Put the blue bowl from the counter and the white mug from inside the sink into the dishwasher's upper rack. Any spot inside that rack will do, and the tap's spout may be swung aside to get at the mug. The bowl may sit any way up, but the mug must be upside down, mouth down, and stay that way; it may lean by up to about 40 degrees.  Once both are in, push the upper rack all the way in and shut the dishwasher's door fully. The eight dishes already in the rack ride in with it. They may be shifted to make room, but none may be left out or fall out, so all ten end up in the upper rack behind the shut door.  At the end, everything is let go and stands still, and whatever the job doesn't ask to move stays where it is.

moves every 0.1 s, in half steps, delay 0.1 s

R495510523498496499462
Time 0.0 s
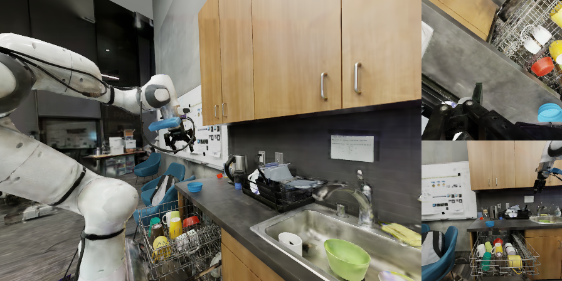C503 R465522447521595522409511540088e390474330

R491520546497494501462
R483540588494488499465
R479554623491482499475
R472566652491480499484
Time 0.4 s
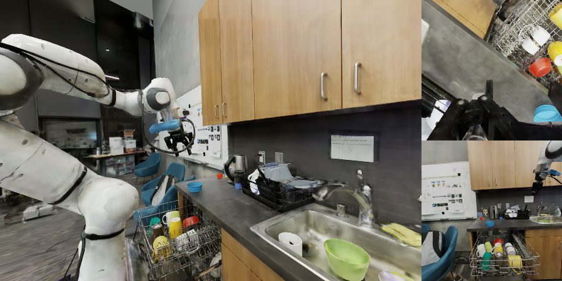C503 R463527454521596521407513534056e393471335

R471570670490478501494
R472572680489478503500
R474570684487478502500
R476570685487480502500
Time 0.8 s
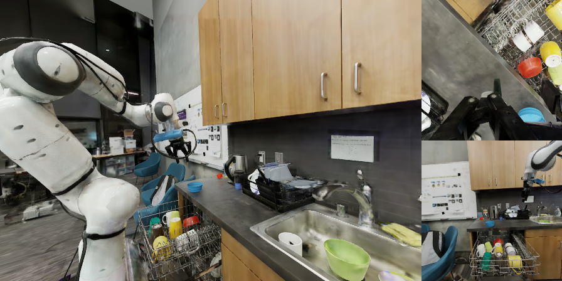C503 R457538476519596518403515521050e403463353

R478570686488480500500
R479570687488478500500
R479570687488478500500
R480570689489478498500
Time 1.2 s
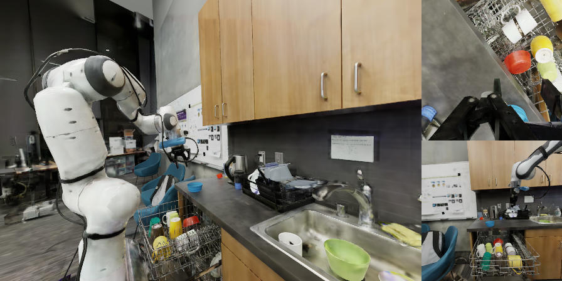C503 R452549500517597514402516508050e413460377

R479570691489478498500
R478570693489478498500
R477572690489480498500
R478572688487480499500
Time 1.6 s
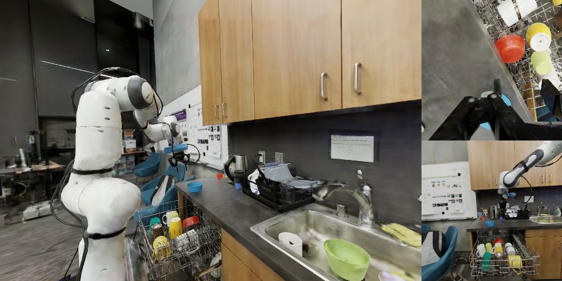C503 R448560525516598512402517494050e423467401

R478572686485480498500
R479570687485480498500
R479572687488478497500
R484564671488478497500
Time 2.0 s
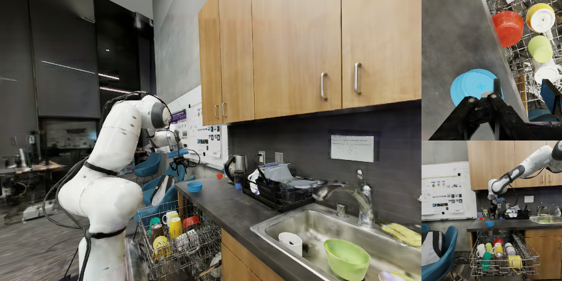C503 R442571549516598508403517483050e428483425

R489558655489480498500
R503530617495488497500
R516492592504494498500
R524458564507496497500
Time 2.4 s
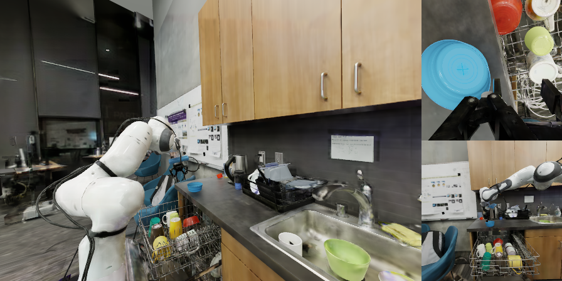C503 R438584564516599503405516474050e428503441

R522458530
R515472514e496514507
R507486507e498508503
R506496506e497504501
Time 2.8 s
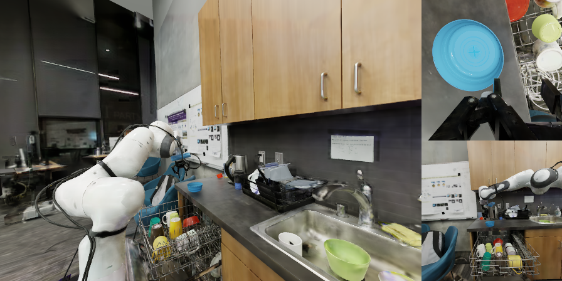C503 R440579568516599504405516474050e427509444

R505500503e500498500
R506500501e502492497
R504498500
R504496498e504484493
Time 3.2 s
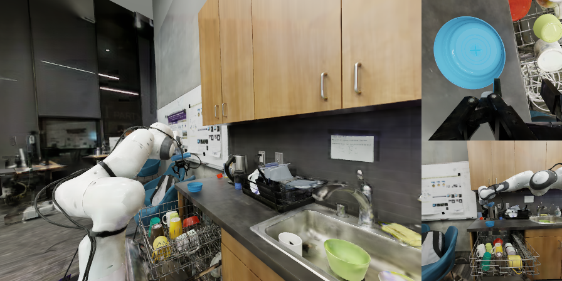C503 R441579568517599504405517473050e426511445

R502496497e504484493
R499496497e504482493
R499498497e504482493
R499498497e504482493
R498498496e504482493
R498498496e504482493
R510514492
R520530486
R532556482
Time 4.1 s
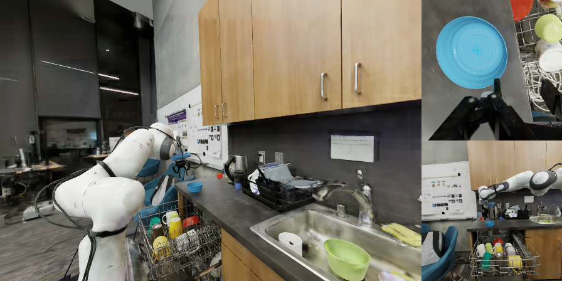C503 R442580568517598503405517473050e427511445

R541578483
R536588487
R529588492
R517586499
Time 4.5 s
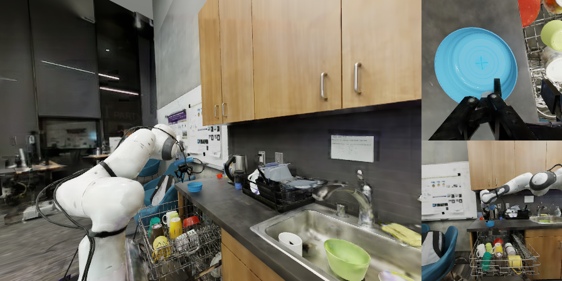C503 R447591566517598502405517473050e429512445

R511584505
R507562507
R505538508506502501500
R503518507506502501500
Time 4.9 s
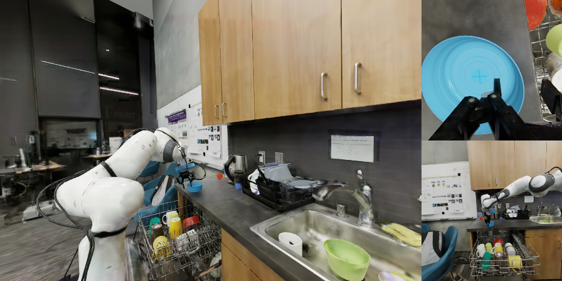C503 R449601566517598502405517472050e431514446

R503506507506502501500
R502504504
R502504504
R502504501
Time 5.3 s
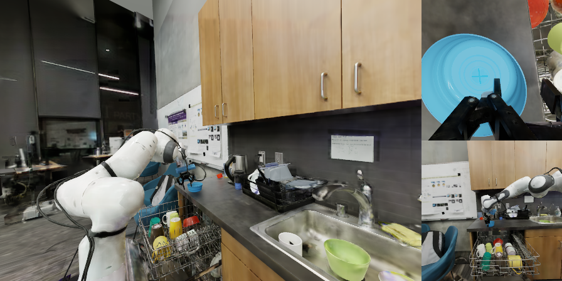C503 R449601567517598504405517472050e431514446

R499502497
R498500496
R496496495
R496494495
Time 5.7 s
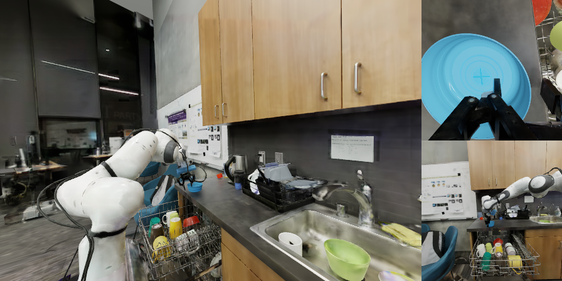C503 R449602567517598505405517473050e431514446

R495494497
R497496498
hold
hold
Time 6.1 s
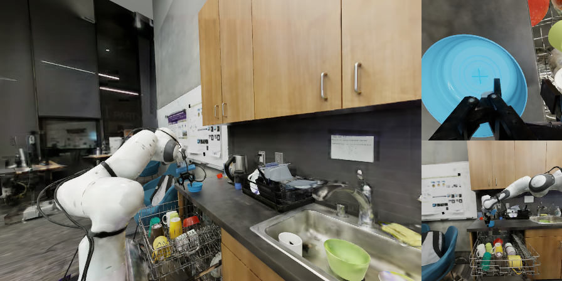C503 R449601567517598505405517474050e431513445

hold
hold
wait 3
R501500503500500500460
R502500501500500500460
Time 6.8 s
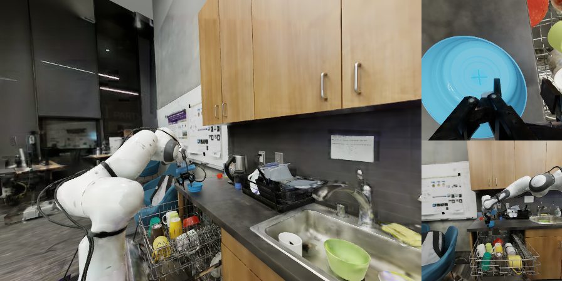C503 R449601566517599504405517474047e431513445

R502500501500500500460
R502500501500500500463
R501500503500500500472
R499500502500500500481
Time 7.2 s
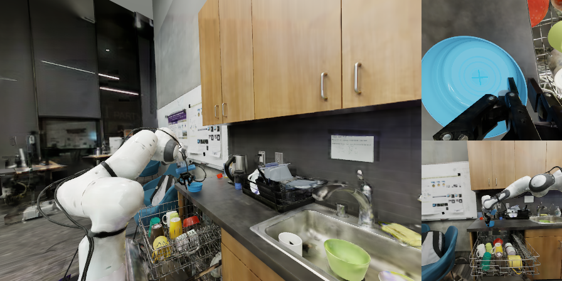C503 R449601566517599504405517474009e431513445

R499500502500500500491
hold
R498506499
R498506499
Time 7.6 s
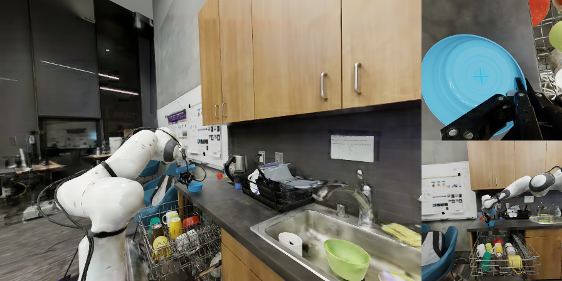C503 R449600567517598505405518473003e431511444

R498506499
R498506499
R498506499
R498506499
R493486493
R487464487
R472454446
R461446403
R455452355
R453458316
R453476279
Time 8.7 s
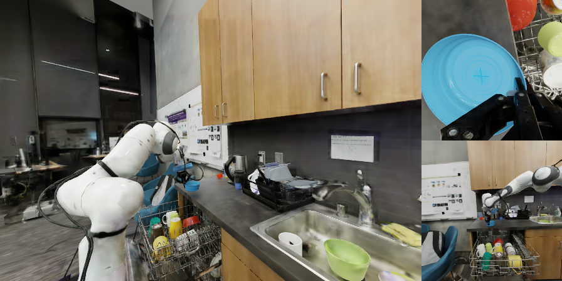C503 R443592561516598509405518475003e431499437

R445516234488498497498
R435564197479498499498
R430596178476498501498
R431610169476498501498
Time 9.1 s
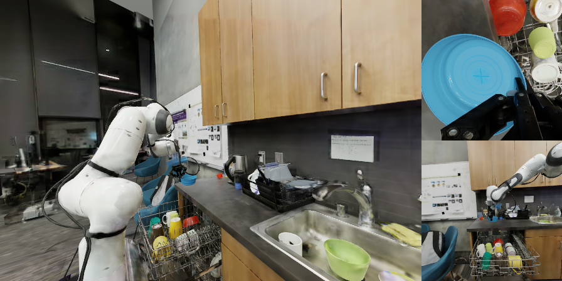C503 R437583543517598514405520476003e428479421

R439606171477498500498
R451626205482500498498
R462634252489500498498
R482640341
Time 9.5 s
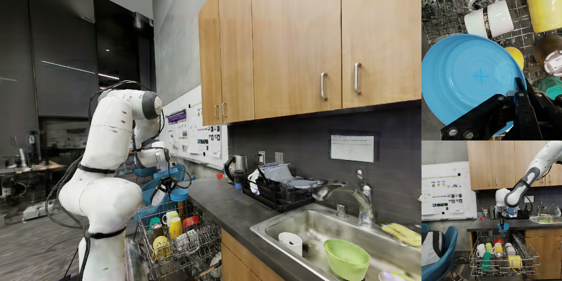C503 R427602503516599502405516473003e424469409

R498642419
R507646474507500500498
R507656504506500501498
R505642519
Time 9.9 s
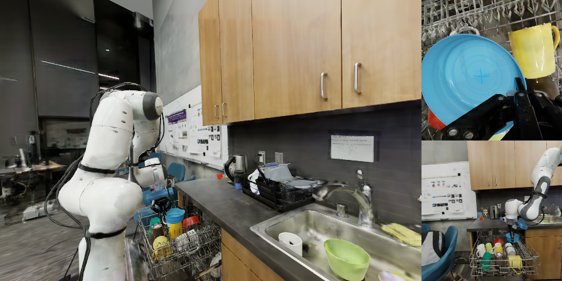C503 R426624489517599503405517473003e426472413

R504624528
R503598537
R506578539507500497498
R511550532505500496498
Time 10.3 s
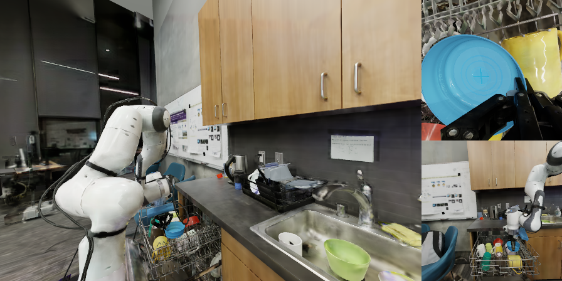C503 R425641489515599503405515473003e428481425

R513528529
R512514522
R512514519
R512514519
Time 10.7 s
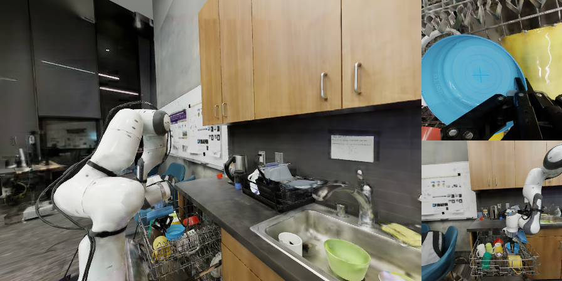C503 R425643490516599503405516474003e427484428

R512514519
R508514517
R506512513
R506508506
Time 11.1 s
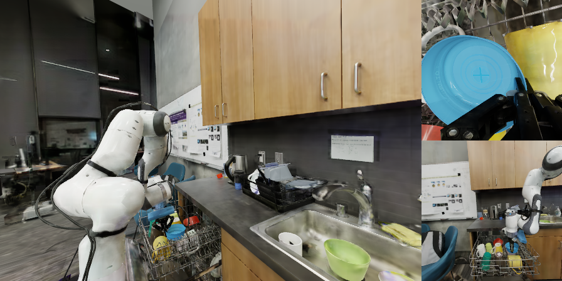C503 R426644493516599504405517473003e427485429

R504504500
hold
R504494498
R504494498
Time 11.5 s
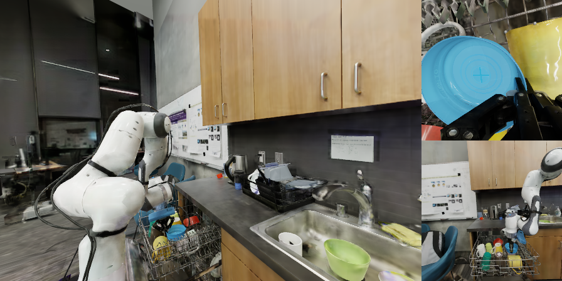C503 R426645493516599505405517473003e427487430

R504494498
R504494498
R504494498
R502494497
R502494497
R502494497
R502494497500500500539
R502494497500500500539
R502494497500500500536
R497494501500500500527
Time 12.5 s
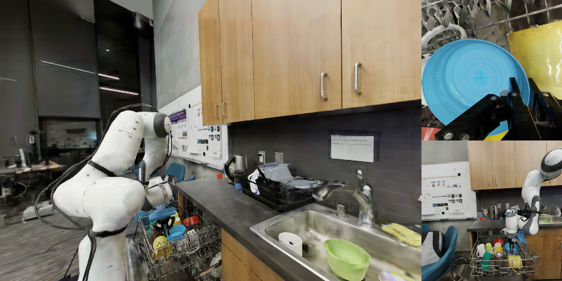C503 R427646492517598504405517474024e427487430

R493492503500498500518
R492492505500498500509
R492492505
R493492503
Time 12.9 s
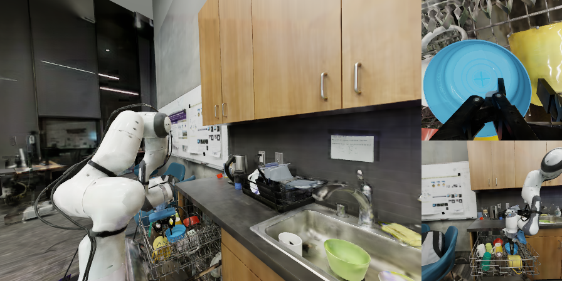C503 R427645493517599504405517474042e427486430

R497494501
hold
hold
hold
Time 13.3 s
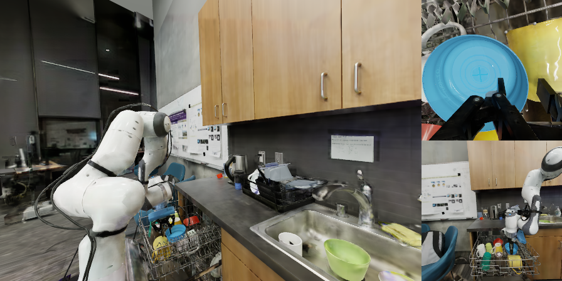C503 R426644493517598505405518473042e427486430

hold
R497476498
R490450496
R498404492502504501500
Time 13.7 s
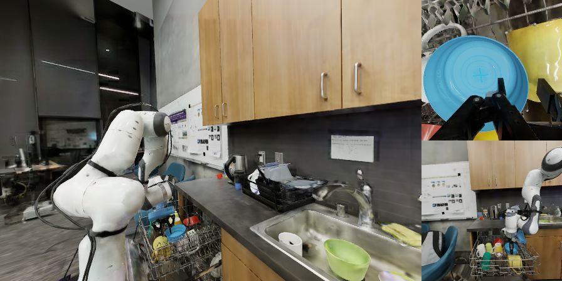C503 R426643493517598504405517474042e427484427

R507366485504506500500
R541340471508516498500
R573330458514524497500
R596328446518530494500
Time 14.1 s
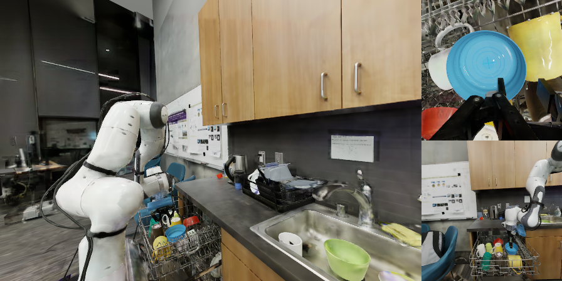C503 R429624493517598506403518482042e426474414

R606332443518532494500
R612342440519534495500
R617350443519536495500
R631370444522536495500
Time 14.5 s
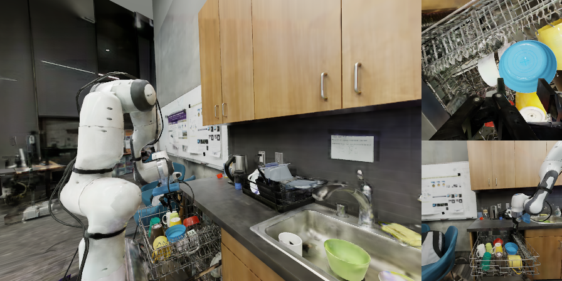C503 R446602485521597511402521502042e422463393

R644386445522538495500
R659412447522536495500
R666432452521536496500
R672448457523536497500
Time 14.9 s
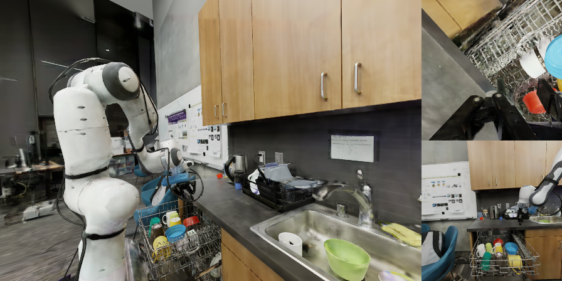C503 R470587476527595514406524524042e418459379

R675456464524534499500
R676462469525534497500
R681462473524534496500
R685460477525534494500
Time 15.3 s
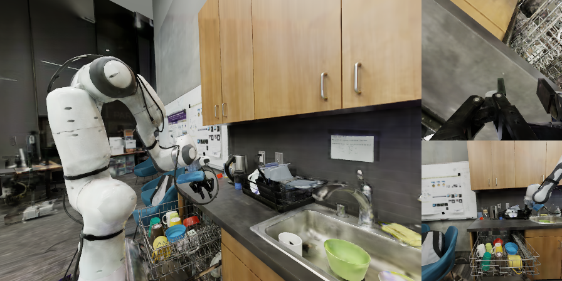C503 R495581466532593517413521545042e420459375

R691462483525534494500
R696468487524534496500
R703472486522534495500
R708474487520534494500
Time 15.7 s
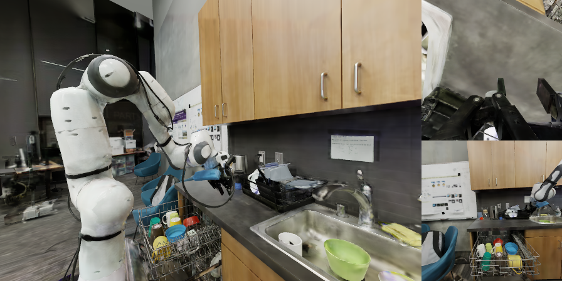C503 R520574459537591521424516563042e424460376

R711476484519534493500
R714476484520534491500
R717476483520534491500
R718478481518534490500
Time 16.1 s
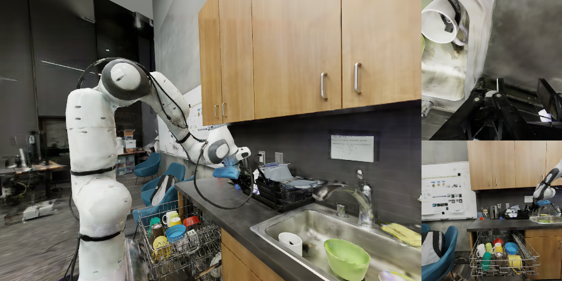C503 R546569453542588522439510578042e433462382

R722478479516534489500
R723480477516534489500
R722480474515534491500
R709496462512528491500
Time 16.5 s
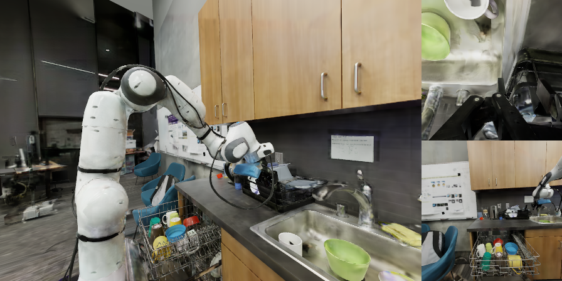C503 R573563446549584522455503589042e444466388

R693510449509522494500
R661532432505514496500
R635548421502506497500
R607544410
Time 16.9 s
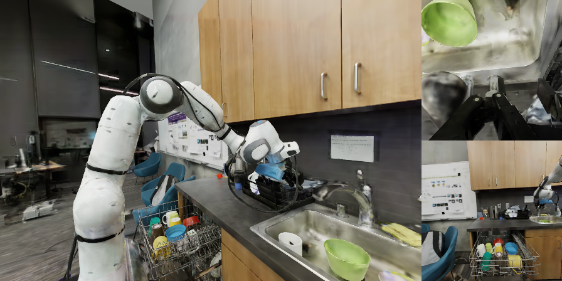C503 R594564434553583520466499594042e456472390

R588534402
R578520395
R575514386
R578510384
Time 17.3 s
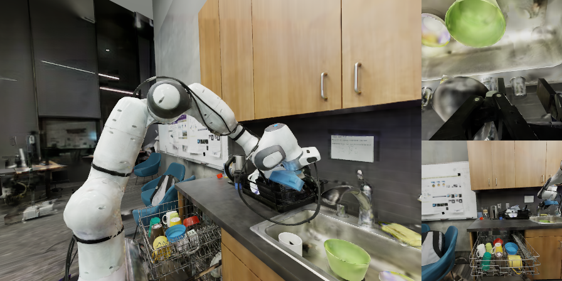C503 R602567418552583520466499594042e463475386

R581510383
R561534413493480503500
R536558442488464509500
R497584493482446515500
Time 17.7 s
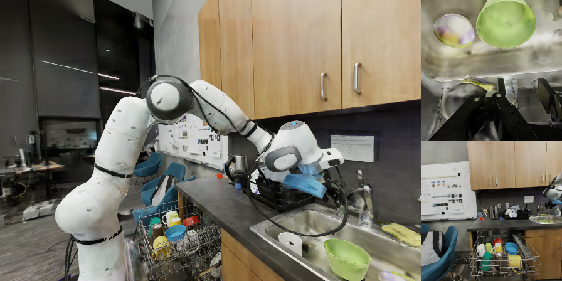C503 R607569403549585522460500592042e466477380

R468600532480436518500
R448610562477428521500
R438612570476426523500
R436612566475424522500
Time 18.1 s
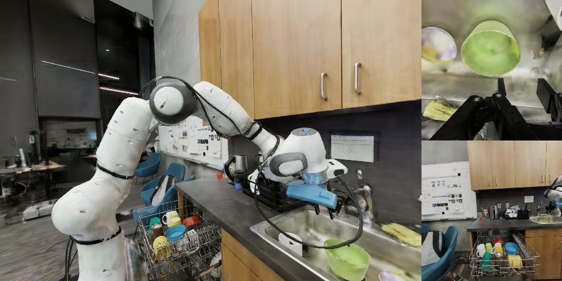C503 R596583409529592526432501573042e469479379

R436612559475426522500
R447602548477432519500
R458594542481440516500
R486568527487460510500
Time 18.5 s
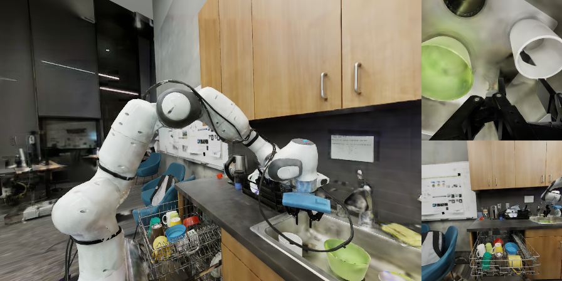C503 R583596418509597523411497545042e472481380

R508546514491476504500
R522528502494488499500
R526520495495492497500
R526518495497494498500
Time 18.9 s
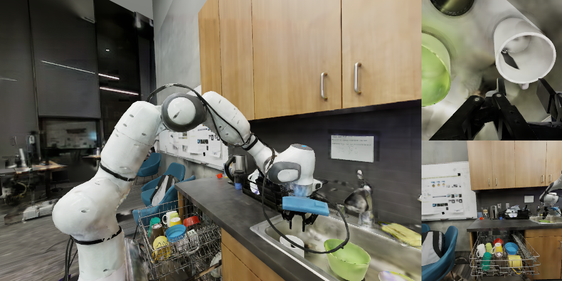C503 R580599421505598522407496538042e474483382

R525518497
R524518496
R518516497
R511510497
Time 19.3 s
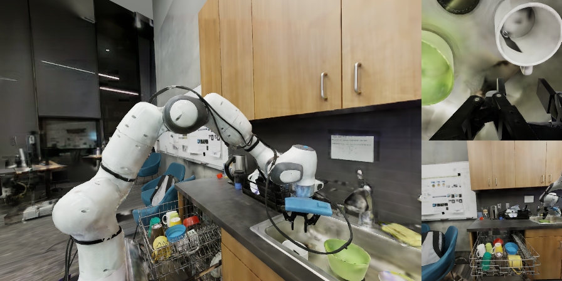C503 R583601420505598521407497536042e475485382

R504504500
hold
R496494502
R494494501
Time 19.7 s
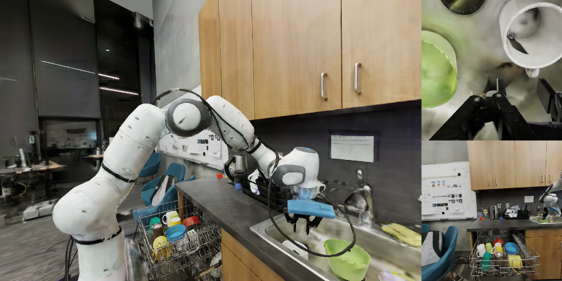C503 R584602420505598520406497535042e476487382

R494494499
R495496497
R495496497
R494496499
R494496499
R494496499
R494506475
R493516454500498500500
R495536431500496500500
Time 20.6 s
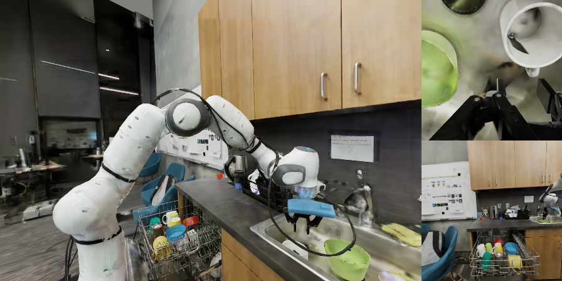C503 R584602418505598520407497535042e477487381

R496552418500494500500
R498566442
R503578476
R507586507505498496500
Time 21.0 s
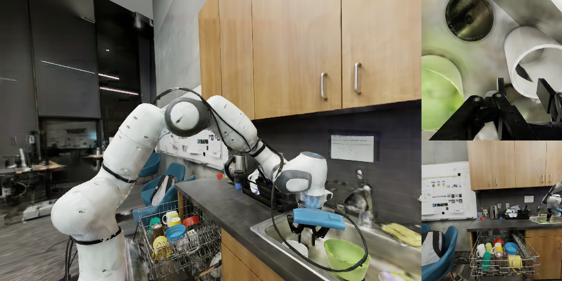C503 R583608407502598518406496534042e478488379

R511592523505498496500
R514570523505498496500
R516546519506500494500
R521524515504500493500
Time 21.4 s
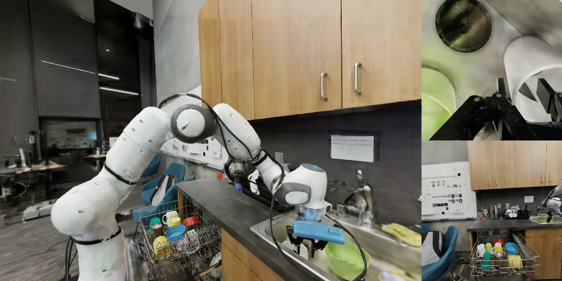C503 R581618409501598518406495533042e481491379

R522512514504500493500
R520508513506500494500
R520510513506500494500
R517510510505500496500
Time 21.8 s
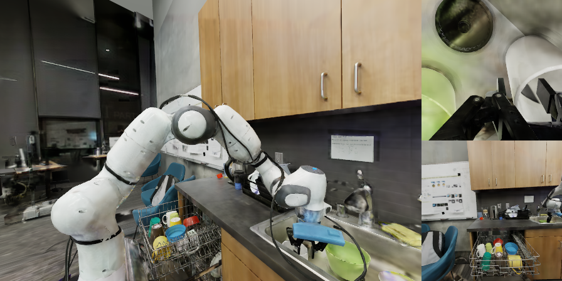C503 R583618409503598519405497532042e481492380

R512512507
R507510504
R504504500
R503500499
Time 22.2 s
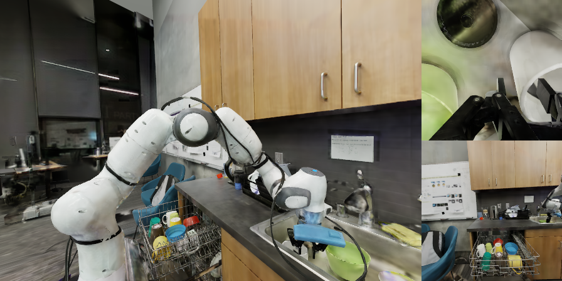C503 R584620411504598520405497532042e482493380

R501496498
R498496499
R497498501
R494498501
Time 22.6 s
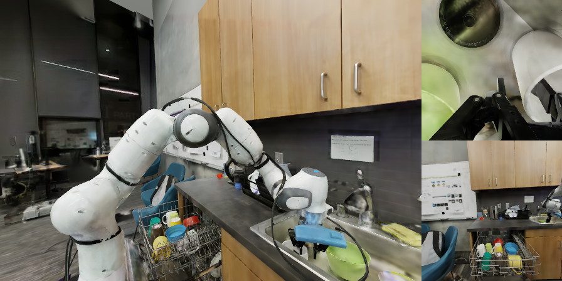C503 R585620411505598521405498532042e483494379

R496498500
R496498500
R496498500
R496498500
R496498500499500502460
R496498500499500502460
R496498500499500502462
R496498500499500502471
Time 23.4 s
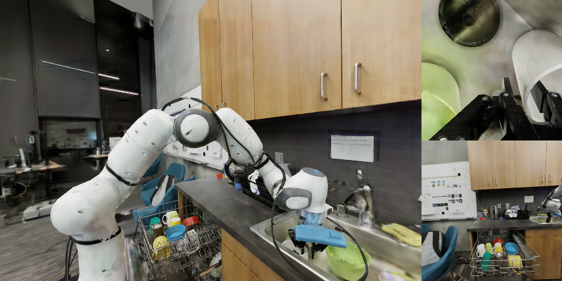C503 R585620411505598521405498532020e483494379

R496498500499500502481
R497498498500500500490
R498498499500500500492
R498498499500500500492
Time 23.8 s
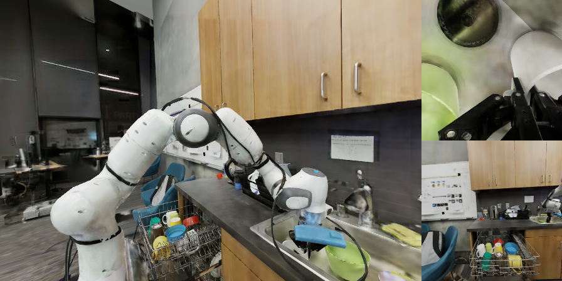C503 R584620411504598521405497532008e482493379

R498498499500500500492
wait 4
R500474500
R502448501
R504408505
R506372506
R503348514494504494492
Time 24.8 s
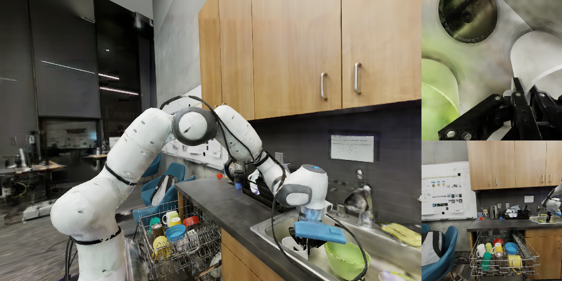C503 R584613411503598521405497531008e480490380

R497336520489506491492
R473340540472512476492
R450350559460516466492
R422362581447520453492
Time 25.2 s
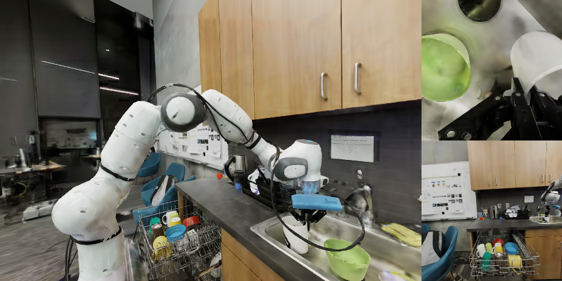C503 R585590416512599512406507533008e469480383

R409370594445520445492
R427406570462516455492
R427418570462514451492
R432426564458516446492
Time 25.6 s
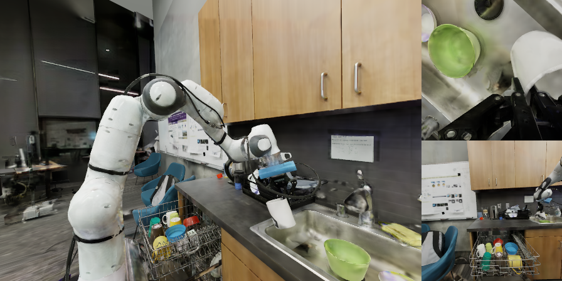C503 R573575430532593485413536533008e453471391

R427442577449518438492
R411454603445518436492
R404476622445518433492
R406494626443518432492
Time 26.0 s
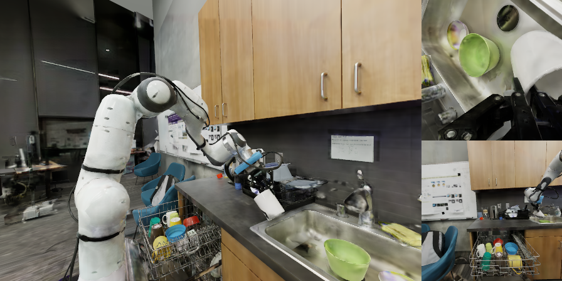C503 R558569442553572456429567524008e445470399

R418512630442516429492
R430524638441516428492
R447534636446514434492
R456542633451512439492
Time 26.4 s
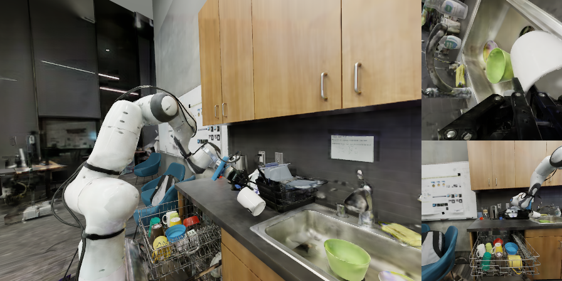C503 R540571457565537434454588504008e442480416

R483554604465508453492
R502560577479504466492
R519562549490502475492
R528554531495500481492
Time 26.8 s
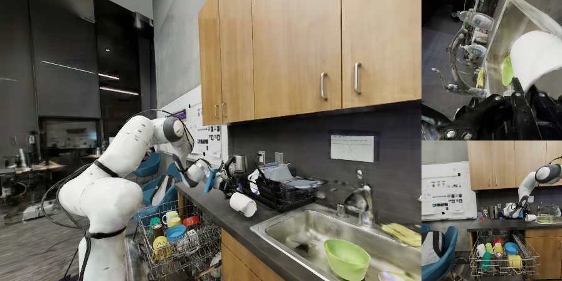C503 R534582467567517427467594491008e442496433

R528530524499500486492
R520510524501498487492
R516500524502498489492
R513500524502496489492
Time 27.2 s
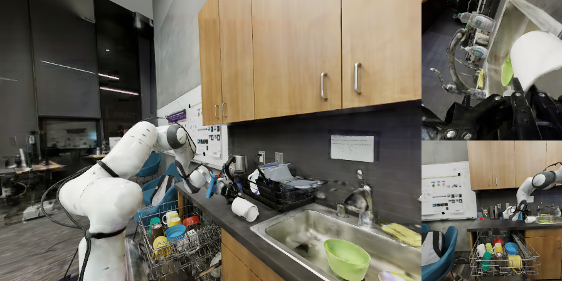C503 R536586467566514426469595490008e443502437

R512500522501496491492
R511500521501496491492
R510500518501496491492
R506500513500498493492
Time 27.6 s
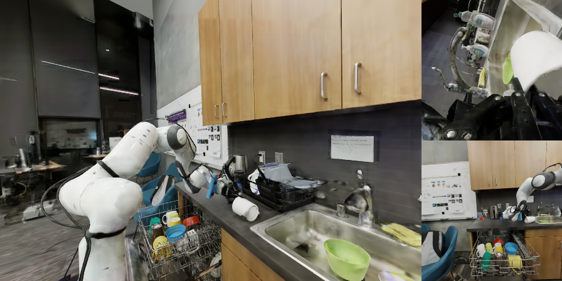C503 R537585469567513427471595491008e444503437

R502502508
R500502504
hold
hold
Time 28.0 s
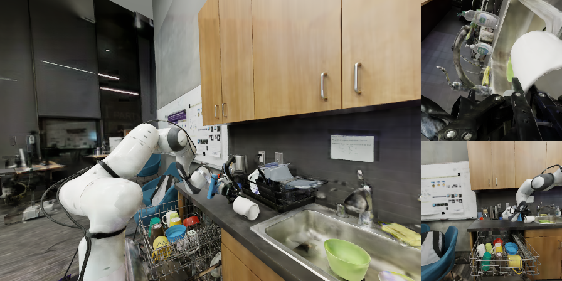C503 R537585470568511427474596490008e444505438

hold
hold
hold
R498502499501500503540
R497502501501500503540
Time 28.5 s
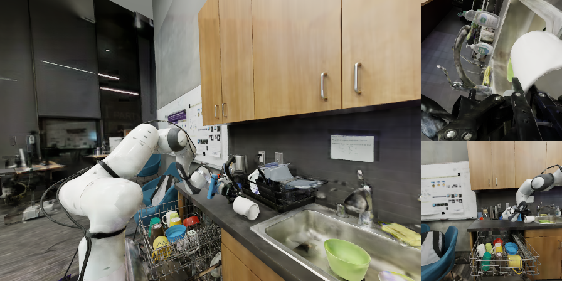C503 R537585470568511427474596490010e443505438

R482498517501500503540
R465494535501500503540
R445484551512504503540
R430476560524510507540
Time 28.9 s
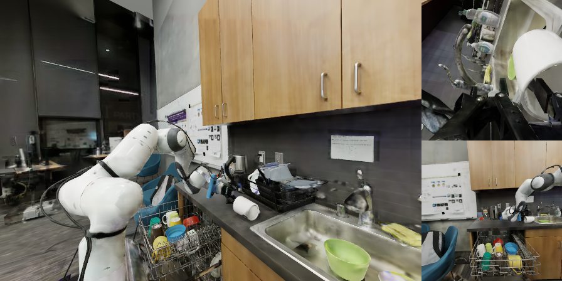C503 R535584474569511428475596491046e442504438

R442470542549520511540
R458462519569526514533
R475452494586532517524
R487448483595532521515
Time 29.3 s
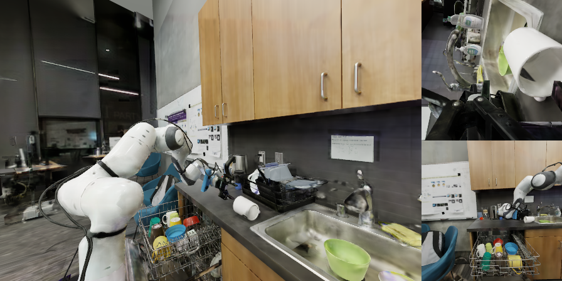C503 R527580481561531427473595518082e441499435

R489448472600532521506
R483452463601532520500
R479462450599532518500
R478470440600532517500
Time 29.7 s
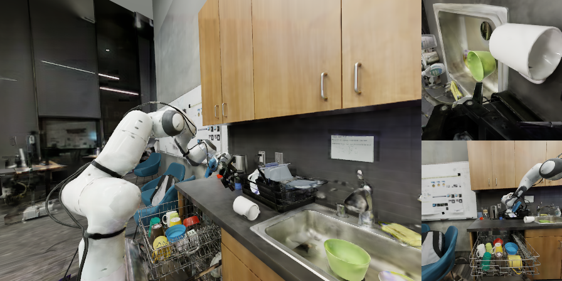C503 R531572480546568443473572564088e443483420

R484480427598532516500
R487484414598532516500
R490488409596532516500
R491486408596534516500
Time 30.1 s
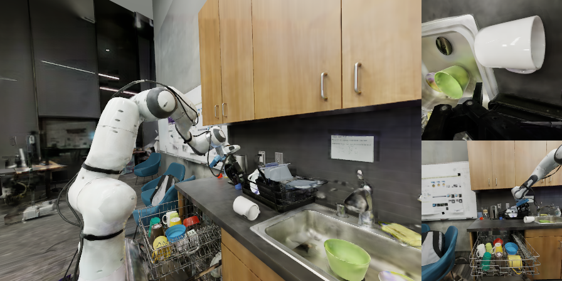C503 R535569472533591476482531593088e441470401

R494492410590538525500
R498494412584538535500
R507502420570540547500
R518510429559538557500
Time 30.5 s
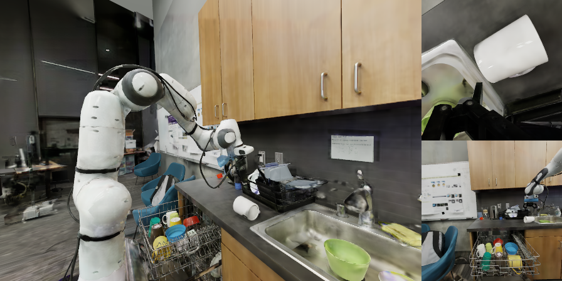C503 R537570460514598512504488599088e438464388

R527516441548538567500
R532522452544534574500
R545524464542534577500
R557528469541534579500
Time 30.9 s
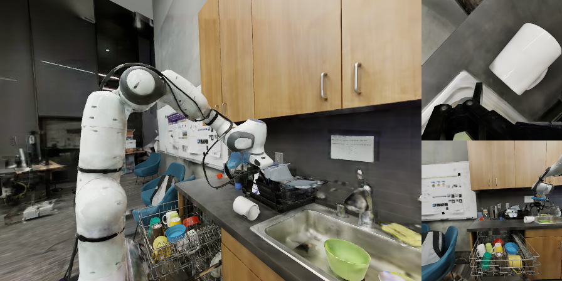C503 R539572448484593534533472590088e446467386

R560536476541534579500
R561542481542534580500
R553554495542534580500
R546564505541536582500
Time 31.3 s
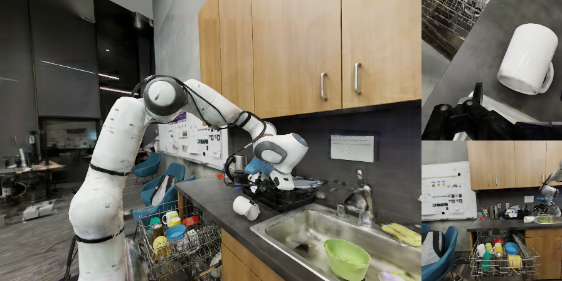C503 R544578443458571557560475576088e464478388

R538570519537536581500
R532572529538536580500
R527560533533530569500
R524548529529526560500
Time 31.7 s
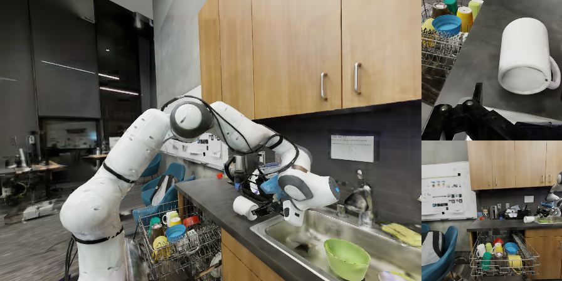C503 R546591444448541575580491560088e481494386

R522520521521518539500
R522496514512512522500
R523478509507506511500
R519468507504504505500
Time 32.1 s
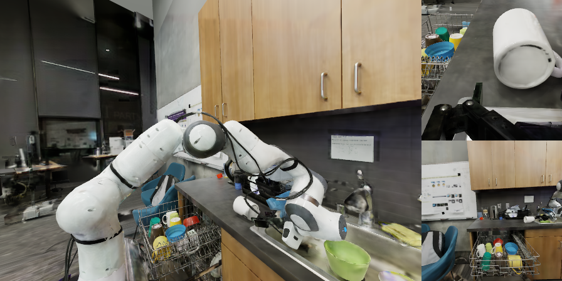C503 R546597446447528580584500555088e488504384

R516468508504504505500
R513474506504504505500
R508482502504504505500
R506488499
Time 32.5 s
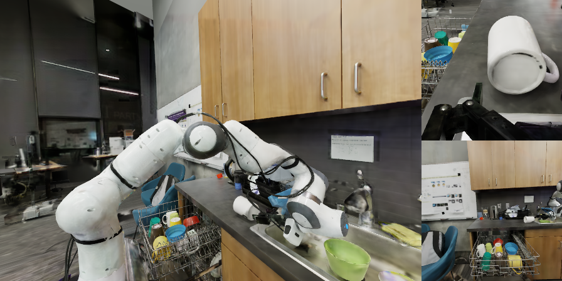C503 R548594447448526581584500554088e489505384

R502496497
R500498500
hold
R498502503
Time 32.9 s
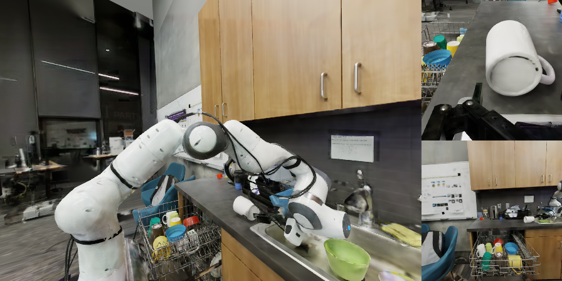C503 R549593447448525582585500553088e489505383

R498502503
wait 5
R490506513
R481510523
R471514539498502499500
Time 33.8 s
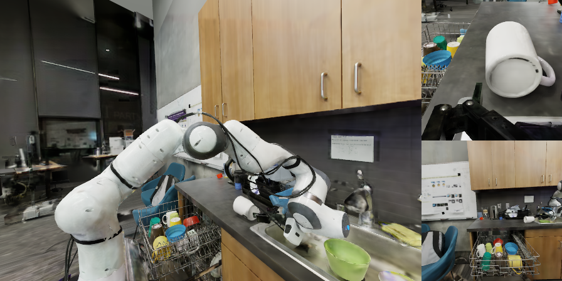C503 R548593448448524582584501554088e489505383

R466516547
R465518549
R465516546
R467512543499504494500
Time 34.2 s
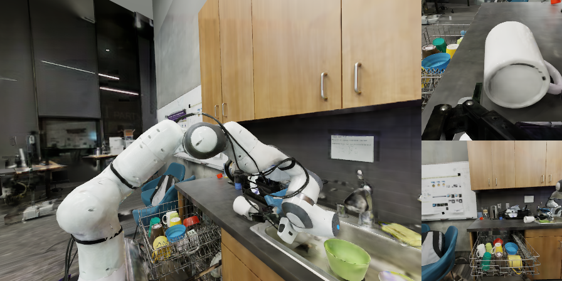C503 R544596455447524581584502554088e488505386

R469508539499504494500
R475502525500504493500
R483500513500504493500
R489496503500504493500
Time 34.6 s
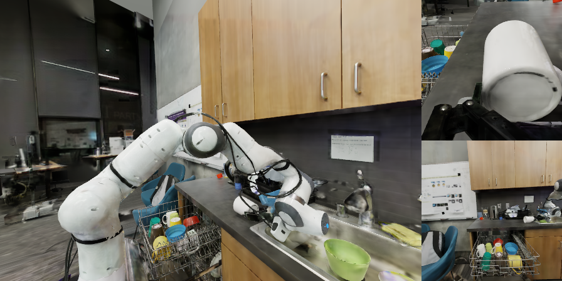C503 R541597460447523582584503554088e487504388

R492496498500502493500
R493496496500502493500
R493498496500502493500
R492496498500502493500
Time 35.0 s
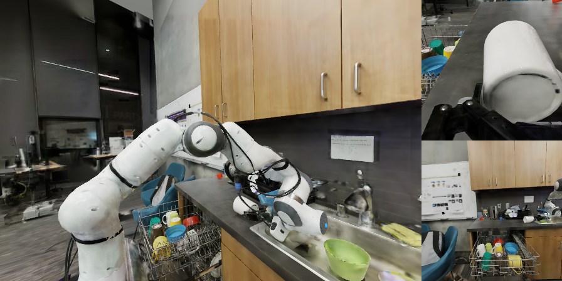C503 R541597460448524582585502553088e486503389

R494496499
R496498500
hold
hold
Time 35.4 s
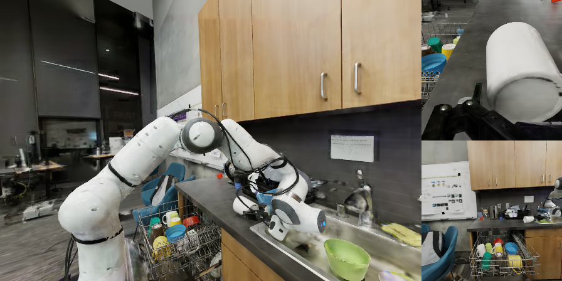C503 R540596460449525582585500552088e485501388

R502504501
R502504501
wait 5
R505500503
R506498506
R503498511
R498498518
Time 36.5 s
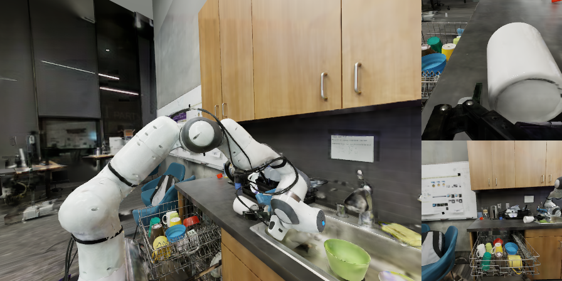C503 R540597460449525582585500553088e485501389

R499498516
R502498513
R505496508
R507496504
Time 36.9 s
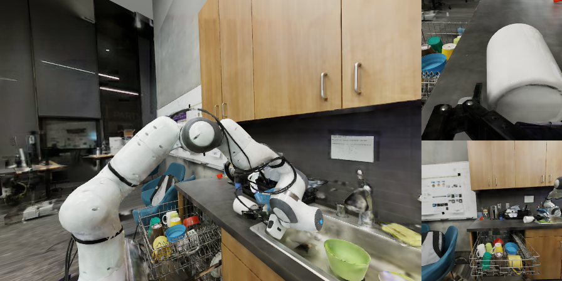C503 R539597462449526582585500553088e485501389

R506496501
R506496501
R504498500
R504498500
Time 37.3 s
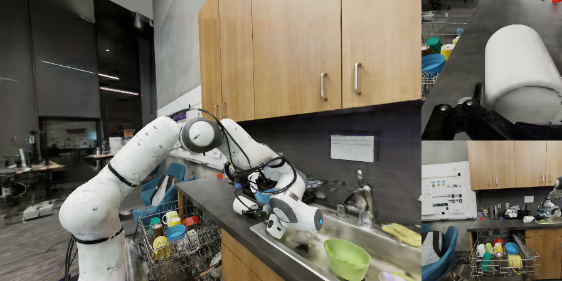C503 R539596462449525582585500553088e485501389

hold
hold
hold
hold
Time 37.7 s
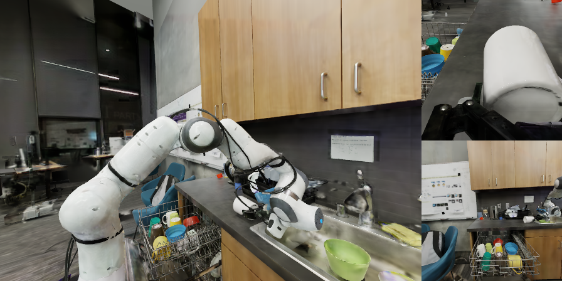C503 R540596462449526582585500553088e485501389

hold
hold
R499500497500500500460
R499500497500500500460
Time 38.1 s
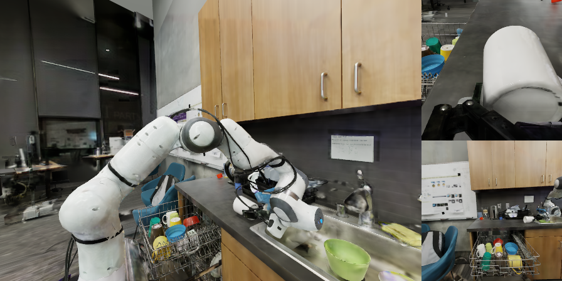C503 R540596462449526582585500553085e485501389

R499500497500500500460
R499500497500500500460
R499500497500500500460
R499500497500500500460
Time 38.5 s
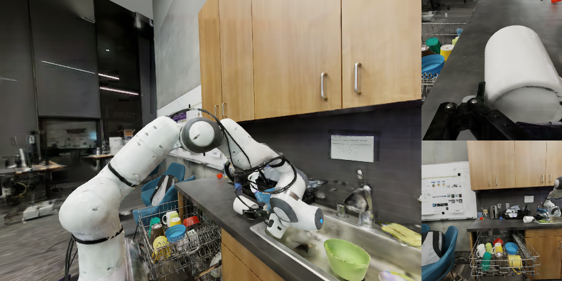C503 R540596462449526582585500553082e485500389

R498500499
R498500499
R498500499
R498500499
R498474499
R497448498
R491418504497490486490
R481388512494482471490
R466392524487468448490
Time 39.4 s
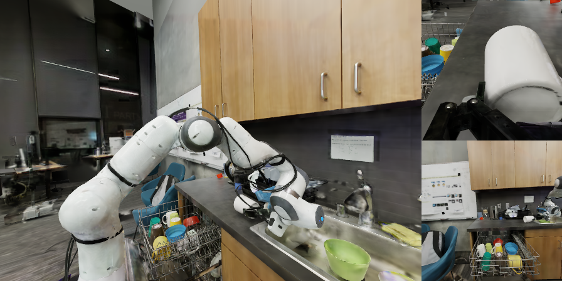C503 R541592462449528581584498554082e482497390

R456410537482456430490
R449436544480450417490
R444454545481446413490
R443466540482444411490
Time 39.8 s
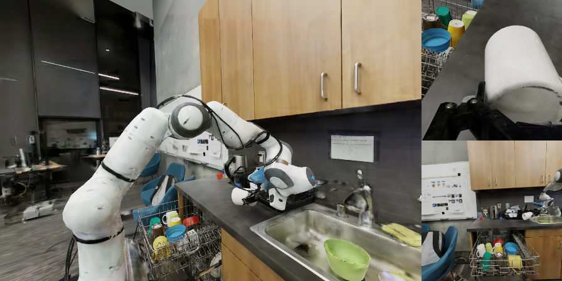C503 R538581469447554566566478572082e473487393

R443470531482444411490
R447468526482444411490
R446464523482442411490
R445462525482442411490
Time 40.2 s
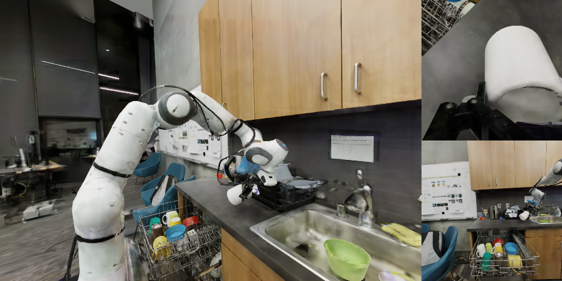C503 R533579477463581545532466588082e459477397

R442460525483440412490
R432462534482440414490
R423464542482440414490
R402468560482440414490
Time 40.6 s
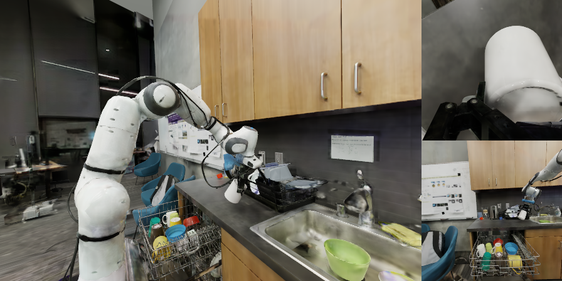C503 R528576484492595529493471595082e445470398

R387470576482440414490
R370474589485434421490
R362476598489426430490
R369480591496416449490
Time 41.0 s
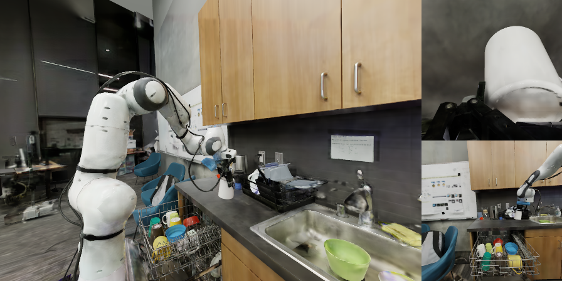C503 R511575499524595522454491589082e435466397

R384484582499408464490
R403486570497402477490
R415488563497394482490
R410492567498392487490
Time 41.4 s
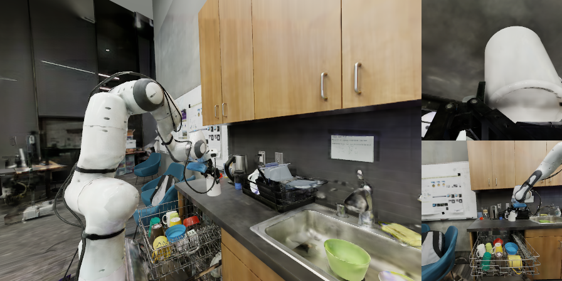C503 R494575512523592531420500560082e432466398

R399498572499390490490
R378510580501392491490
R361518588501394491490
R347526592500402493490
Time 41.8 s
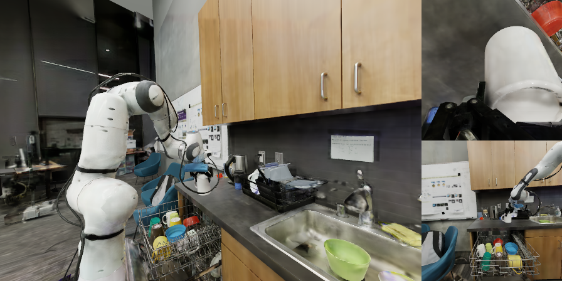C503 R476577521507592539401502514082e431467401

R337530590499412494490
R333532585499422497490
R330534581499430497490
R328534578501436498490
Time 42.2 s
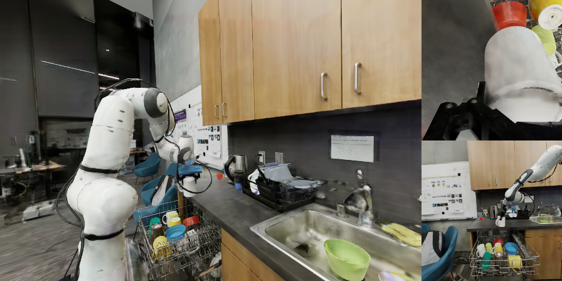C503 R451584532494592538403503476082e431470408

R326536576499438497490
R326536576500440496490
R329538576500440496490
R341546576500444496490
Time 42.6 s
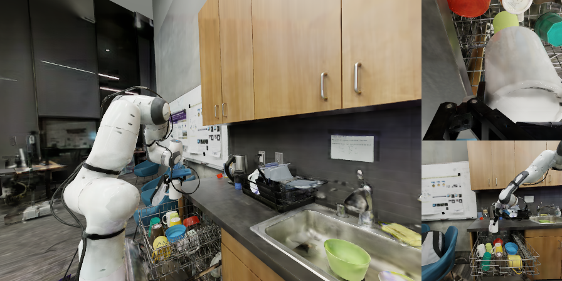C503 R424591540484593534412503452082e430475416

R351554575500450496490
R381570572500462496490
R403582570502472497490
R432590564502480497490
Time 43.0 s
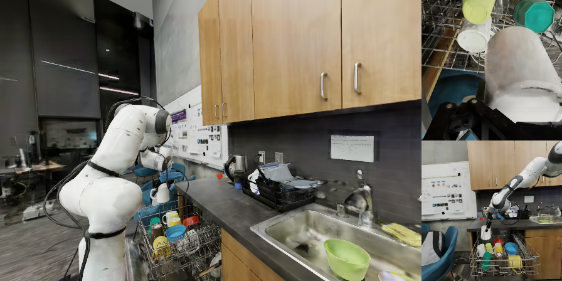C503 R403600547478593530422502437082e429484427

R452592560503488495490
R472582553506492494490
R481572547506494494490
R485564540506494494490
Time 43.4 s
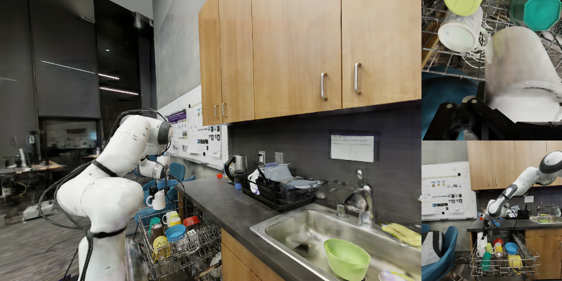C503 R397615552477593528425501434082e428494436

R488560535506496494490
R490538531506496494490
R492518525506496494490
R493500524506496494490
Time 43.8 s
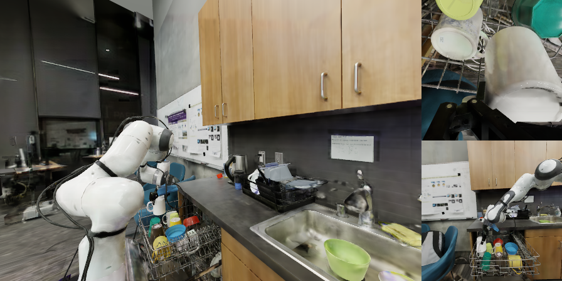C503 R396623553477593528425501434082e427500440

R495490520506496494490
R494488517506496494490
R495490516506496494490
R493492512503496495490
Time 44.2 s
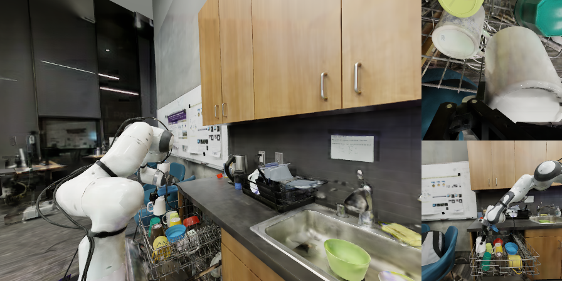C503 R396623555478593529425503434082e427501440

R496496507
hold
hold
R504502498
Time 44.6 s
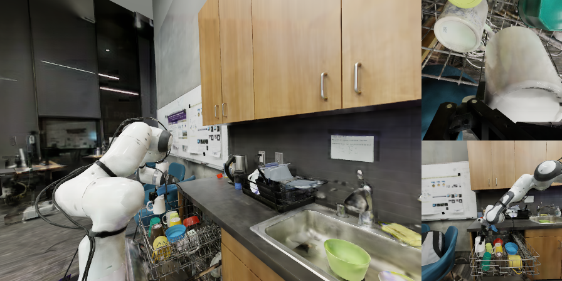C503 R395622556479593530426505433082e426501441

R504500498
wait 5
R500494504503500502490
R502488513506502501490
R502496513506502501490
R500506512506502501490
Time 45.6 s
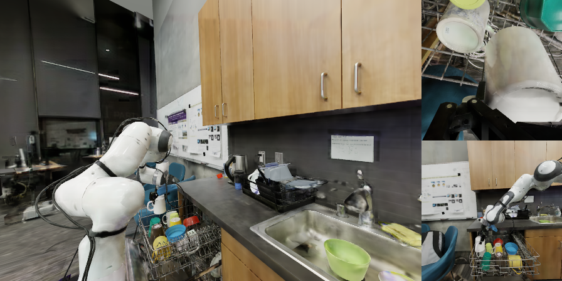C503 R396622557479593531426506433082e426501441

R500518507
R500526507
R500532507
R500534507
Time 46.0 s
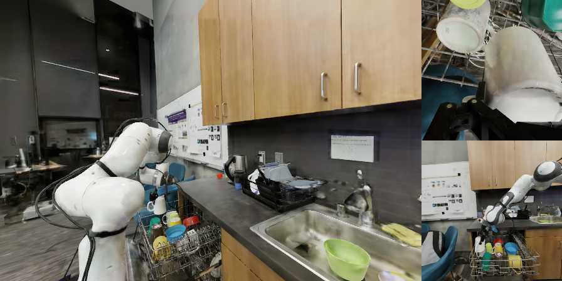C503 R396624557479593531426506433082e426502441

R501532510
R501532510
R503536511
R503540511
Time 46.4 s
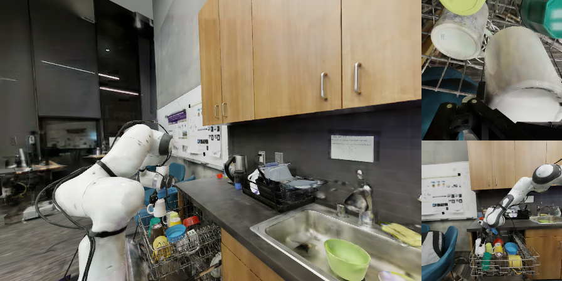C503 R396628557479593531426505433082e426505443

R503548511503498499490
R502556508500498500490
R502560508
R502562508
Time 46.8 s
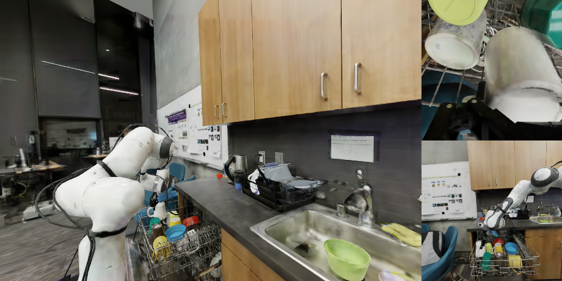C503 R396635556478593530425504434082e427509445

R502566508
R501568506
R501570506
R500568504
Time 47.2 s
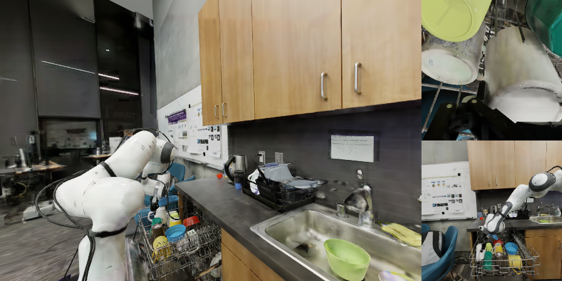C503 R397643556478593530425503434082e427515447

R499552502
R497536501
R497522501
R497516498
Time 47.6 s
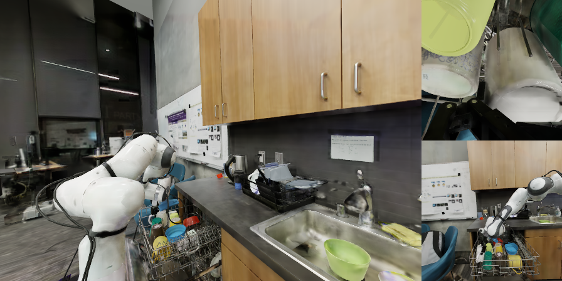C503 R397648557478593530425504434082e427519448

R497516498
R497516498
R497516498
R498516499
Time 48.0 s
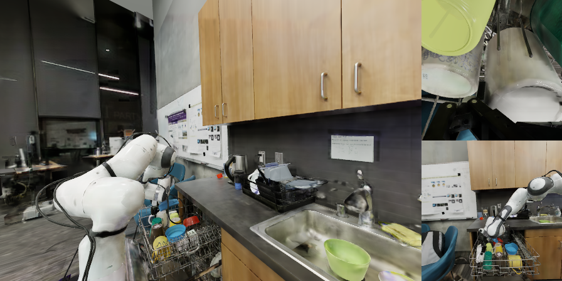C503 R397648557479593530425505433082e427520448

R498514499
R498510499
R500504500
R501496503
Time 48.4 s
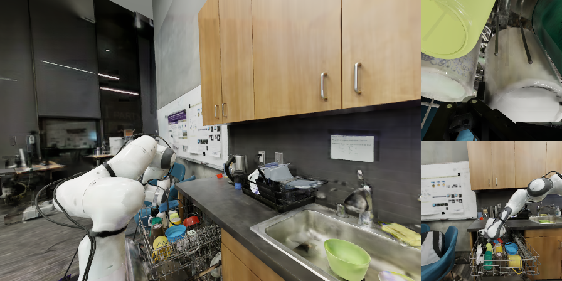C503 R396651556478593530427505432082e426521448

R504488505
R506484506
R505484503
R502486501
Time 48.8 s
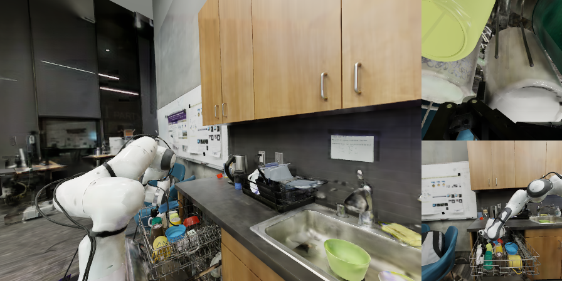C503 R396651557479593531426505433082e426522449

R503486499
R503486499
R503488499497500501514
R501490498497500501506
R500494496497500501506
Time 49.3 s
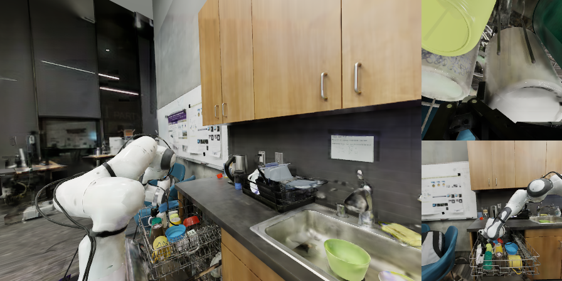C503 R397649558479592532426506433087e426521449

R501502491
R498514485
R496520483
R497518486
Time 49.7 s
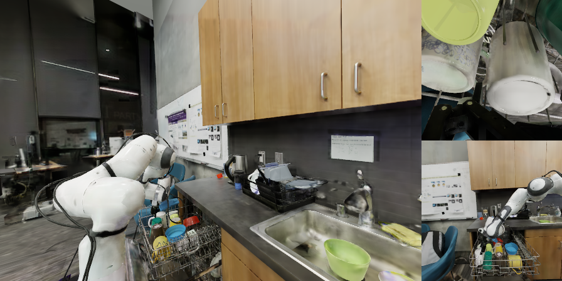C503 R397648558479593531426505433088e426520448

R496514491
R498510496
R499506502
R498504503
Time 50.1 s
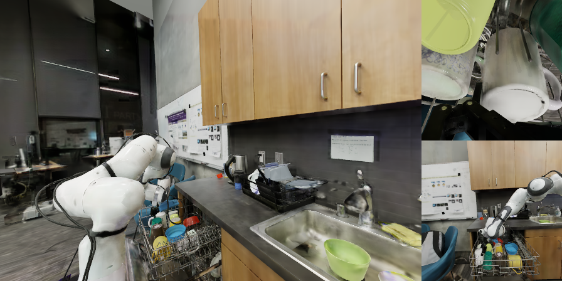C503 R397649556478593530426504433088e427520448

R498484503
R499464502
R499440497
R501418494
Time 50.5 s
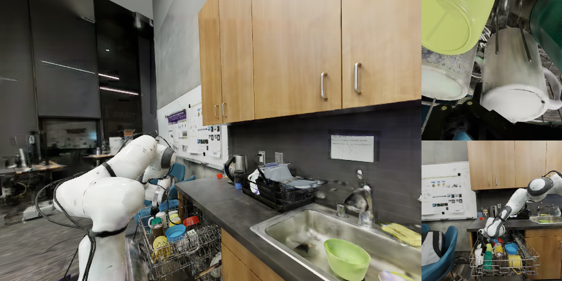C503 R397648557478593530426504433088e427518448

R503396480
R505384468
R505368442494492487500
R503358422491484476500
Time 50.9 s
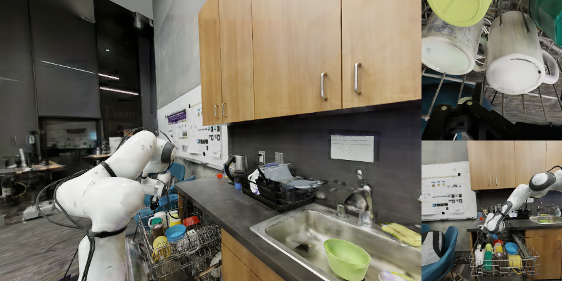C503 R396635557477592532427505432088e427509444

R499356398488470458500
R499356382488460443500
R497372371488454432500
R494384368490454428500
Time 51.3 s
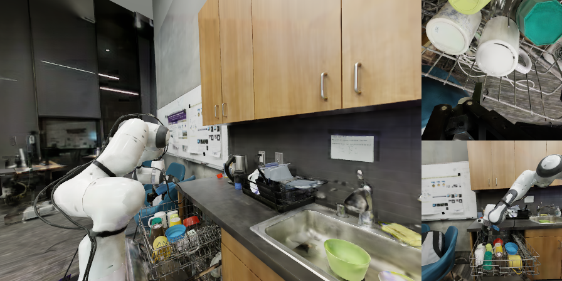C503 R394617545492597523445515418088e420492435

R490416367492454425500
R487440368493454423500
R483470370493454423500
R478488376496452422500
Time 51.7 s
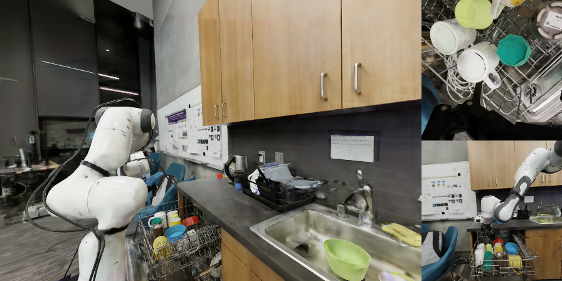C503 R389609526523595519477524406088e408481424

R474498381498452423500
R470500388500450423500
R470500392500450423500
R467498397503450422500
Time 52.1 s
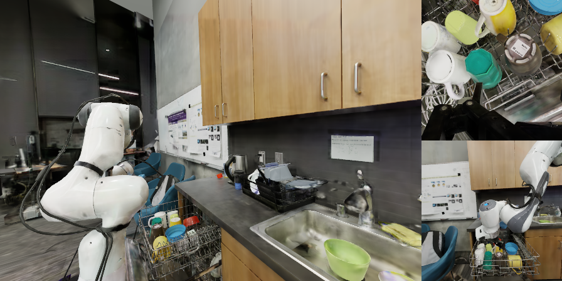C503 R384613507553581524514520403088e396478419

R470520404510454422500
R468548407518458422500
R480600429533474431500
R490642452547488439500
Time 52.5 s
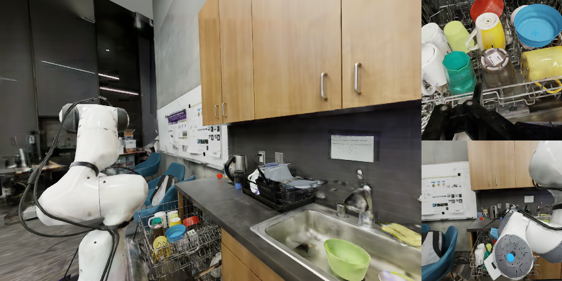C503 R381618489574555540541510409088e382485418

R503664483554498454500
R510672513557504465500
R516654543552506476500
R517632560546504482500
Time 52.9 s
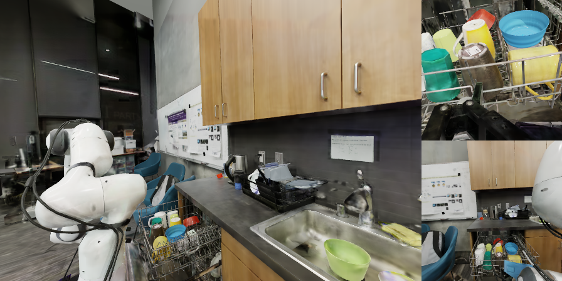C503 R385641481584529547543518412088e366508424

R505584561537502490500
R490542555526498495500
R477510545521496501500
R473492537517494503500
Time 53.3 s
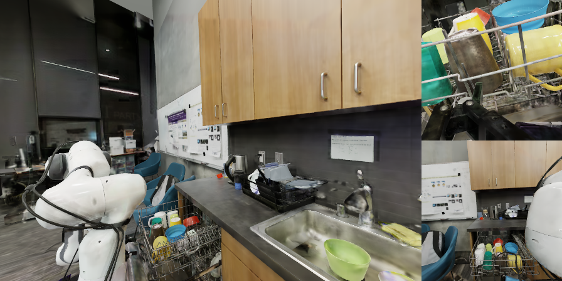C503 R388653484586519547542524412088e360526427

R474486531515494502500
R479486527515494502500
R483490520511494502500
R491496511507496500500
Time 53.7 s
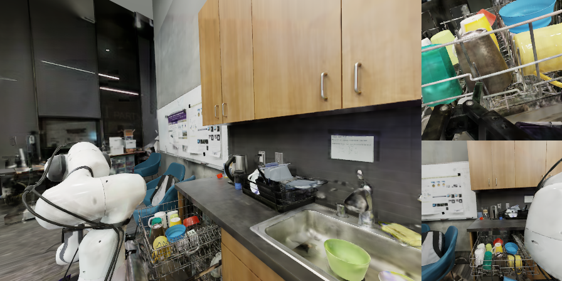C503 R385651488585518549543529414088e359527427

R499500506
R503502502
R504506500
R503506499
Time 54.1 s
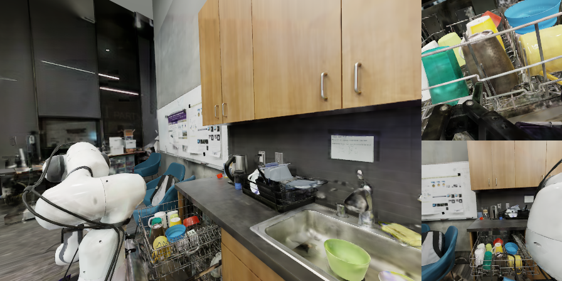C503 R385651488585517550544530416088e359527426

R501504498
hold
hold
hold
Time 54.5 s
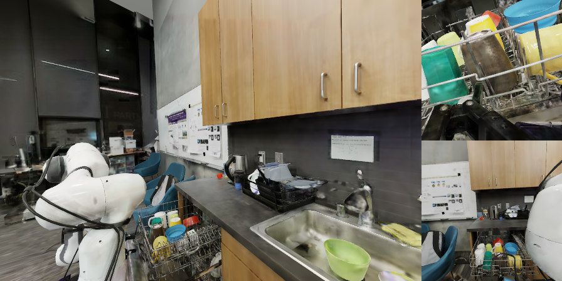C503 R385652488585517550544530416088e359528426

hold
R512502507499500502460
R527504514499500502460
R533504518499500502460
R540506520499500502465
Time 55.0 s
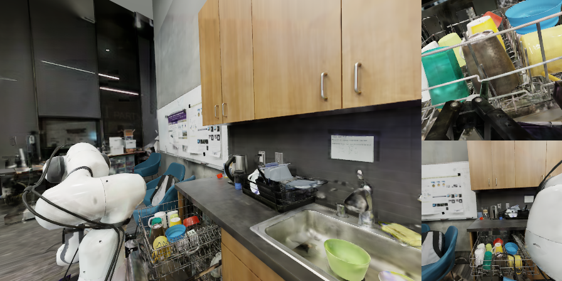C503 R387651490585515551545531416066e359528427

R538508514498500503474
R533510511497500505484
R528510508497500505493
R527510505497500505500
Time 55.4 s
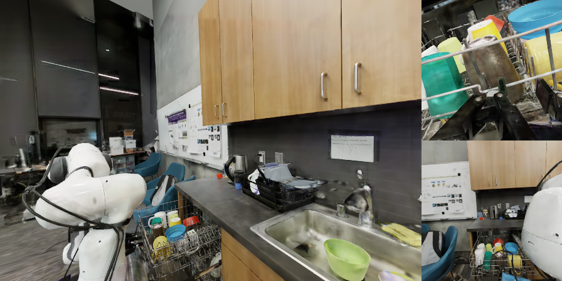C503 R391651493585514550545531416040e360528428

R527510505496500507500
R531510507496500507500
R542510512496500507500
R552508518496502507500
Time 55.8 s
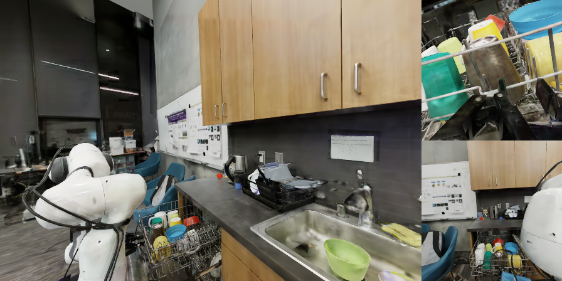C503 R392651494585514551545531416040e361528429

R572508528496502507500
R586508536496502507500
R606508546496502507500
R620506553496502507500
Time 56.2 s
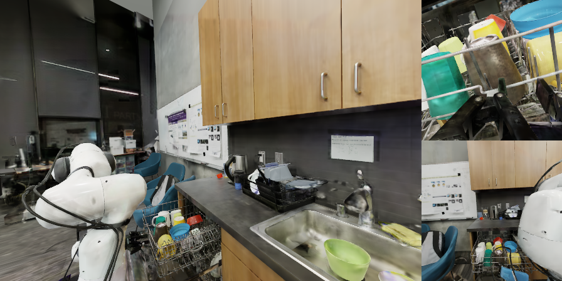C503 R400651499585514551546531417040e364528431

R630506559496502507500
R635506559496502507500
R637506560496502507500
R633506558496502507500
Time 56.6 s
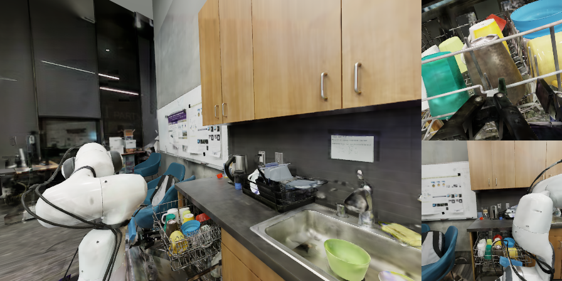C503 R416651508585514552546531417040e370528436

R630506559496502507500
R629506558497504505500
R629508558497504505500
R628510560497504505500
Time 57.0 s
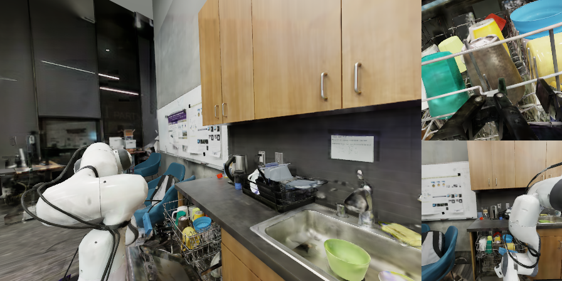C503 R434651517584515551546530416040e378529441

R628512562
R630512563
R632512564
R632512564
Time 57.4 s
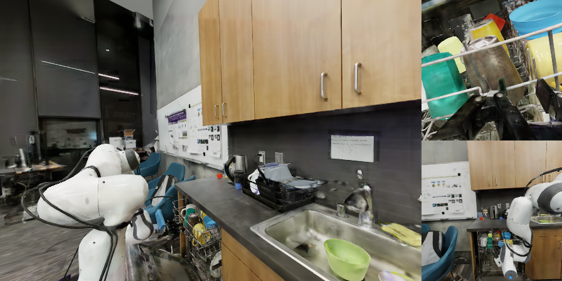C503 R450651527584516551545531416040e386531445

R626512563
R622514561
R608514554494502501500
R593516548494502501500
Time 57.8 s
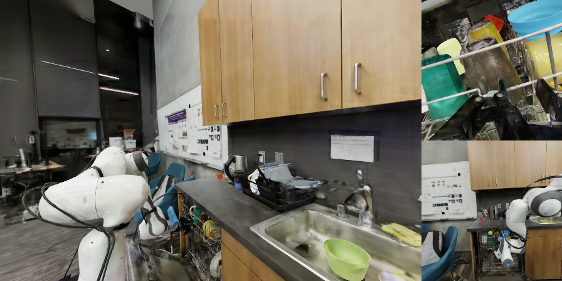C503 R466650535585515551544532416040e394535448

R576516540492500502500
R563518534492500502500
R550518529491500504500
R544518524491500504500
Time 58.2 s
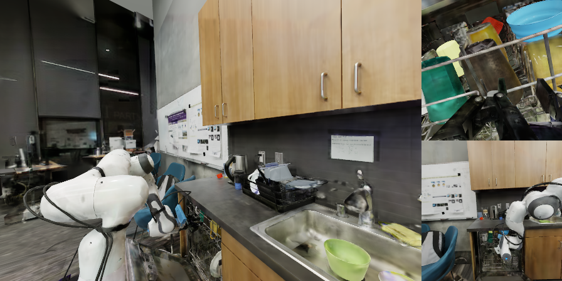C503 R475650540585514550544532416040e400538450

R539518521492500505500
R535518519492498505500
R527518514492498505500
R520518510491498504500
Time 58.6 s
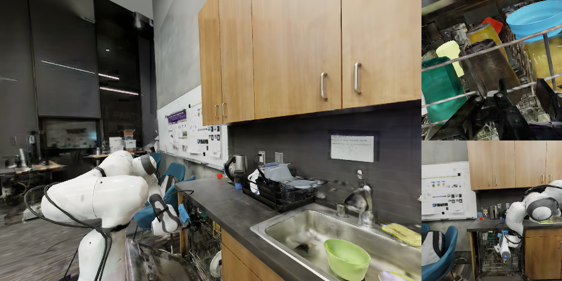C503 R479650542585514550544533416040e402540450

R495518497491500504500
R500500500500500500500
R500500500
hold
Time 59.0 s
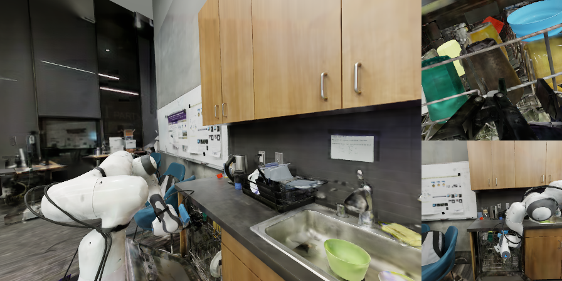C503 R479650543585514551544533417040e402540450

hold
R486506489497500501500
R470510477496500502500
R454516465492500505500
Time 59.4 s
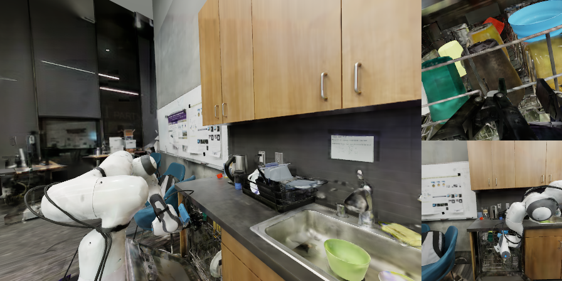C503 R478650543585514551545533417040e401540450

R440518452490502505500
R456512454492504505500
R475502461495506504500
R491492469496506502500
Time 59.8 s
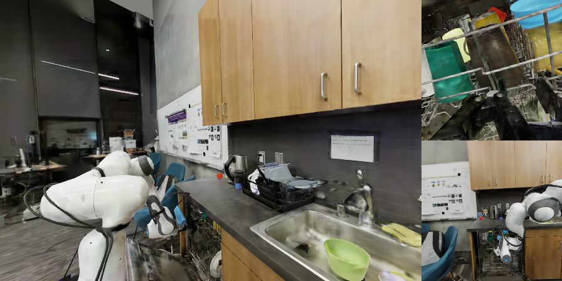C503 R470654540583516553547530417040e398540450

R502488473498508503500
R506488475498508503500
R505488477497508505500
R503490480497506505500
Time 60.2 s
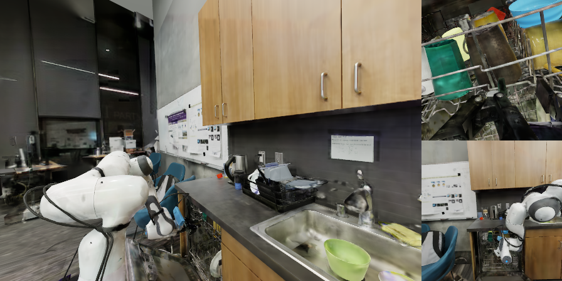C503 R470653539584516552546530416040e398539449

R499492486498504503500
R499498490
R499502494
R501504498
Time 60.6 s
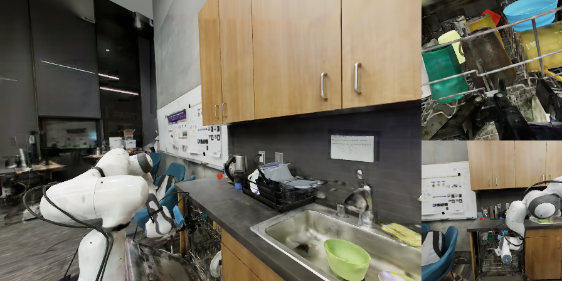C503 R470652537585517550544530415040e398536449

R502506501
R502504504
R502504504
R501504506
R501504506
R500504507
R499504506
R499504506
R472504499494498501460
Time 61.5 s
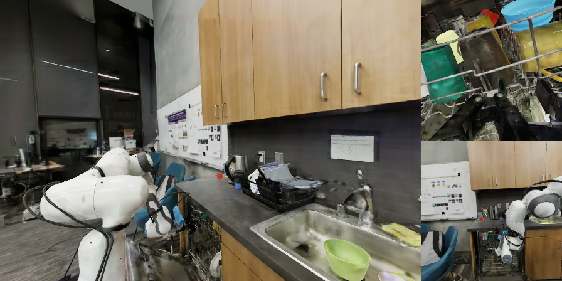C503 R470652536585518550543530415040e398536449

R447502491490496501460
R399500478482496503464
R360492464477494503473
R328484448470492503483
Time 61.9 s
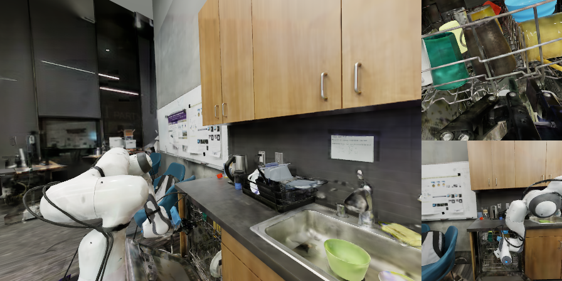C503 R460655536584523550544526414008e395534448

R314476435468492502492
R314470428467492501500
R322468423468492499500
R330474421469494500500
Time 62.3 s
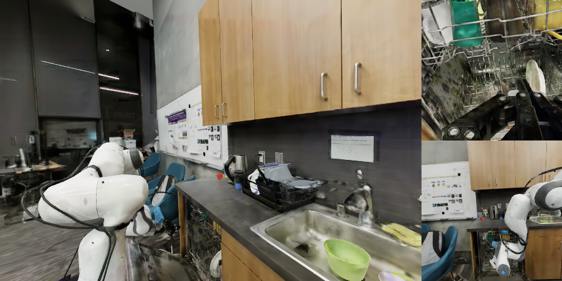C503 R430655529580533550548514413000e386527444

R337480418472494499500
R341492414474496500500
R343502411478496501500
R348514407483496501500
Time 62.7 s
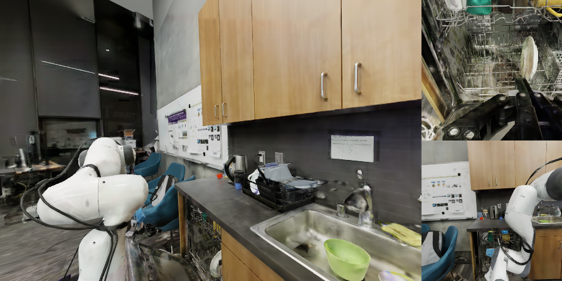C503 R402655519577543547550504414000e379521440

R352524405487498502500
R354532406491498504500
R354540408493500503500
R354548413493500503500
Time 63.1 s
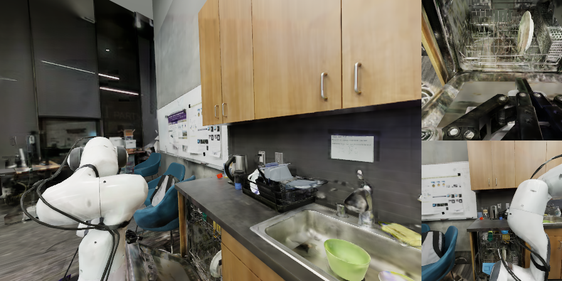C503 R377659505574550545552501414000e372522435

R355556416494502501500
R354562417494502501500
R353566419496502502500
R371582428497500501500
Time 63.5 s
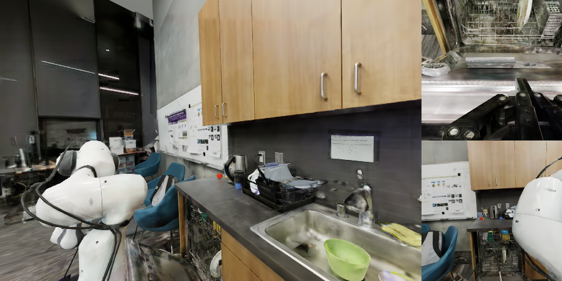C503 R352665491571556543551500414000e364528431

R388598438497500501500
R439620465
R482634487
R523626509502504492500
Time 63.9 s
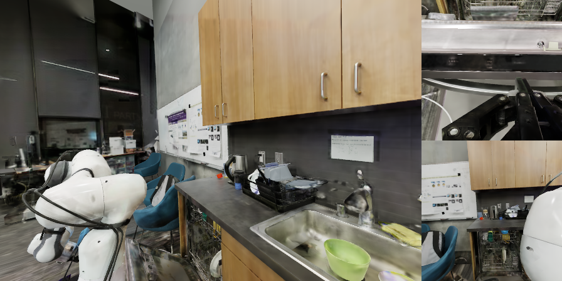C503 R337677483568560542552500415000e358540427

R546612524502502492500
R555590533504500493500
R554572538503498495500
R548548536506496494500
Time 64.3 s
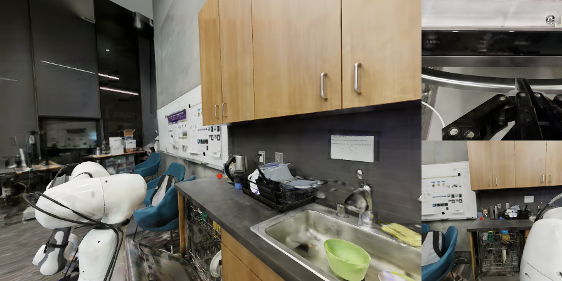C503 R344690486571559539549499413000e359553427

R545532534508496491500
R536512529510494487500
R530498523512492484500
R532482517509492485500e483498485
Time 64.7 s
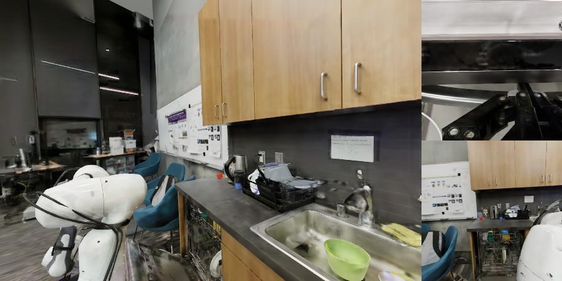C503 R349693489572557539548499413000e361556427

R538466519508492486500e485474491
R554442524504494493500
R570420527500494500500
R591392532499496502500
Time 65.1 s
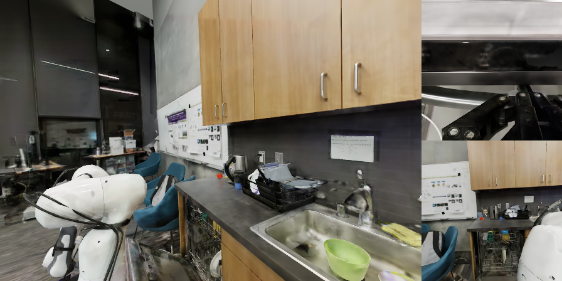C503 R350691491571557541550499414000e361552428

R610368535502498501500
R627356538502498501500
R636352534503496499500
R639358529502496501500
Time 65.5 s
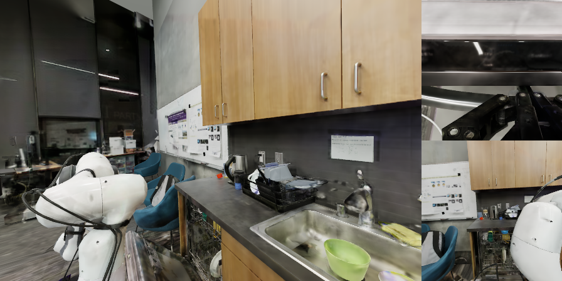C503 R360678497569561539550499414000e366536433

R639364522501498503500
R640372516498498503500
R638380512497498505500
R639386510494498506500
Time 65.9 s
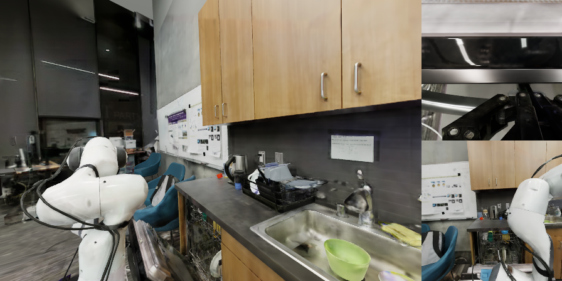C503 R374662504566565539550501414000e376517436

R636390511493498507500
R635396513493498507500
R633400513493498507500
R631406517492496509500
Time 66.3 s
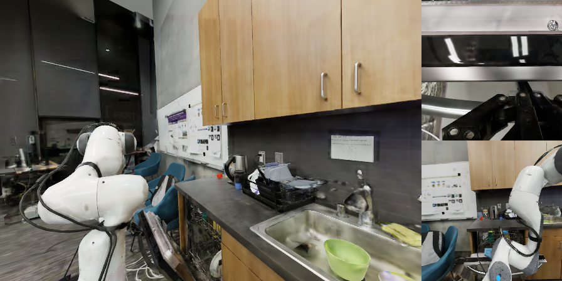C503 R391648509562570536550501413000e387503436

R627414519492496509500
R623420521491496511500
R621426525491498511500
R616434529491496511500
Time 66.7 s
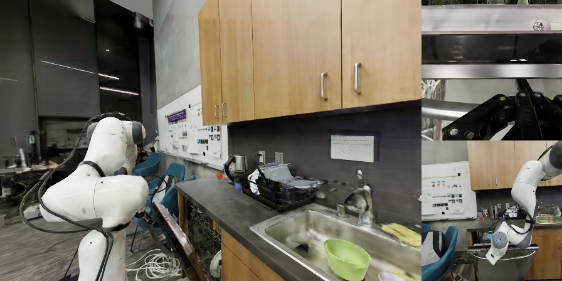C503 R409637516558574534550501413000e399493434

R612442531490498513500
R607450533490498513500
R603456535490498513500
R595462540492498514500
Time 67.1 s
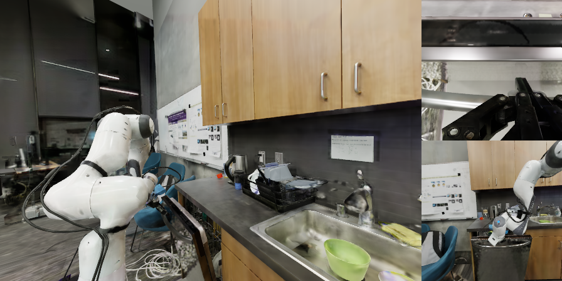C503 R426628524553579531551500414000e409488432

R592468545493498512500
R585476545493498512500
R579484544494498510500
R568492539494498510500
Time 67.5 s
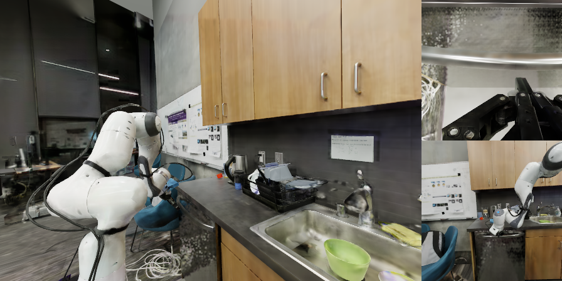C503 R441622531549583529551500414000e418487431

R558498536495498509500
R548506532493498507500
R541514532493500507500
R530520528496500507500
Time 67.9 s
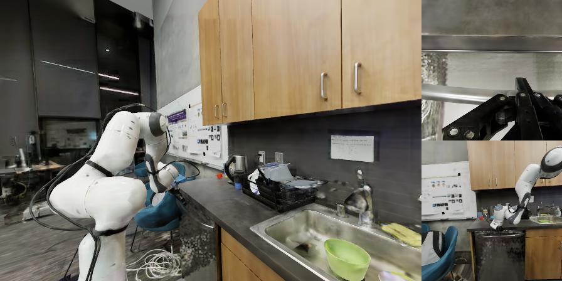C503 R450618536546585527551500414000e423487431

R523524524496500507500
R519526519497498505500
R517524518495498504500
R510524513
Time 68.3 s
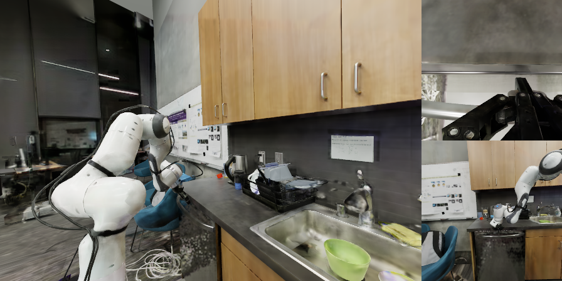C503 R455618539544586526551500414000e426489432

R504524509
R494510501
R484496492
R471478482
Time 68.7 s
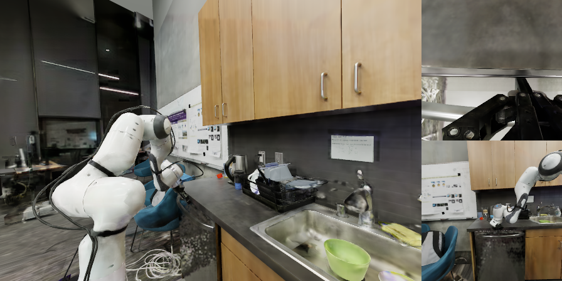C503 R454618540543586526552500414000e426489432

R458462472
R465464469
R477472465
R488484462
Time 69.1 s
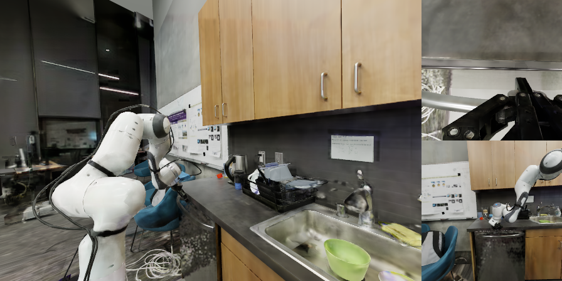C503 R450614541542586528552502415000e426488431

R492494463496504500500
R494500464494504499500
R495500466496504500500
R496498472
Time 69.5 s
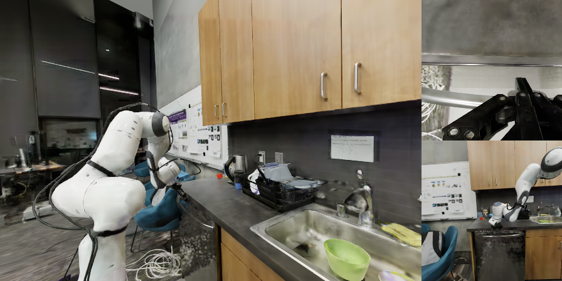C503 R449614538542587526552501414000e425486430

R497494482
R499494490
R502496497
hold
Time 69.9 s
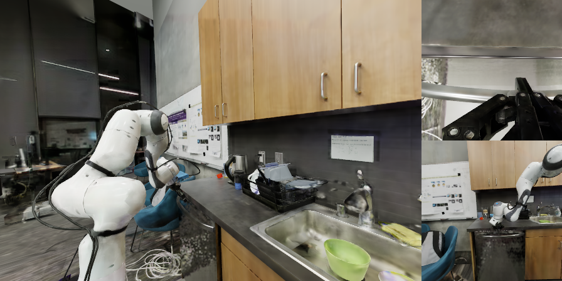C503 R449613536543587525551500414000e424485429

R502502504
R501504506
R500504504
R499504506
R499504506
R499504506
R500504504
R500504504
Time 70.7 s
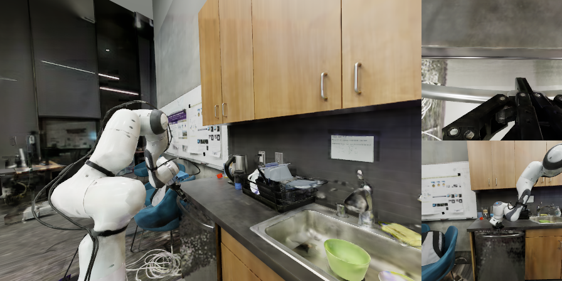C503 R449613535543587525551500414000e424484429

R484494495500500500540
R466486486500498500540
R438468467500498500540
R415452448500500500540
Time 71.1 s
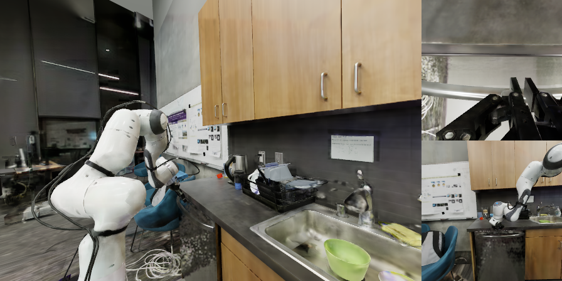C503 R446612536542587526551501414021e422483427

R409440435498500499540
R411434427498500499540
R443446439498500499540
R473464453498502499540
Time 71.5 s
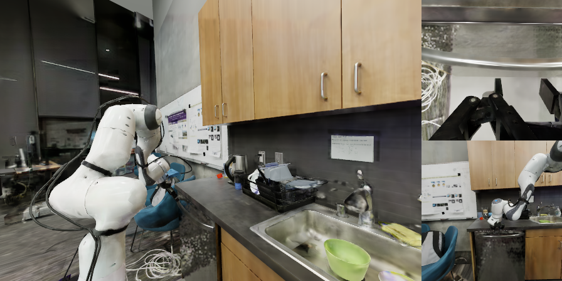C503 R432606530542587526552501414057e419479423

R497478467498502499531
R506490478498502499522
R505494484498500499513
R506494487498500499505
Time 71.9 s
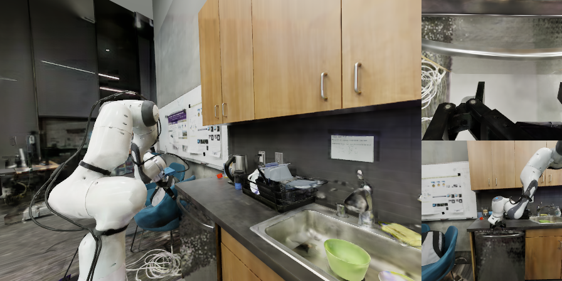C503 R431604527543587526551500414088e418476420

R505492489
R504490493
R500492496
R498496499
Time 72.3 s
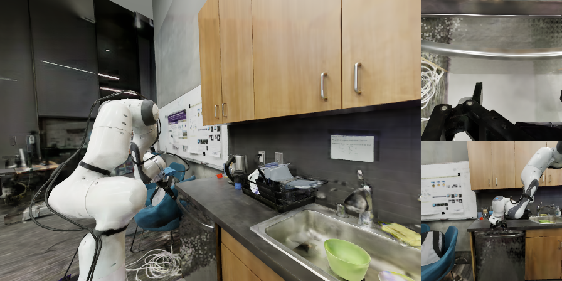C503 R431603526543587525551500414088e418475419

hold
hold
hold
hold
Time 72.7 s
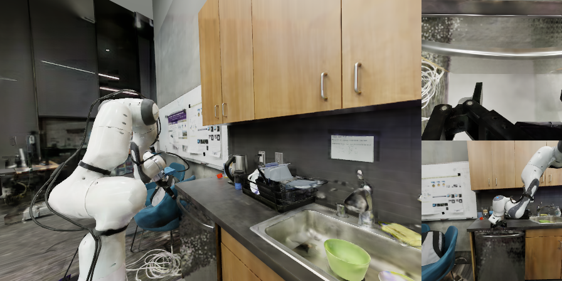C503 R431603525543587525551500414088e418475418

hold
hold
hold
hold
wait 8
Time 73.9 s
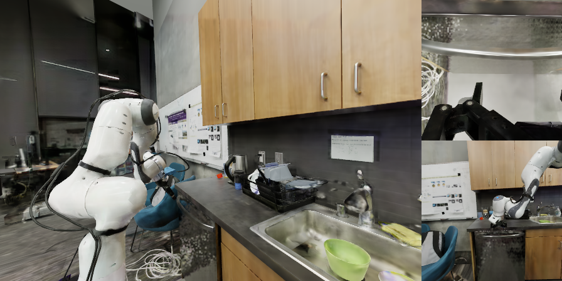C503 R431603525543587525551499414088e418475418

hold
hold
R501500503
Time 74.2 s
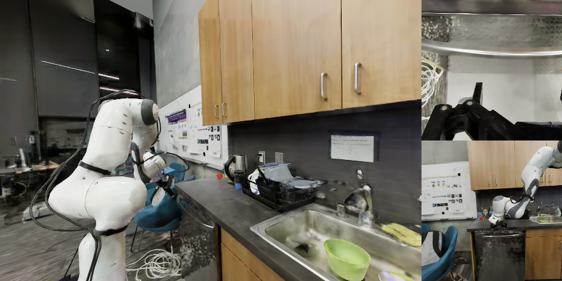C503 R431603525543587525551499414088e418475418

done
